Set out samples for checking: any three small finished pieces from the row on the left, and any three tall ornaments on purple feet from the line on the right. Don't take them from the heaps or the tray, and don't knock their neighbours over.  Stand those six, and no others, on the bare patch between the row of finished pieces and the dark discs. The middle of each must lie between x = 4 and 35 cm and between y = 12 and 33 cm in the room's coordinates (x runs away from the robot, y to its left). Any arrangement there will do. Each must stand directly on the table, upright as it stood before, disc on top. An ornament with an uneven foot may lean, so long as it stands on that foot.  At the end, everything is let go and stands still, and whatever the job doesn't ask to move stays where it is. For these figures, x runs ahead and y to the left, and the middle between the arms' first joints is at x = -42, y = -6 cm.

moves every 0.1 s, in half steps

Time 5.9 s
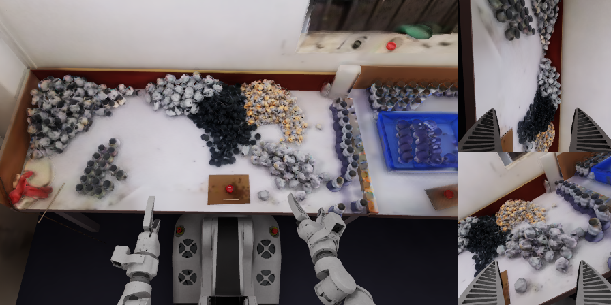C565 R571767329500558581588539472119e617725188 L441772327501538593499407538119e454733163

L509506504500504504500e492508502
L530522515499518514500e468528512
L553546531498534532500e434554530
L562570545497546549500e404576553
L548586557498554562500e381584578
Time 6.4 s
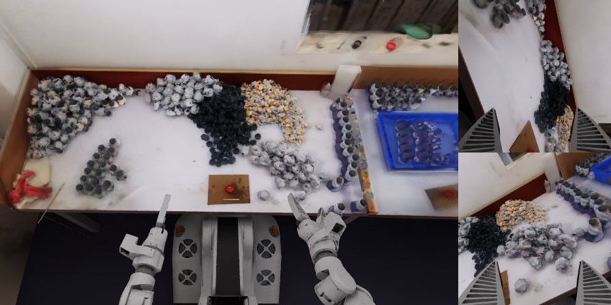C565 R571767329500558581588539472119e617725188 L450784332512542590532413537119e441742171

L508596572497554576500e367584605
L452590592496550586500e360570628
L387568612497540593500e362550643
L332530624498526594500e373524646
L301486624499514587500e388500637
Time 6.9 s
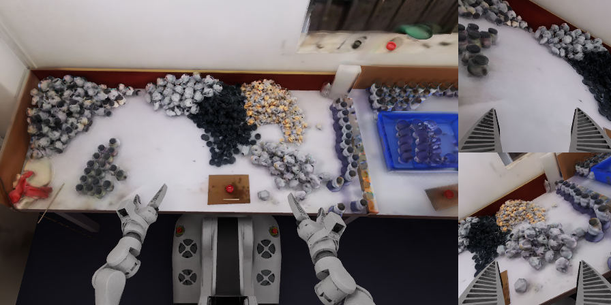C565 R571767329500558581588539472119e617725188 L425802355503555583592465520119e410754199

L297452612500504574500e408482618
L326438588502498557500e433476591
L390448554501498537500e459482557
L458474523499500514500e483492526
L490494506
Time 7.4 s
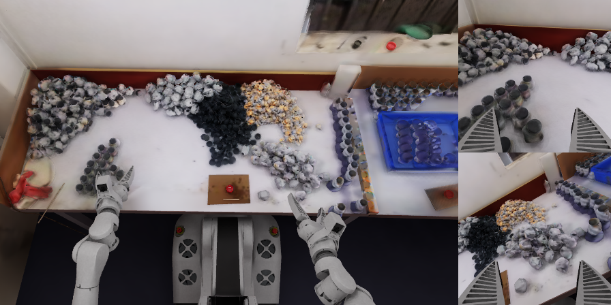C565 R571767329500558581588539472119e617725188 L396793370483553583598499520119e397751216

hold
hold
hold
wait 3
L499512503500500500460
L497522507500500500460
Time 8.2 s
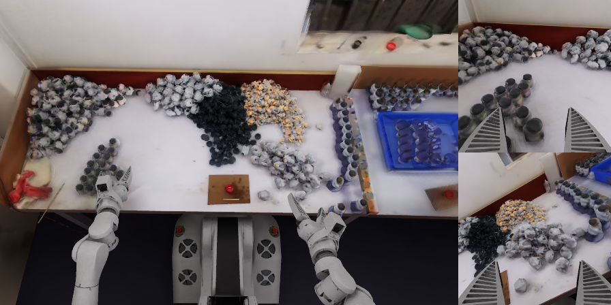C565 R571767329500558581588539472119e617725188 L396795370484553583598499520088e397751216

L497518507501500502460
L497516507503500501466
L497522507502500499474
L494530506500498500494
L495528508
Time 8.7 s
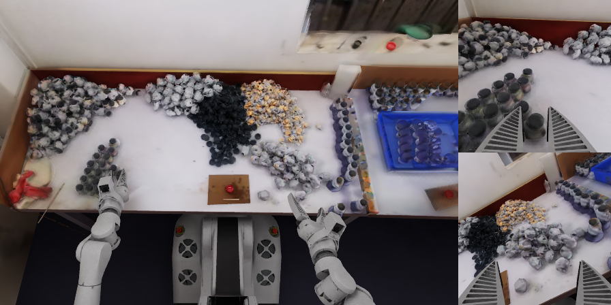C565 R571767329500558581588539472119e617725188 L395802371483553583598499520039e397751217

L497524511
L497524511
L496524509
L497516507
L499504505503500501479
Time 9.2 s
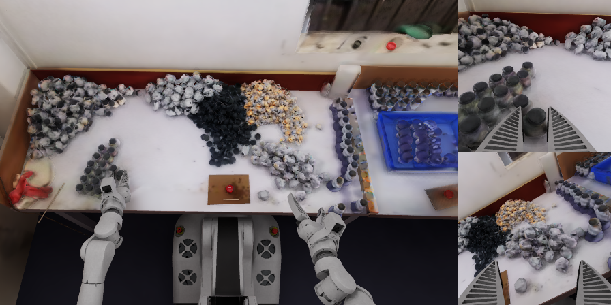C565 R571767329500558581588539472119e617725188 L394807373483553583598499520034e398752218

L500498504503500501479
L501498502500500500490
L500500500500500500493
L500500500500500500493
L500500500500500500493
L510484497
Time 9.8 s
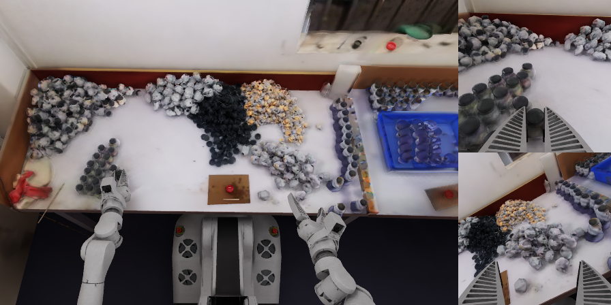C565 R571767329500558581588539472119e617725188 L395806373483553583598499520026e398752219

L519468496
L547456500
L571450509
L568454513
L549462512
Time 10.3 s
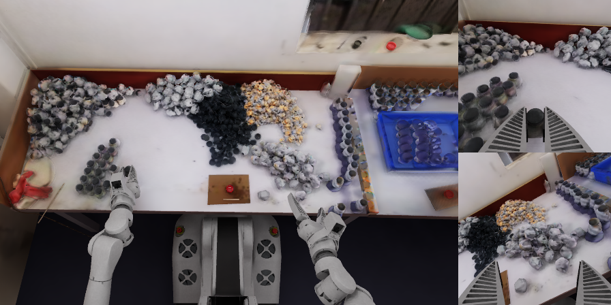C565 R571767329500558581588539472119e617725188 L406798374483553583598499521026e400755221

L525480506
L511492503
hold
hold
L511506503
L521514504
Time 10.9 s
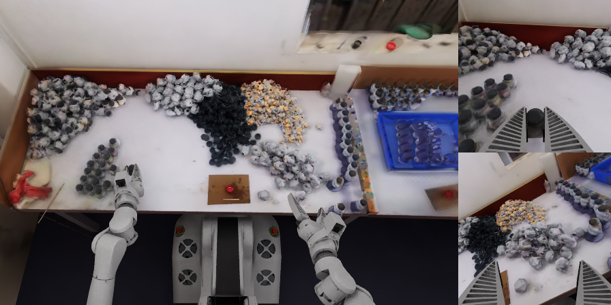C565 R571767329500558581588539472119e617725188 L410797375484553583598499520026e402757223

L514512503
L510512505
L513516506
L517520506
L515518505
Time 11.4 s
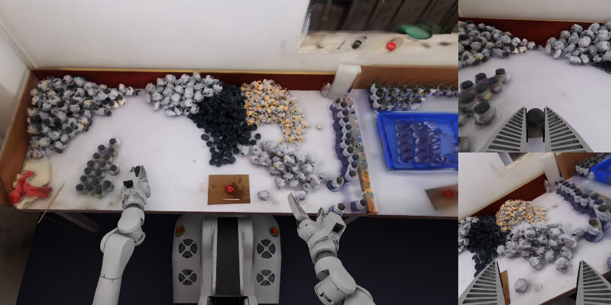C565 R571767329500558581588539472119e617725188 L415801375484553583598499520026e404758224

L515518505
L508510505
L503514505
L502520503
L504518502
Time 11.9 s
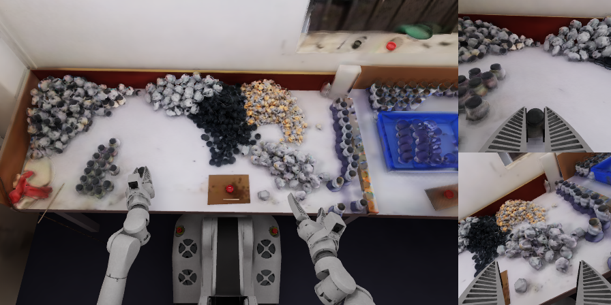C565 R571767329500558581588539472119e617725188 L417806376483553583598499520026e405759225

L501510502500500500515
L500504500500500500515
L500500500501500502511
hold
hold
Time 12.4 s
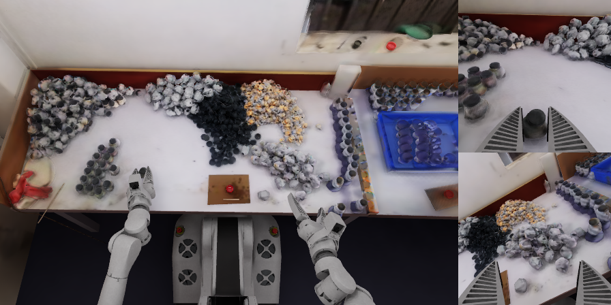C565 R571767329500558581588539472119e617725188 L418807376483553583598500520039e405759225

hold
hold
L496482500
L493464500
L461450498500508500500
L433444498500514500500
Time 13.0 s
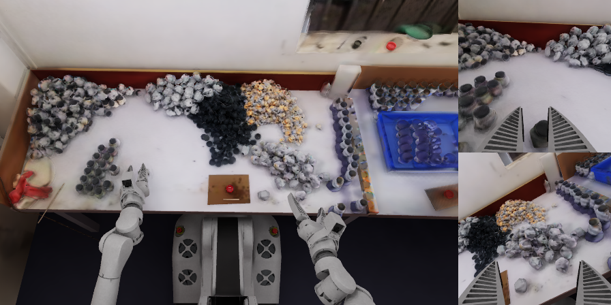C565 R571767329500558581588539472119e617725188 L412798377486552584598499517039e401756224

L416450492498518501500
L419458490497518502500
L417462489497518502500
L419462490496518500500
L434470491496512500500
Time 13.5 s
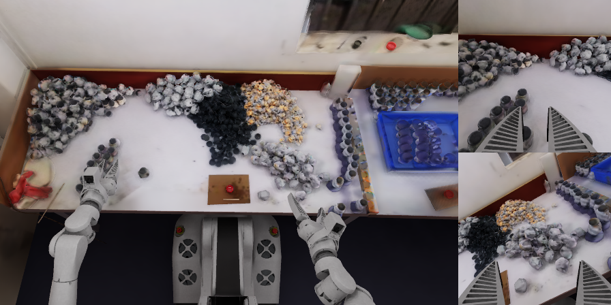C565 R571767329500558581588539472119e617725188 L391785375498552585600499503039e388741219

L452480494498508501500
L480496493
L489500497
hold
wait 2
L498510501
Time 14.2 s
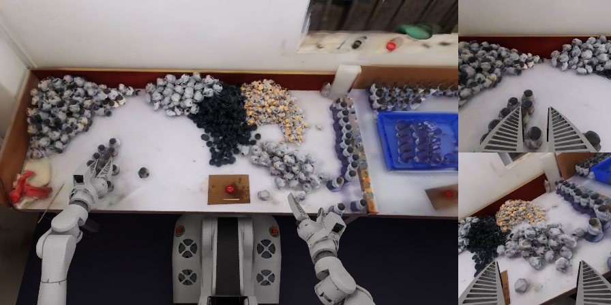C565 R571767329500558581588539472119e617725188 L387784375500553585600500500039e386737218

L498522504
L500532504
L500530504
L502518503
L500518504
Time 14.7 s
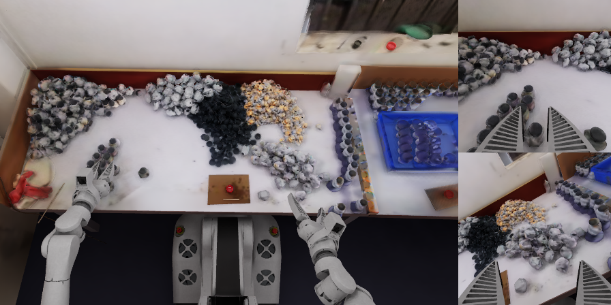C565 R571767329500558581588539472119e617725188 L387790375500553585600500500039e386738219

L501524506
L500528507
L500526507
L500526507
L501526509
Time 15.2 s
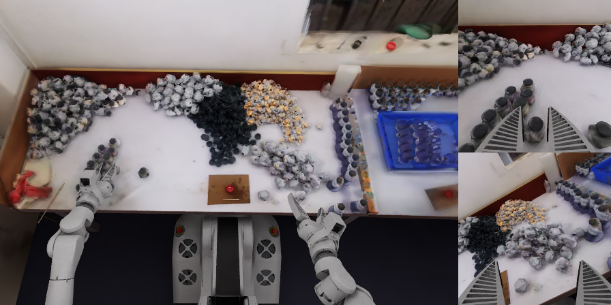C565 R571767329500558581588539472119e617725188 L386797377500553585600500500039e387739220

L501526509
L501524509
L501524509
L501524509
L502524511
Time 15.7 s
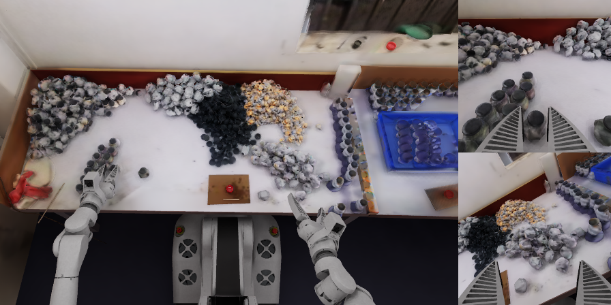C565 R571767329500558581588539472119e617725188 L387805378500553585600500500039e388741222

L500526512
L501514509
L501502506500500500479
L500498504500500500479
L501500502500500500490
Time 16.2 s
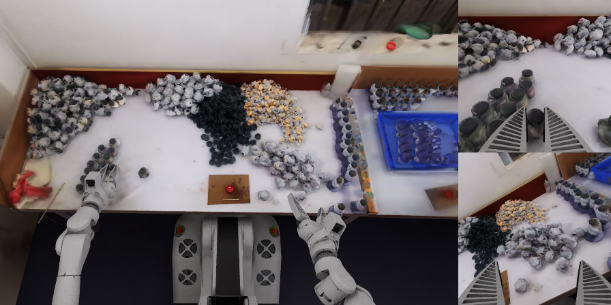C565 R571767329500558581588539472119e617725188 L386807379500553585600500500027e388742223

L500502500500500500493
L503502501500500500493
L503500501500500500493
L509482504
L517464506
L546446519
L572440531
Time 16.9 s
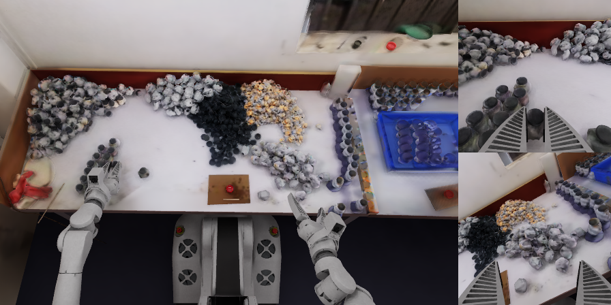C565 R571767329500558581588539472119e617725188 L393800382500553585600500500027e388742225

L588438538
L586434539
L571444532
L552456525
L527476514
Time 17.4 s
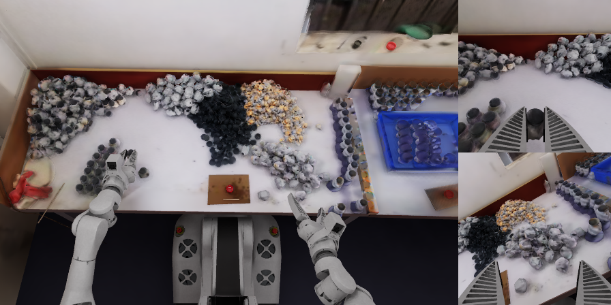C565 R571767329500558581588539472119e617725188 L409789389500553585600500500027e391746234

L510488505
hold
hold
hold
L507510500
L512520504
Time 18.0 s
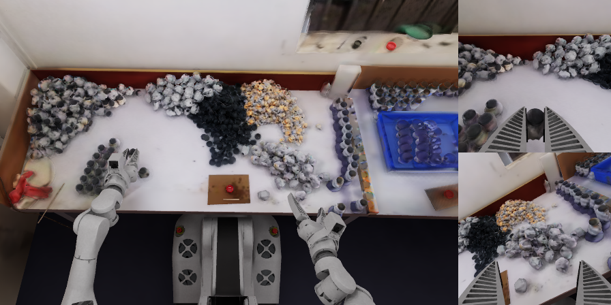C565 R571767329500558581588539472119e617725188 L411790389501553585600500499027e392747235

L511524507
L505516509
L507516508
L508520509
L510522508
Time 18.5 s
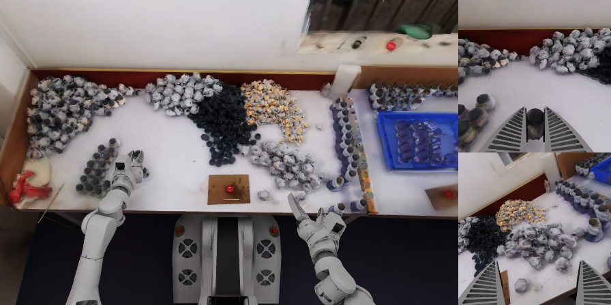C565 R571767329500558581588539472119e617725188 L414796390501553585600500499027e393749236

L508520509
L508522509
L510522508
L511522507
L504512507
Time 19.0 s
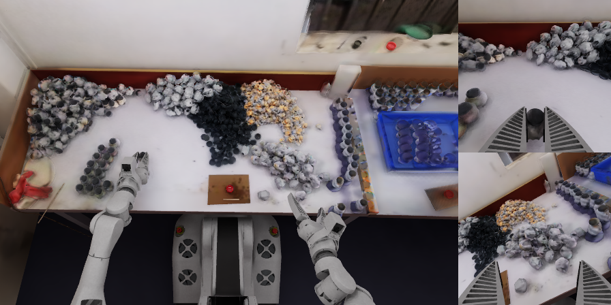C565 R571767329500558581588539472119e617725188 L417802391501553585600500499027e395751237

L501512506
L501520506
L506526506
L503520505
L502508503502500499515
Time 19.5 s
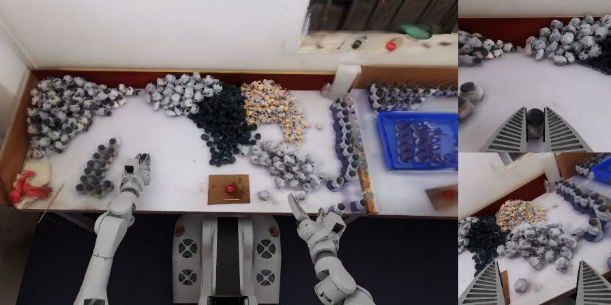C565 R571767329500558581588539472119e617725188 L418807392500553585600500500028e396752238

L499500503502500499515
L498500501500500500511
hold
hold
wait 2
L497480499
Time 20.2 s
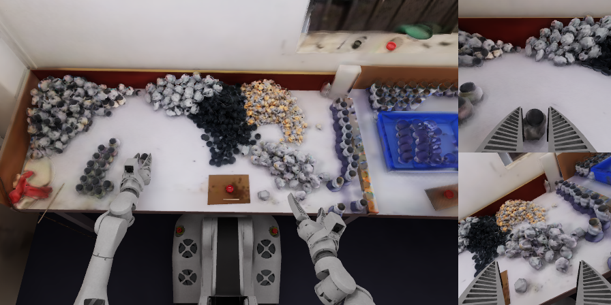C565 R571767329500558581588539472119e617725188 L418807392501553585600499500040e396752238

L496462500
L468444498
L443438494
L446454492
L464474491
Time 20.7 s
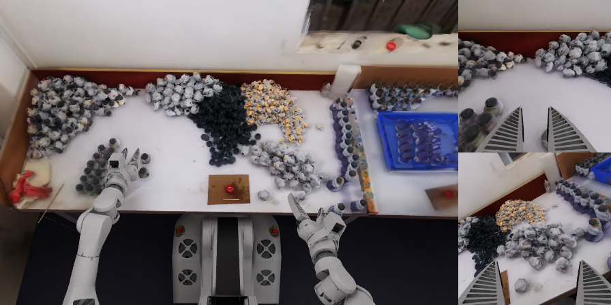C565 R571767329500558581588539472119e617725188 L408794392500552585600500500040e392747237

L484490493
L497500495
L504506495
L505504497
L505504497
L505504497
L503502498
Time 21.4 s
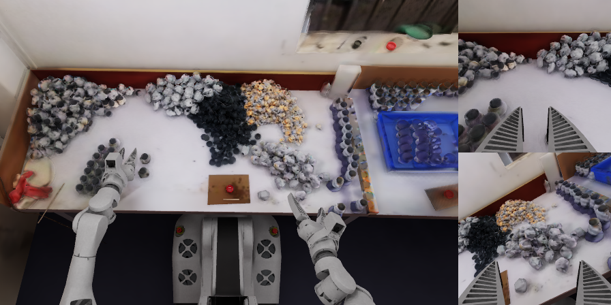C565 R571767329500558581588539472119e617725188 L407793391500553585600500500040e390746235

hold
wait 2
L484508481497500499500e493492485
L443526441490498499500e479474454
L403538393481496500500e465446423
L393542361473498502500e460422410
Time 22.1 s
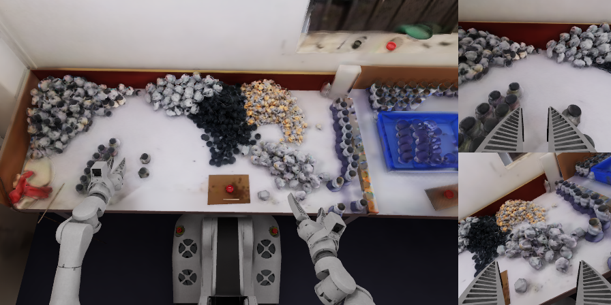C565 R571767329500558581588539472119e617725188 L393795378500559581600498502040e386739227

L413530359472502503500e461410416
L444516382476504503500e471416436
L472510421485504502500e481440460
L492510463491504501500e492472484
L498506489
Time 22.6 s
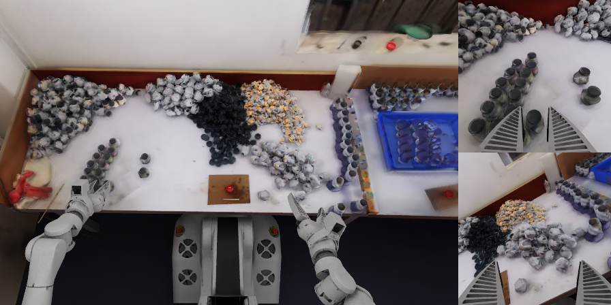C565 R571767329500558581588539472119e617725188 L384798358501569572600499499040e381725215

L496500500
L494496501
L495496503
L495496503
L497498502
L496500500
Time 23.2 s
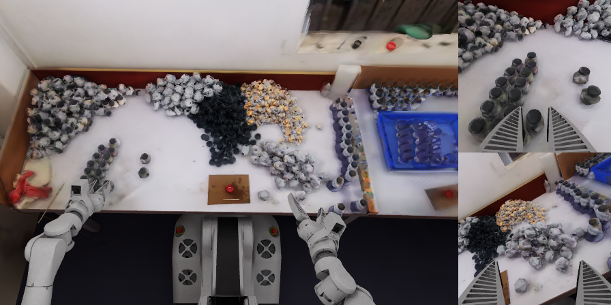C565 R571767329500558581588539472119e617725188 L383798358501569572600499499040e381725215

hold
hold
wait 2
L500510507
L500520512
L501522518
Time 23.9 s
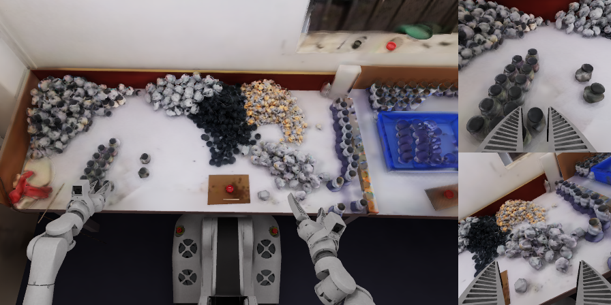C565 R571767329500558581588539472119e617725188 L383801359501570571600499499040e381725216

L500516516
L500516516
L501520513
L501524513
L501518513
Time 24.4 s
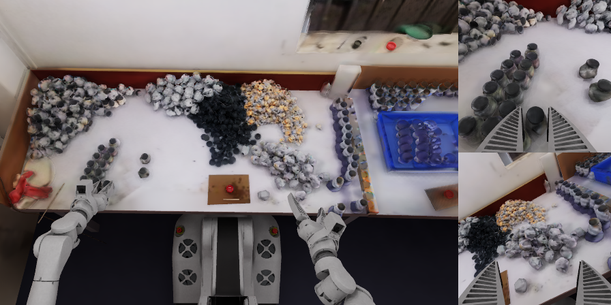C565 R571767329500558581588539472119e617725188 L383807361501570571600499499040e381727219

L501506509503500501479
L500498507503500501479
L502498503500500500490
L504500502500500500492
L503500501500500500492
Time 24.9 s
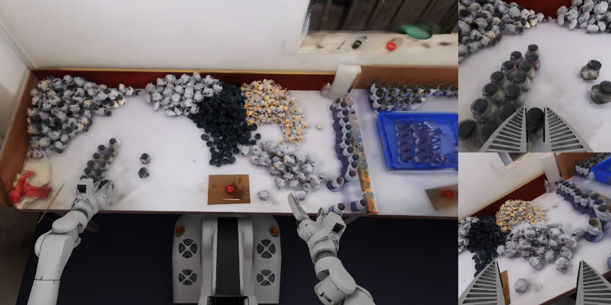C565 R571767329500558581588539472119e617725188 L383807362500569572600500500027e381727219

L502502499500500500492
L512480500
L522462498
L552448494
L581444491
L596440494
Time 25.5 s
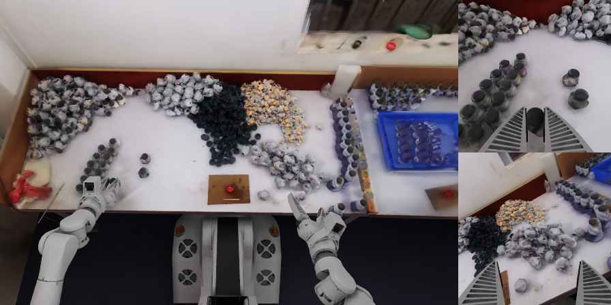C565 R571767329500558581588539472119e617725188 L395797361500570572600500500027e382729219

L596438496
L576448499
L557458501e490484515
L529478501e487474505
L507492500
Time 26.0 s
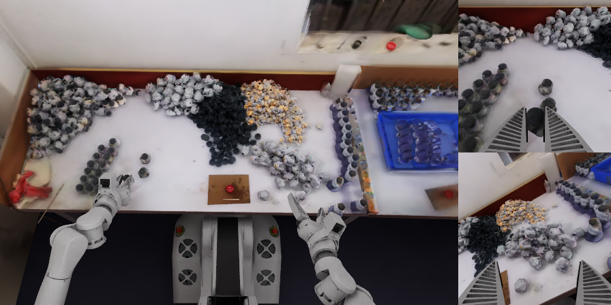C565 R571767329500558581588539472119e617725188 L409788360500569572600500500027e382730222

hold
hold
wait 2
L507510500
L512520500
L513526499
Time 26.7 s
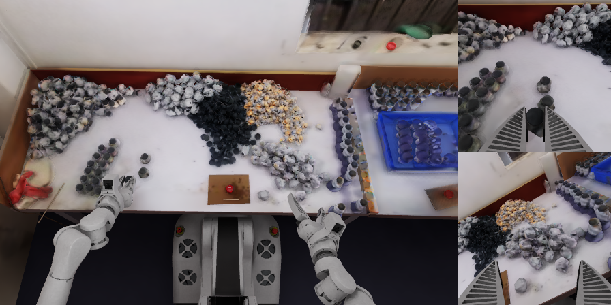C565 R571767329500558581588539472119e617725188 L411791360500569572600500500027e382730222

L512520500e498494497
L512522500e498494497
L511526498
L512528497
L515526498
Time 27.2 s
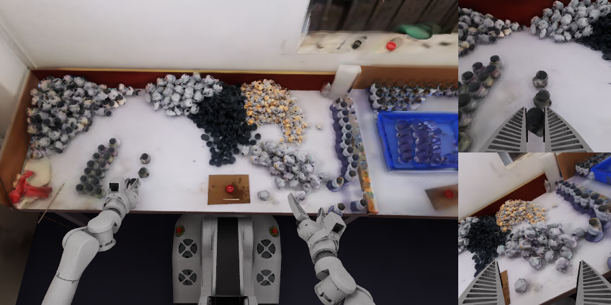C565 R571767329500558581588539472119e617725188 L414797360500569572600500500027e382731222

L516526500
L514524501
L513524499
L507516500
L505520501
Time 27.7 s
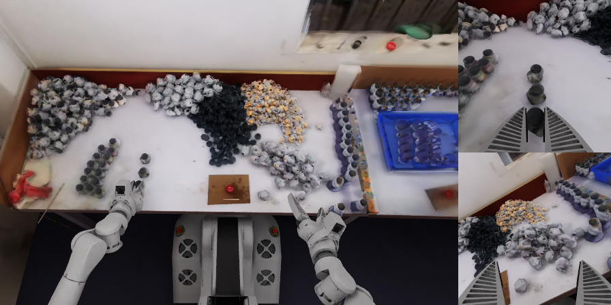C565 R571767329500558581588539472119e617725188 L417802359500569572600500499027e383733222

L504526500
L504530500
L503524501
L500512500500500500515
L498504501500500500515
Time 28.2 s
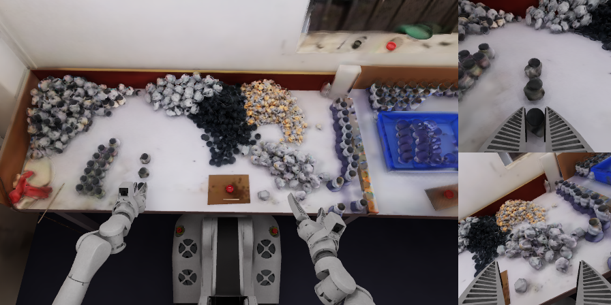C565 R571767329500558581588539472119e617725188 L418807359501569572600500499034e384734222

L498502501500500500511
hold
hold
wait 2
L495478499
L489454497
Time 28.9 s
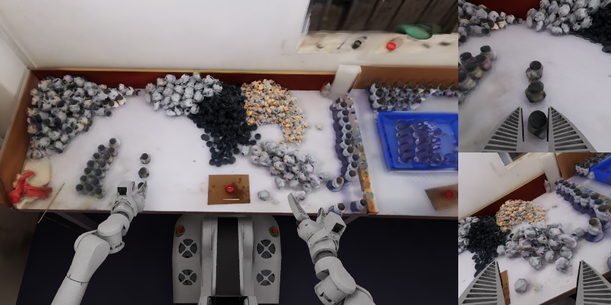C565 R571767329500558581588539472119e617725188 L417804360501569573600499500040e383733221

L455442487
L425442480
L414448472
L413454468
L430466472
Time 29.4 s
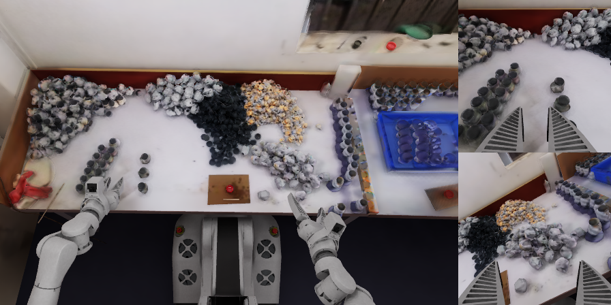C565 R571767329500558581588539472119e617725188 L398787357501568573600500500040e381725215

L449478477
L473492486
L490504492e495482496
L499506494e496484498
hold
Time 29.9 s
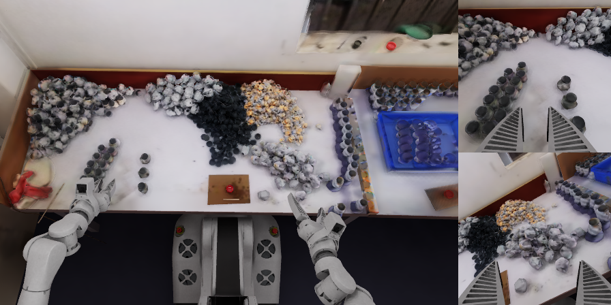C565 R571767329500558581588539472119e617725188 L393785355501569572600500499040e380721213

hold
hold
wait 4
R504498502e498502497
R516496507503502498500e490506492
R532490514509504495500e483514482
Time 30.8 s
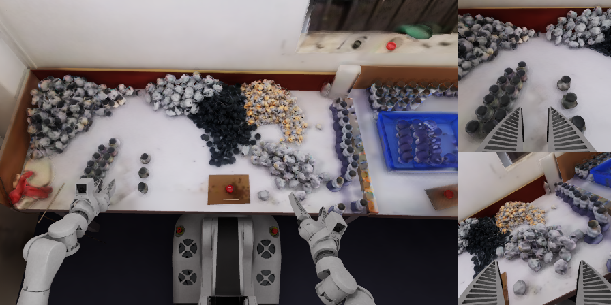C565 R573767330501557582588539472119e616726187 L393785355501569572600500499040e380721213

R547490516513508490500e470520474
R561490520513510487500e461528470
R570490519515510486500e451534469
R578492517514512485500e441538463
R581502507513514483500e431544467
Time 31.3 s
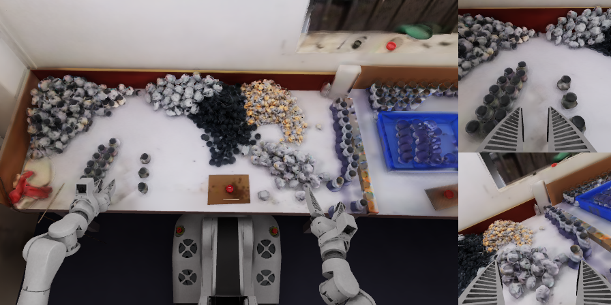C565 R587765334513547587590532470119e607732180 L393785355501569572600500499040e380721213

R582506505512514481500e422546467
R580518497508516481500e415548474
R574526491506516483500e410548482
R564532490501514483500e404546488
R555542486498514485500e402544496
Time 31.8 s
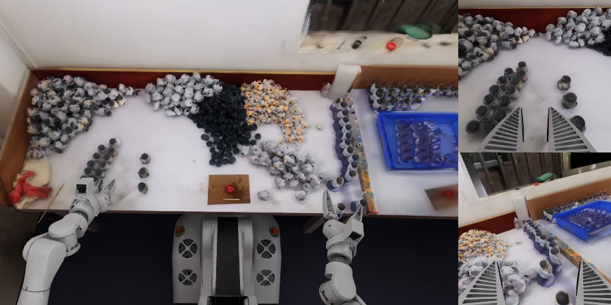C565 R606770333532537587590516460119e583743174 L393785355501569572600500499040e380721213

R543546486496514486500e401540501
R533552485496512489500e402534507
R522554487493510492500e407528512
R512554486491510493500e414524516
R505548490492508495500e422520518
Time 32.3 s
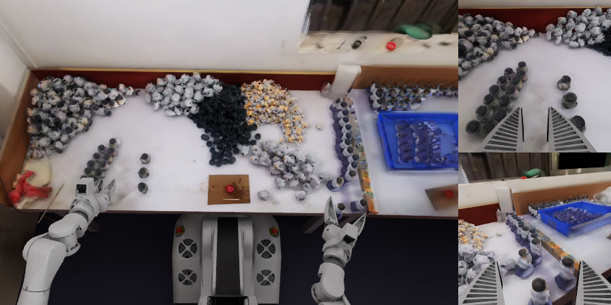C565 R612783330543537582588504452119e562751176 L393785355501569572600500499040e380721213

R499544494492506498500e432514519
R497538495492504498500e446512518
R495526499e460506515
R495516499e475504508
R497508499e489502504
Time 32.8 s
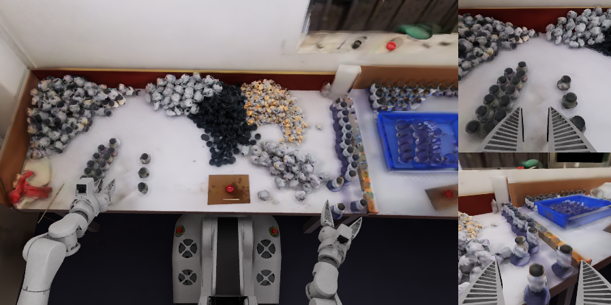C565 R612790328546540579587500450119e551753179 L393785355501569572600500499040e380721213

hold
hold
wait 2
R501510506500502500495
R503520512500502500495
R507520515500500500492
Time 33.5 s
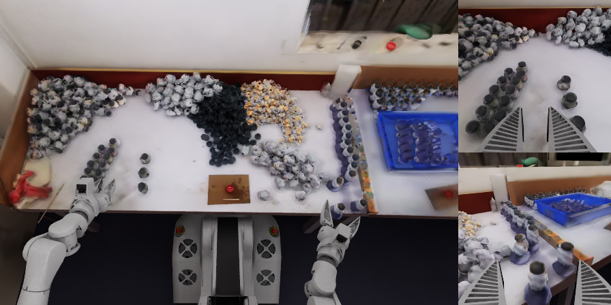C565 R612793329546541579586500450113e550754180 L393785355501569572600500499040e380721213

R507520515500500500492
R508522514500500500492
R508524514502500499492
R511522514502500499492
R509524515500500500492
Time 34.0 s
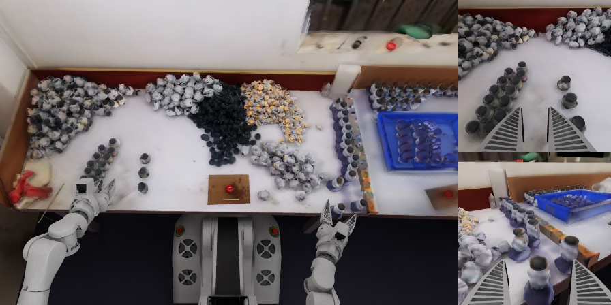C565 R613799332546541579586501450097e551756183 L393785355501569572600500499040e380721213

R508520514499500498492
R510520513501500497492
R510522513502500499492
R507522512500500500492
R505510509500500500492
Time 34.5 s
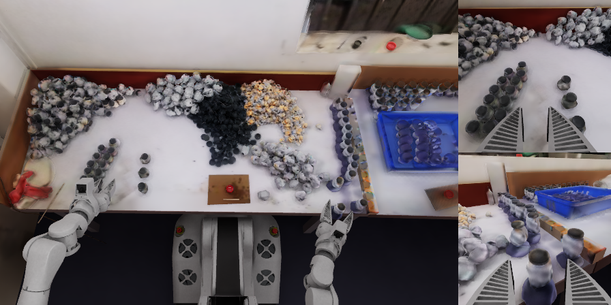C565 R615805335546541579586500450081e552758186 L393785355501569572600500499040e380721213

R505500504500500500492
R504496502502500499492
R504498502502500499492
R503498501500500500492
R503498501500500500492
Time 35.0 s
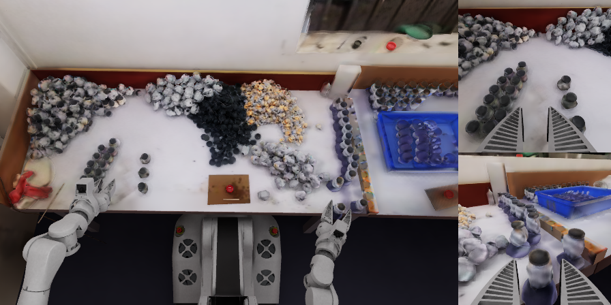C565 R615805335546541579586500450064e552759187 L393785355501569572600500499040e380721213

R503498501500500500492
R503498501500500500492
R500500500500500500492
R500500500500500500492
R500500500500500500492
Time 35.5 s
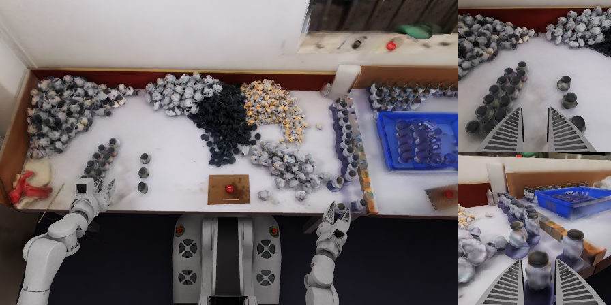C565 R615805335546541579586500450048e552759187 L393785355501569572600500499040e380721213

R500500500500500500492
R500500500500500500492
R500500500500500500492
R500500500500500500492
R500500500500500500492
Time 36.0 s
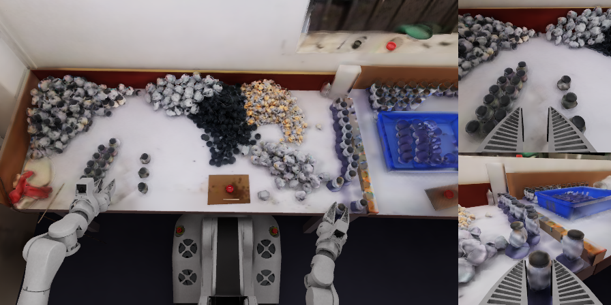C565 R615805335546541579586500450037e552759187 L393785355501569572600500499040e380721213

R500500500500500500495
R500500500500500500495
R500480500500500500506
R500460500
R502428499
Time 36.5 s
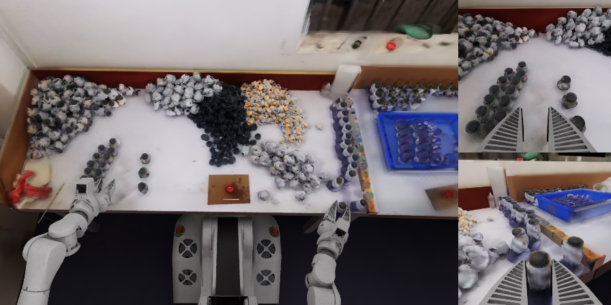C565 R615799336546541579587500450037e552759187 L393785355501569572600500499040e380721213

R501408497
R492396498
R481394500
R461402500
R445410502
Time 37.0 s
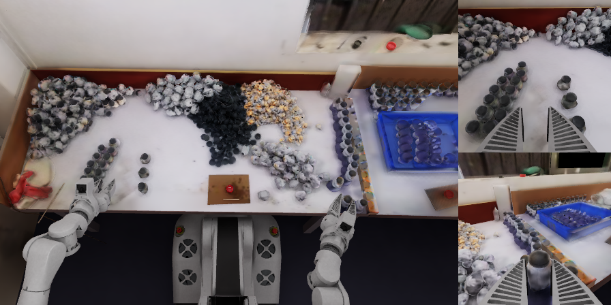C565 R610775335546541579586500450037e551762191 L393785355501569572600500499040e380721213

R446434504
R460450503
R479474501
R497488499
hold
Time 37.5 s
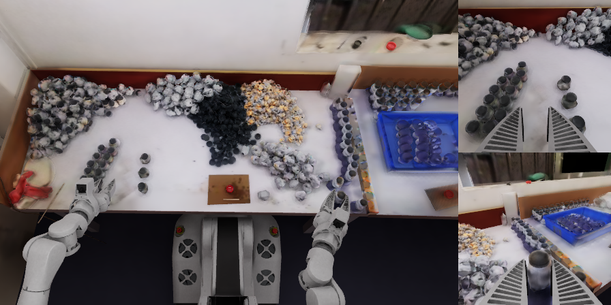C565 R602767336545541579587500450037e549764196 L393785355501569572600500499040e380721213

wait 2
R494502506501500502500e497502507
R471508529503496505500e498506515
R432518562504488511500e497514530
R396520590508480516500e499520545
R356516614512472521500e499522557
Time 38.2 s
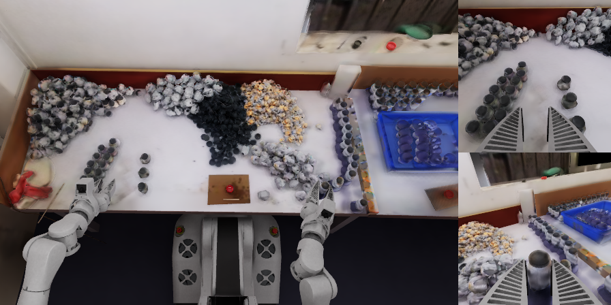C565 R590771346537542583590508457037e548766202 L393785355501569572600500499040e380721213

R319508629514466524500e501524567
R286500633514460524500e503524582
R259488630513456522500e503524594
R238480619514452520500e503518603
R227472601514450515500e505514609
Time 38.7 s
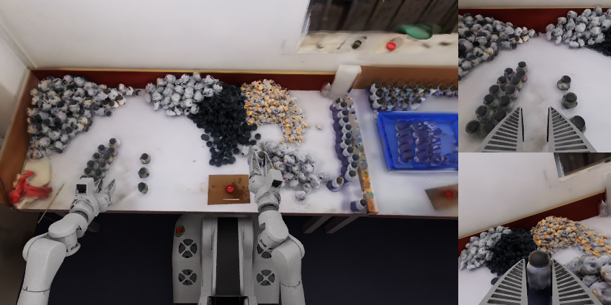C565 R526771378491534593595531498037e548771224 L393785355501569572600500499040e380721213

R225476578511450510500e507506613
R235482556509450504500e509500616
R256496536510454497500e511492615
R284514525508458490500e514484613
R322532518506462487500e516478612
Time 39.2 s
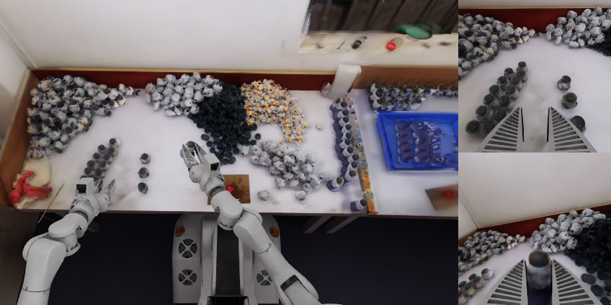C565 R462773386453530583587530539037e550770251 L393785355501569572600500499040e380721213

R366546522506468483500e517472606
R405560529507476477500e517466599
R446564539506482475500e517464590
R480562549506488475500e518462580
R506554557507494477500e517462571
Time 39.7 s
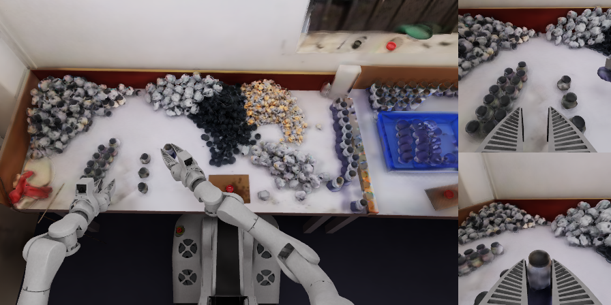C565 R443790392445538574582512555037e554763272 L393785355501569572600500499040e380721213

R522544559507496480500e517466560
R530530559507498484500e514470547
R528522546506500487500e511478533
R519512528505500492500e507486519
R510502513e503494510
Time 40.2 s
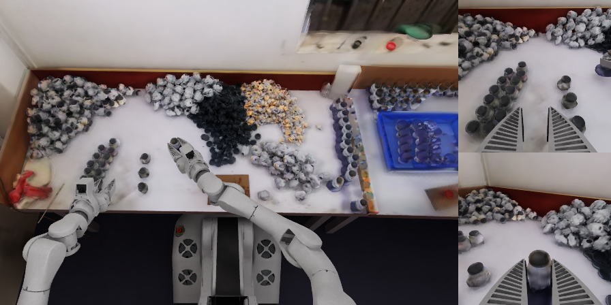C565 R448797402448540575582500557037e556757281 L393785355501569572600500499040e380721213

R504502502
hold
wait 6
R500514500
R500526500
R499524498
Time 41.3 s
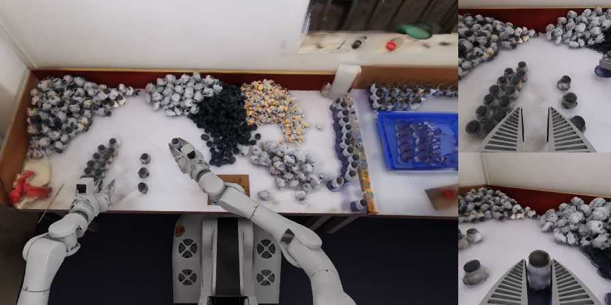C565 R449799403448540575582500557037e556757281 L393785355501569572600500499040e380721213

R498526497
R498530497
R497528495
R497518495499500498529
R497508495499500498529
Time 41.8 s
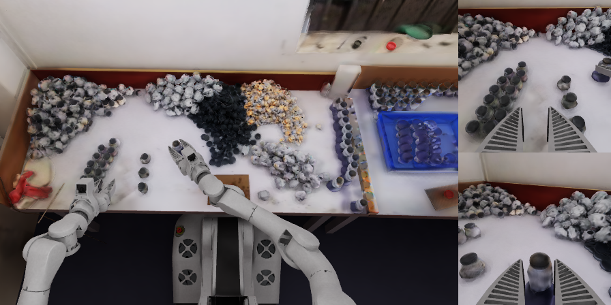C565 R449804403448540575582500557054e555758280 L393785355501569572600500499040e380721213

R498504497500500500519
R501504497
R501504497
R500506496
R499504498
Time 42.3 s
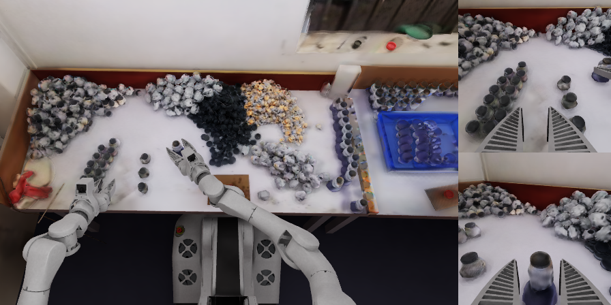C565 R449804403448540575582500557065e556758280 L393785355501569572600500499040e380721213

R507484489
R515466479
R545444473
R566432470
R585432475
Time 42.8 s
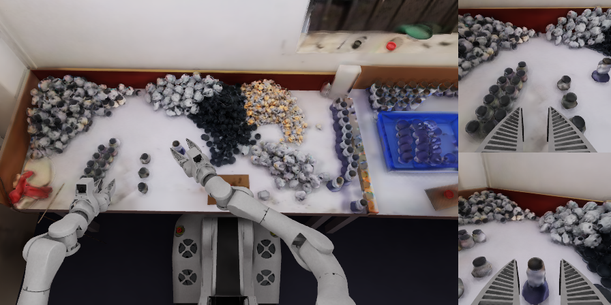C565 R457792396447540575582500557065e567759279 L393785355501569572600500499040e380721213

R593438480
R598442485
R597444486
R597446486
R598446485
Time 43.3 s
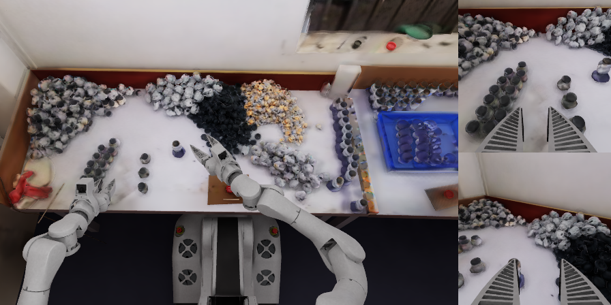C565 R479776392447540575582501557065e586756276 L393785355501569572600500499040e380721213

R579456488
R559470490
R531486493
R513496499
hold
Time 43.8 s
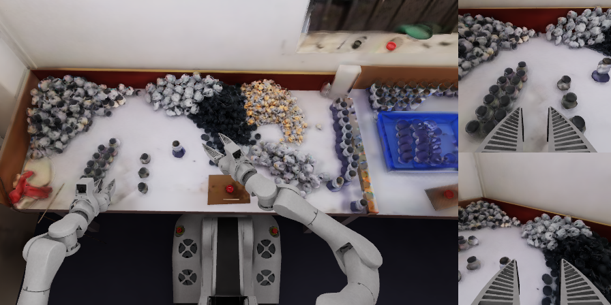C565 R489771391448540575582500557065e595753274 L393785355501569572600500499040e380721213

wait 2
R499496498e497502499
R489488493500500507500e490510492
R475476485501500513500e481524481
R468464482502500520500e472536468
R471454478504502523500e462544455
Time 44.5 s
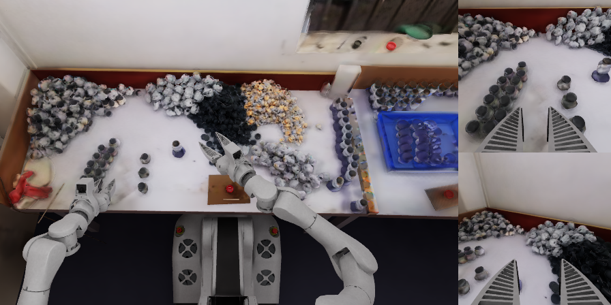C565 R485764389445534576582506556065e591757269 L393785355501569572600500499040e380721213

R481450476505506527500e455552441
R500448477502510531500e449554426
R530452484502516534500e445554412
R564464490501522532500e441550398
R605482493500528531500e438544385
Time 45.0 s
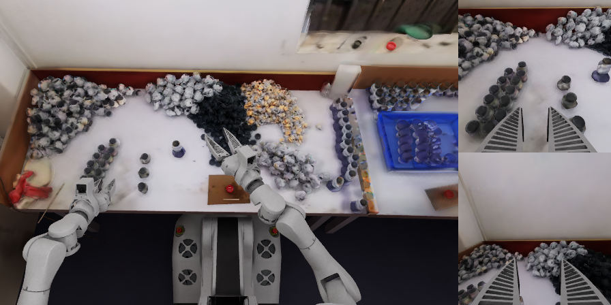C565 R496750388450516585586526545065e579769250 L393785355501569572600500499040e380721213

R646506492498536527500e437534375
R684536483493542523500e438522365
R713564466490548515500e438508362
R737588444487552505500e439494359
R750606416483552499500e441480363
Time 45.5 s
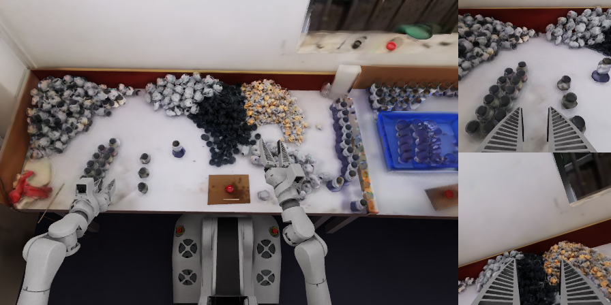C565 R549760381487516598593536506065e565772219 L393785355501569572600500499040e380721213

R753614386479552492500e444468368
R744614359476548487500e448458375
R730604339474544483500e454450385
R708588329473540479500e459446396
R678568330474534476500e463444410
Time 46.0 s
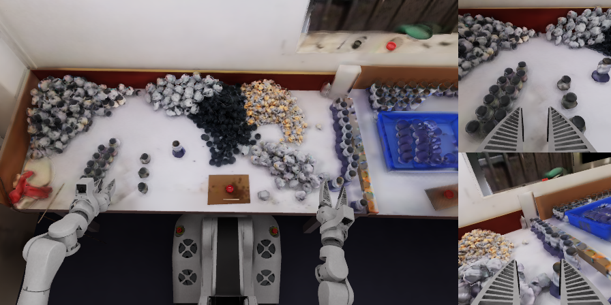C565 R608783346529533590591518464065e554762192 L393785355501569572600500499040e380721213

R648550342475528478500e467448426
R615532366477522481500e475454443
R581518398485516486500e481466460
R546510437490508492500e487478475
R521504473495504496500e494490490
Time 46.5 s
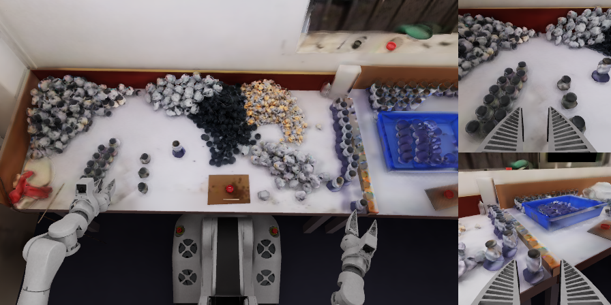C565 R630789321545540579587501450065e549754180 L393785355501569572600500499040e380721213

R508500493
hold
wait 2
R503500510
R504502523
R506502534
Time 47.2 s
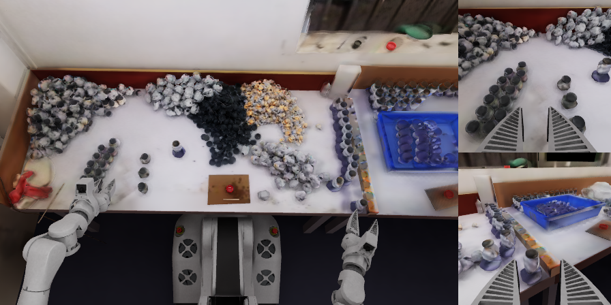C565 R631790323546541579586500449065e550755182 L393785355501569572600500499040e380721213

R509502534e531522521
R509502534e531520521
R506504534
R504506535
R504506535
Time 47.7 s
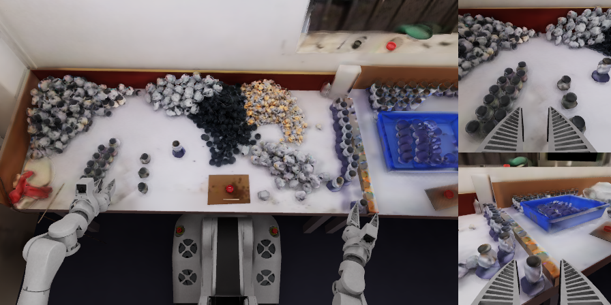C565 R634791329547541578586499449065e555760187 L393785355501569572600500499040e380721213

R504504535
R502502527
R502510522
R504520519
R507522519
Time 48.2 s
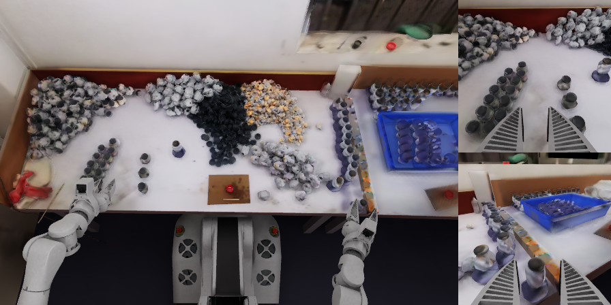C565 R635795334547541578586500449065e557763192 L393785355501569572600500499040e380721213

R505522520
R505522520
R505522520
R503516517
R503516517
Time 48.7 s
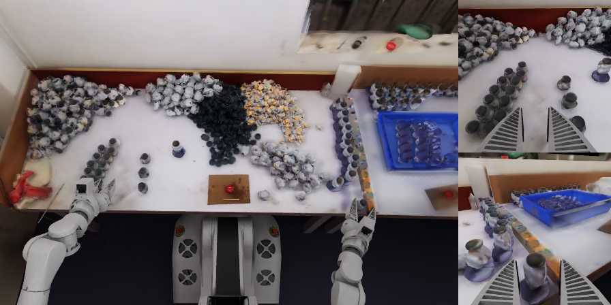C565 R637801337547541578586500449065e558764195 L393785355501569572600500499040e380721213

R504520519
R502522520
R500510516
R499500510503498501495
R498496508503498501495
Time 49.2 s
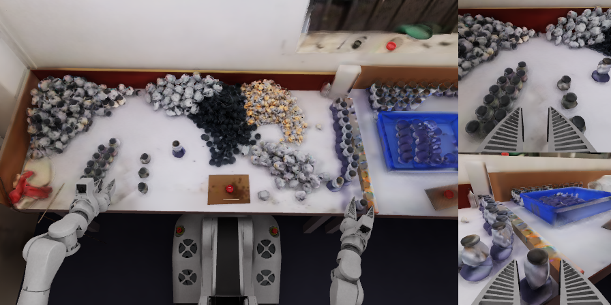C565 R638805339546541579586500450062e559765197 L393785355501569572600500499040e380721213

R500496504502500499492
R502496503500500500492
R499498503500500500492
R499498503500500500492
R501496502502500499492
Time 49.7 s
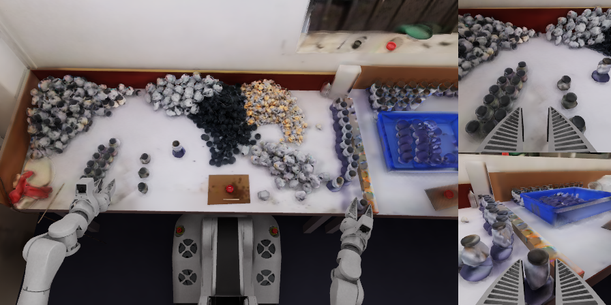C565 R638805339546541579586500450048e559765197 L393785355501569572600500499040e380721213

R499498503500500500492
R498502501500500500492
R498500501500500500492
R500500500500500500492
R500502500500500500495
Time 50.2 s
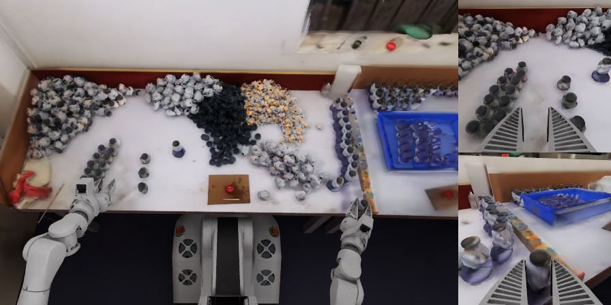C565 R638805339546540579586500450038e559766197 L393785355501569572600500499040e380721213

R500500500500500500495
R500480500500500500506
R500460500
R503426498
R502404499
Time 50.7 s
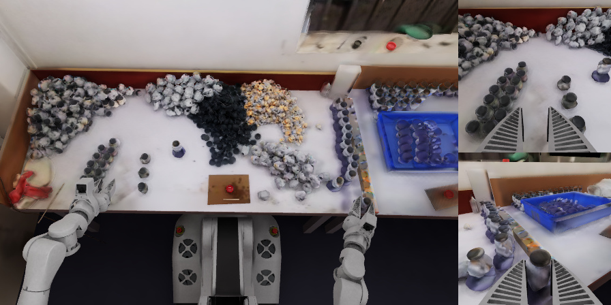C565 R638795339546541579586500449037e560766198 L393785355501569572600500499040e380721213

R492392502
R481392504
R460400503
R444408503
R446432504
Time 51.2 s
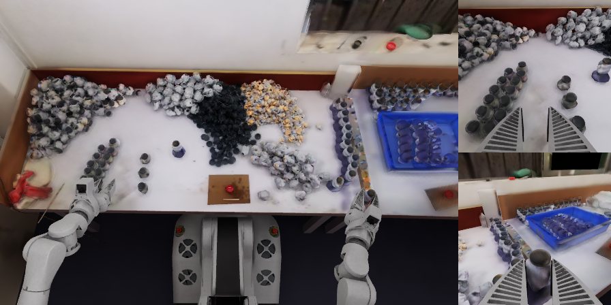C565 R630772339547541578586499449037e560769206 L393785355501569572600500499040e380721213

R455450506
R476474503
R490490503e508500502
Re513498495
hold
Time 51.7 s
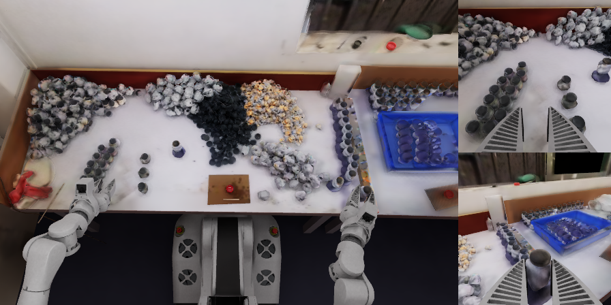C565 R625767340546540579586500450037e559770210 L393785355501569572600500499040e380721213

R502502496
R502502496
R501502497
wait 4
R493502509501498502500e499502503
R469508535503492505500e499504514
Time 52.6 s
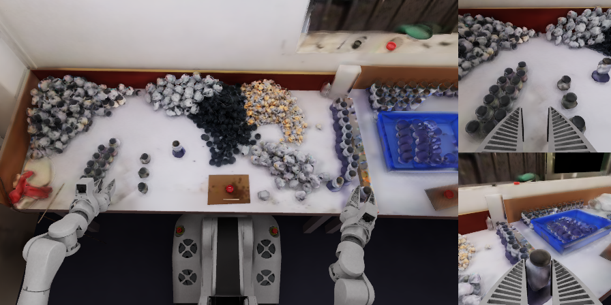C565 R624768341545541579587501451037e559771211 L393785355501569572600500499040e380721213

R434514572507484512500e497508530
R397514608512476516500e495512547
R363510633513468518500e497512560
R326504649514460520500e498512574
R290494656516454519500e497510581
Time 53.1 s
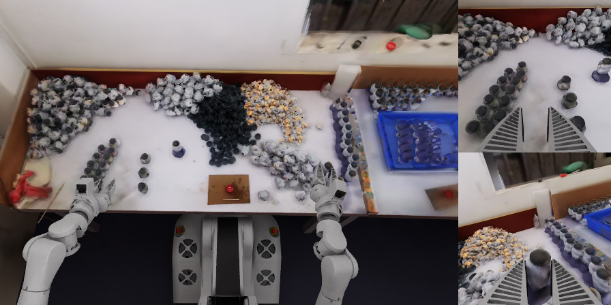C565 R589773369515538591595519477037e558773222 L393785355501569572600500499040e380721213

R258486652515450517500e496508586
R236480635514446512500e498504590
R219476610516442507500e498498590
R212480579514440501500e500494589
R217492548512440493500e502490590
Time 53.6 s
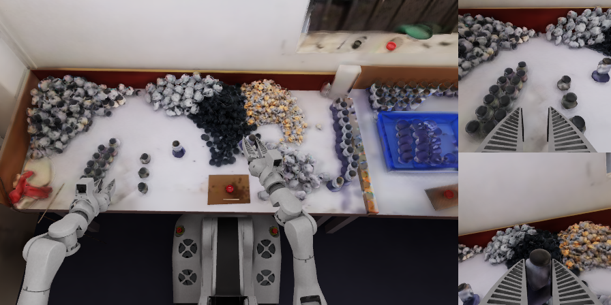C565 R525772394469529590593527523037e557773240 L393785355501569572600500499040e380721213

R234506519512442488500e506486587
R261522494510444485500e507484582
R295542476509448480500e507482575
R332556465509454476500e511480568
R372566462508460474500e513480560
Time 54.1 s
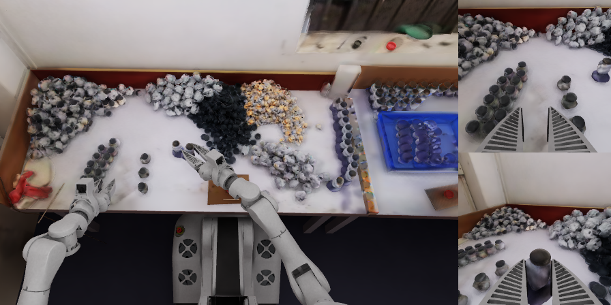C565 R462785386431533565571512569037e558769258 L393785355501569572600500499040e380721213

R408566467507466477500e510482552
R440560473507472480500e509484542
R464546482504480484500e508488533
R481526492504490491500e505492520
R494506501504496495500e503496510
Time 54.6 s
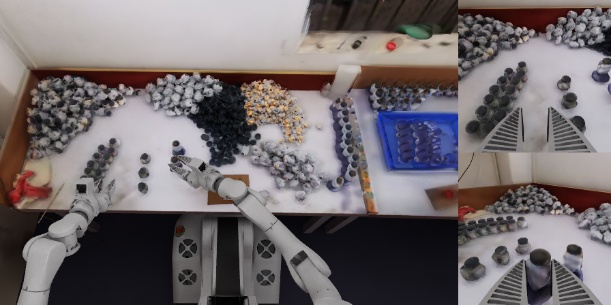C565 R449797380425540553558502581037e560767265 L393785355501569572600500499040e380721213

hold
hold
hold
hold
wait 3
R500514500
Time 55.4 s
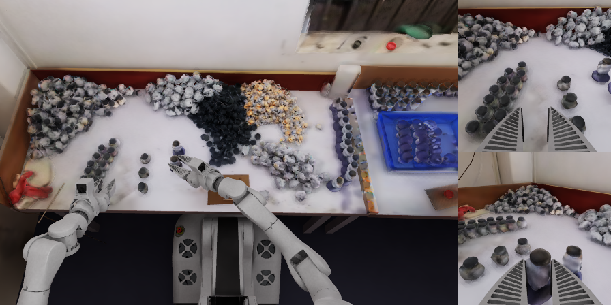C565 R449797380425540553558500581037e560766266 L393785355501569572600500499040e380721213

R500526500
R499524498
R498524497
R497530495
R497528495
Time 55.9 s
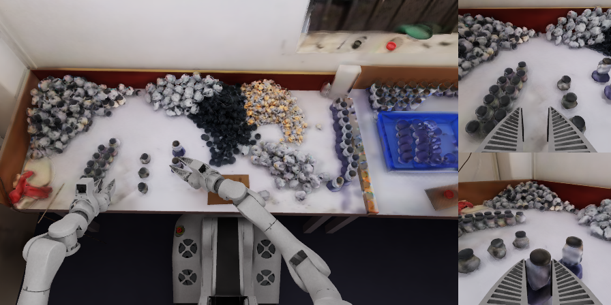C565 R450803381426541553558500581037e560767265 L393785355501569572600500499040e380721213

R497516495498500501529
R497504495498500501529
R497502495498500501518
R497502495
R497502495
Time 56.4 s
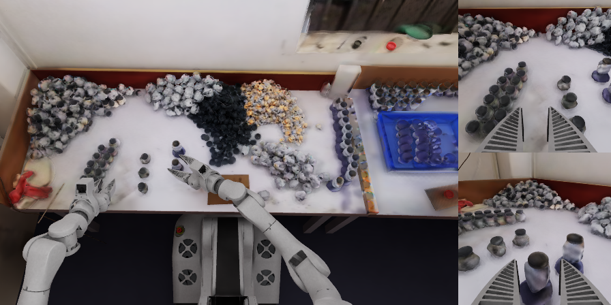C565 R450804381426541553558500581064e560767265 L393785355501569572600500499040e380721213

R497502495
R498502497
R511482491
R524464486
R552444483
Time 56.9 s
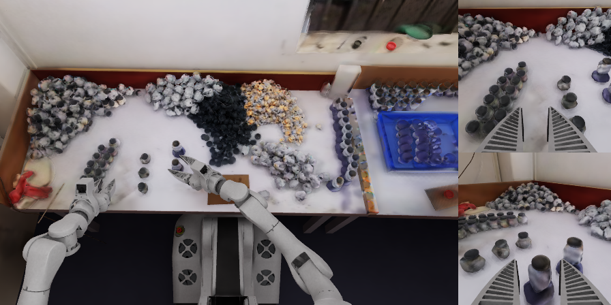C565 R451800379425541553558501582064e562767264 L393785355501569572600500499040e380721213

R574434479
R588434480
R594442481
R597446486
R597448486
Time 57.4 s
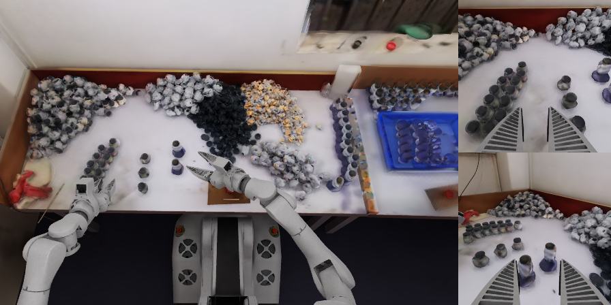C565 R474782375425540553558501581064e578766261 L393785355501569572600500499040e380721213

R597448486
R596448485
R577460489
R558474491
R531488493
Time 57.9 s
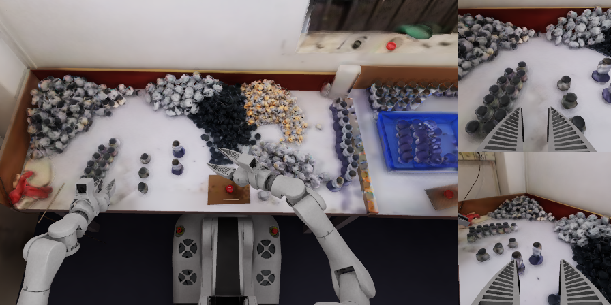C565 R492771372425540553558501581064e590763259 L393785355501569572600500499040e380721213

R512498497
hold
hold
hold
R506494506502502503500e498504492
R520474518505510509500e483514480
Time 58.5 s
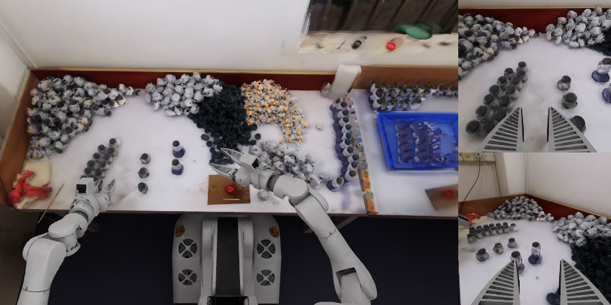C565 R494769373426539554559501581064e589764257 L393785355501569572600500499040e380721213

R548456537509522515500e462528460
R585450549511536519500e444538438
R639464552510548520500e431542416
R701492540505560520500e423538399
R759534513499570517500e418528383
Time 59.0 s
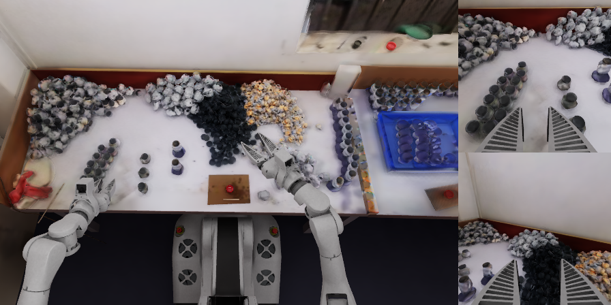C565 R525759386445524580583503556064e577771243 L393785355501569572600500499040e380721213

R799580470491576508500e418516374
R815612419484576500500e422504377
R683580432488544500500e452498424
R668582411485540498500e456492431
R711586378482550490500e456486426
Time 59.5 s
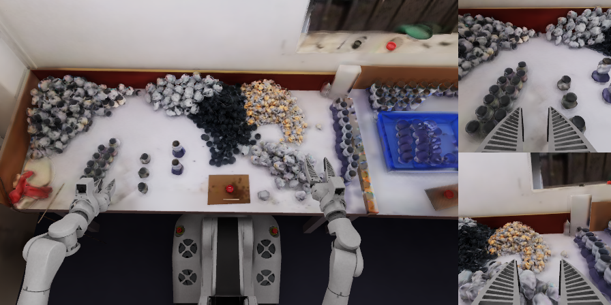C565 R594779370498533594600505500064e562772219 L393785355501569572600500499040e380721213

R701590361479548489500e456482426
R615558401484528493500e470486453
R546524456493512497500e486494480
R510506489
hold
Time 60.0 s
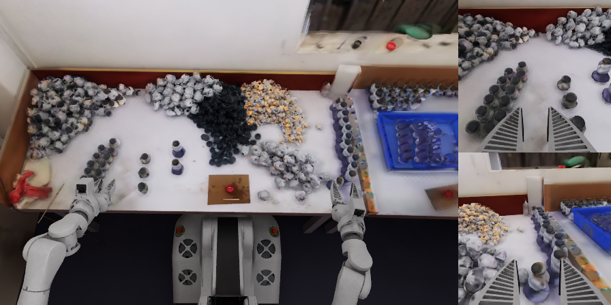C565 R615789354516541590598500483064e557770209 L393785355501569572600500499040e380721213

hold
hold
R503510505500502500495
R503522512500500500495
R500526516500500500494
R501520521
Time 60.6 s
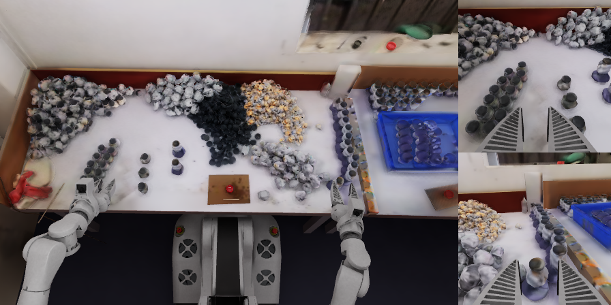C565 R616794355516541590598500482058e557770210 L393785355501569572600500499040e380721213

R501520521
R501520521
R501520521
R502520522
R502520522
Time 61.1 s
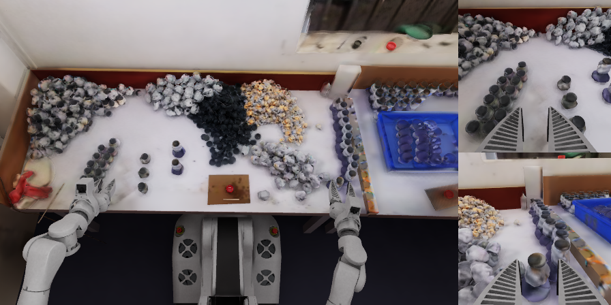C565 R617800359517541590598501482057e556771212 L393785355501569572600500499040e380721213

R499512517
R499512517
R500516519
R501520521
R499510514502498499495
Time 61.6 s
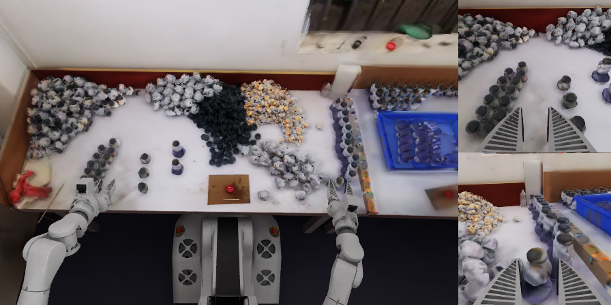C565 R618805361517541590598500482056e557771215 L393785355501569572600500499040e380721213

R498500508502498499495
R497494507502500499492
R499496505500500500492
R497496507500500500492
R497494507500500500492
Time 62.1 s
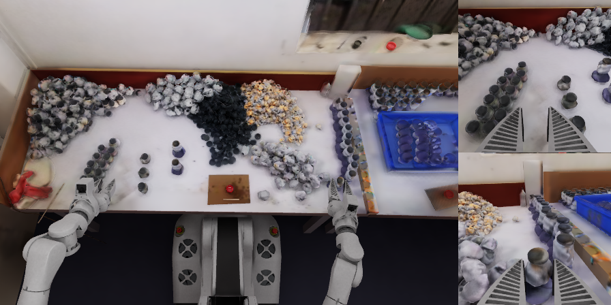C565 R618805362517541590598500482043e557771215 L393785355501569572600500499040e380721213

R498496504502500499492
R499498503500500500492
R500502500500500500495
R500500500500500500506
R497478499
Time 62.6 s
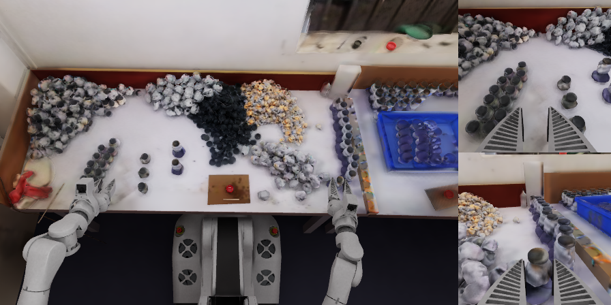C565 R617804362517541590598500482042e557772216 L393785355501569572600500499040e380721213

R496460498
R499428498
R502404499
R492390502
R480390502
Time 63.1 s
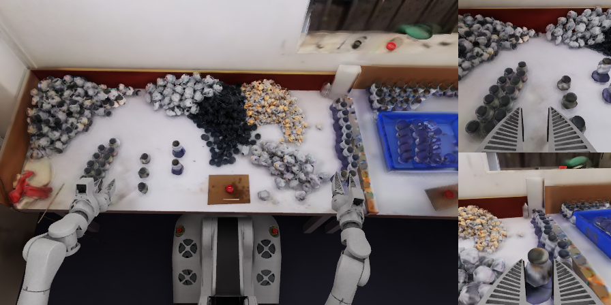C565 R615785362516541590598500482042e559772219 L393785355501569572600500499040e380721213

R462400502
R447408501
R445430502
R462448502
R480474502
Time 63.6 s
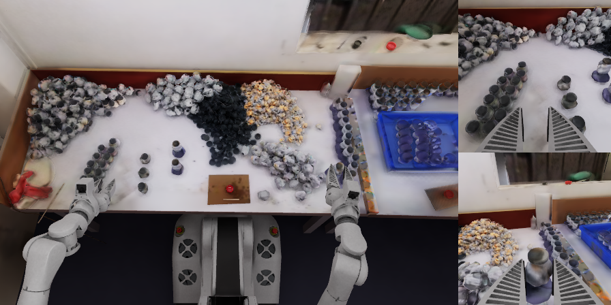C565 R604768362516541590598500482042e559773227 L393785355501569572600500499040e380721213

R494490501
hold
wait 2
R490500506500498500500e502500503
R460502526501490502500e501500509
R417506552503480505500e499500517
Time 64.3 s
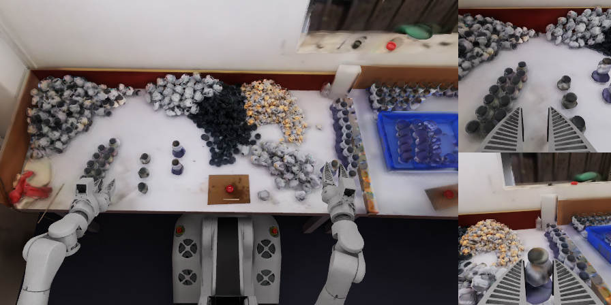C565 R598768366512540591599501487042e559773228 L393785355501569572600500499040e380721213

R374506571506472506500e496500521
R334506581506466506500e497500525
R297508582506458506500e495500531
R270510572506454506500e496500533
R253514555505452504500e496500533
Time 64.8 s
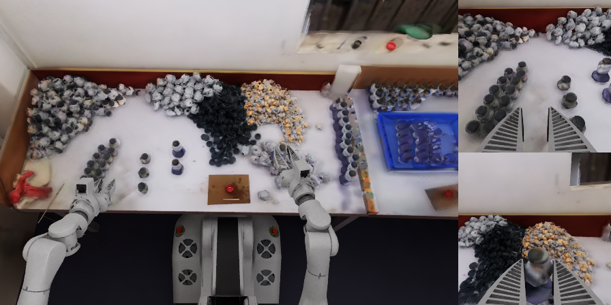C565 R548771383478536590597506522042e557773234 L393785355501569572600500499040e380721213

R239522531505448501500e498498532
R237530504504448500500e500498531
R248542476502450496500e503498528
R264550452501450495500e505498527
R289558435500454493500e505498525
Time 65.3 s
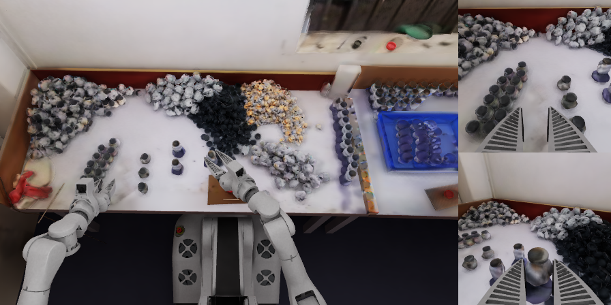C565 R482782377440536572578504563042e557773240 L393785355501569572600500499040e380721213

R320564426500460493500e508498521
R357564425500464493500e509498518
R392558432500472493500e508498514
R426546446500480493500e506498510
R461528470500488496500e505500509
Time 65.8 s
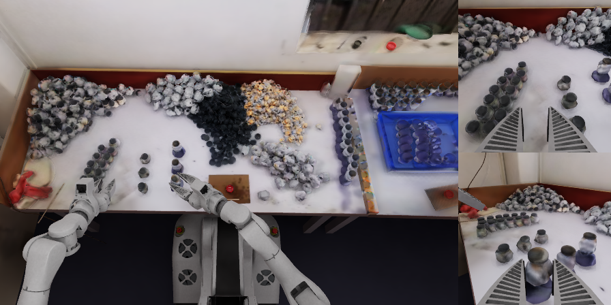C565 R452796359426540554559500581042e558773243 L393785355501569572600500499040e380721213

R488510491e501500506
hold
hold
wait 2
R498512501
R500524500
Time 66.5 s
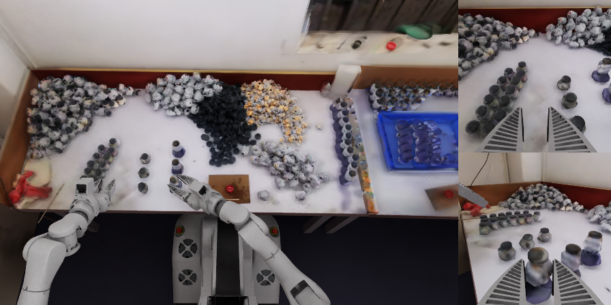C565 R451798359425540553558500581042e559773244 L393785355501569572600500499040e380721213

R499524498
R500528496
R500534496
R501532495
R501520495498500501524
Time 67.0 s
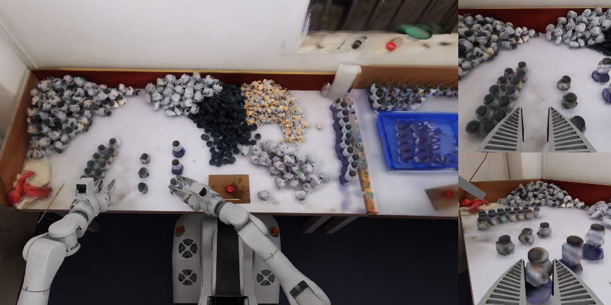C565 R450803359425540553558500582046e559773243 L393785355501569572600500499040e380721213

R501510495498500501524
R501508495499500498516
R502506496
R501506497
R501504497
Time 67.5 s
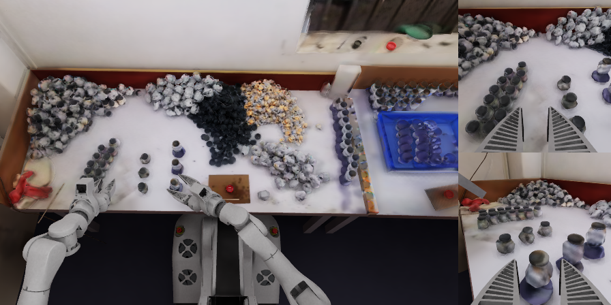C565 R451804359425540553558500582065e559773242 L393785355501569572600500499040e380721213

R501504497
R513486490
R524466481
R547442474
R562428463
R558440465
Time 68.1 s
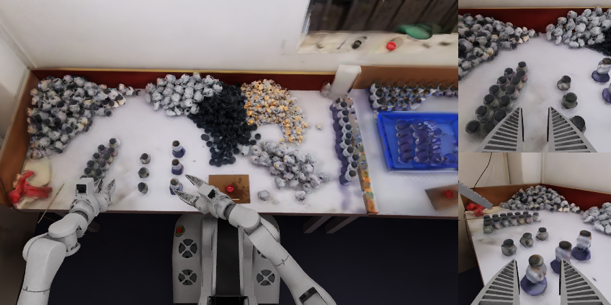C565 R460792354426541553558499581065e565773239 L393785355501569572600500499040e380721213

R544460469
R525482483
R508496493
hold
hold
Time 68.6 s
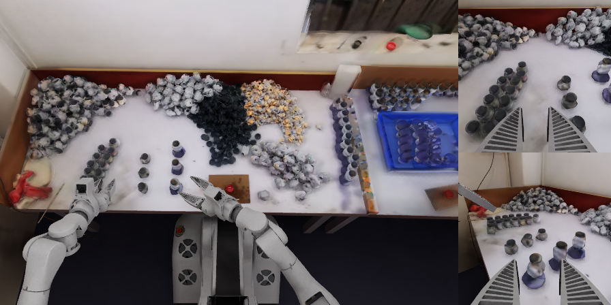C565 R464788351426541553558499582065e568773237 L393785355501569572600500499040e380721213

hold
hold
hold
hold
hold
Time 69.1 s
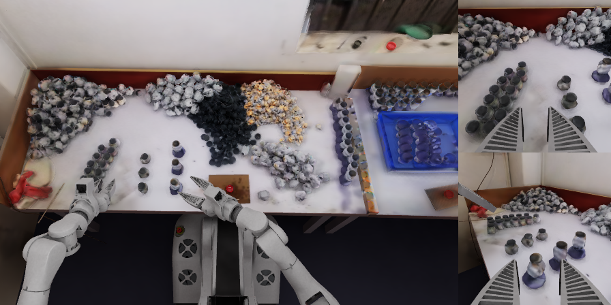C565 R464788351426541553558500582065e568773237 L393785355501569572600500499040e380721213

hold
hold
hold
hold
hold
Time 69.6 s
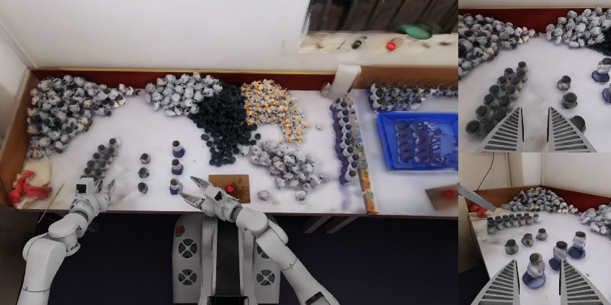C565 R464788351426541553558500582065e568773237 L393785355501569572600500499040e380721213

done
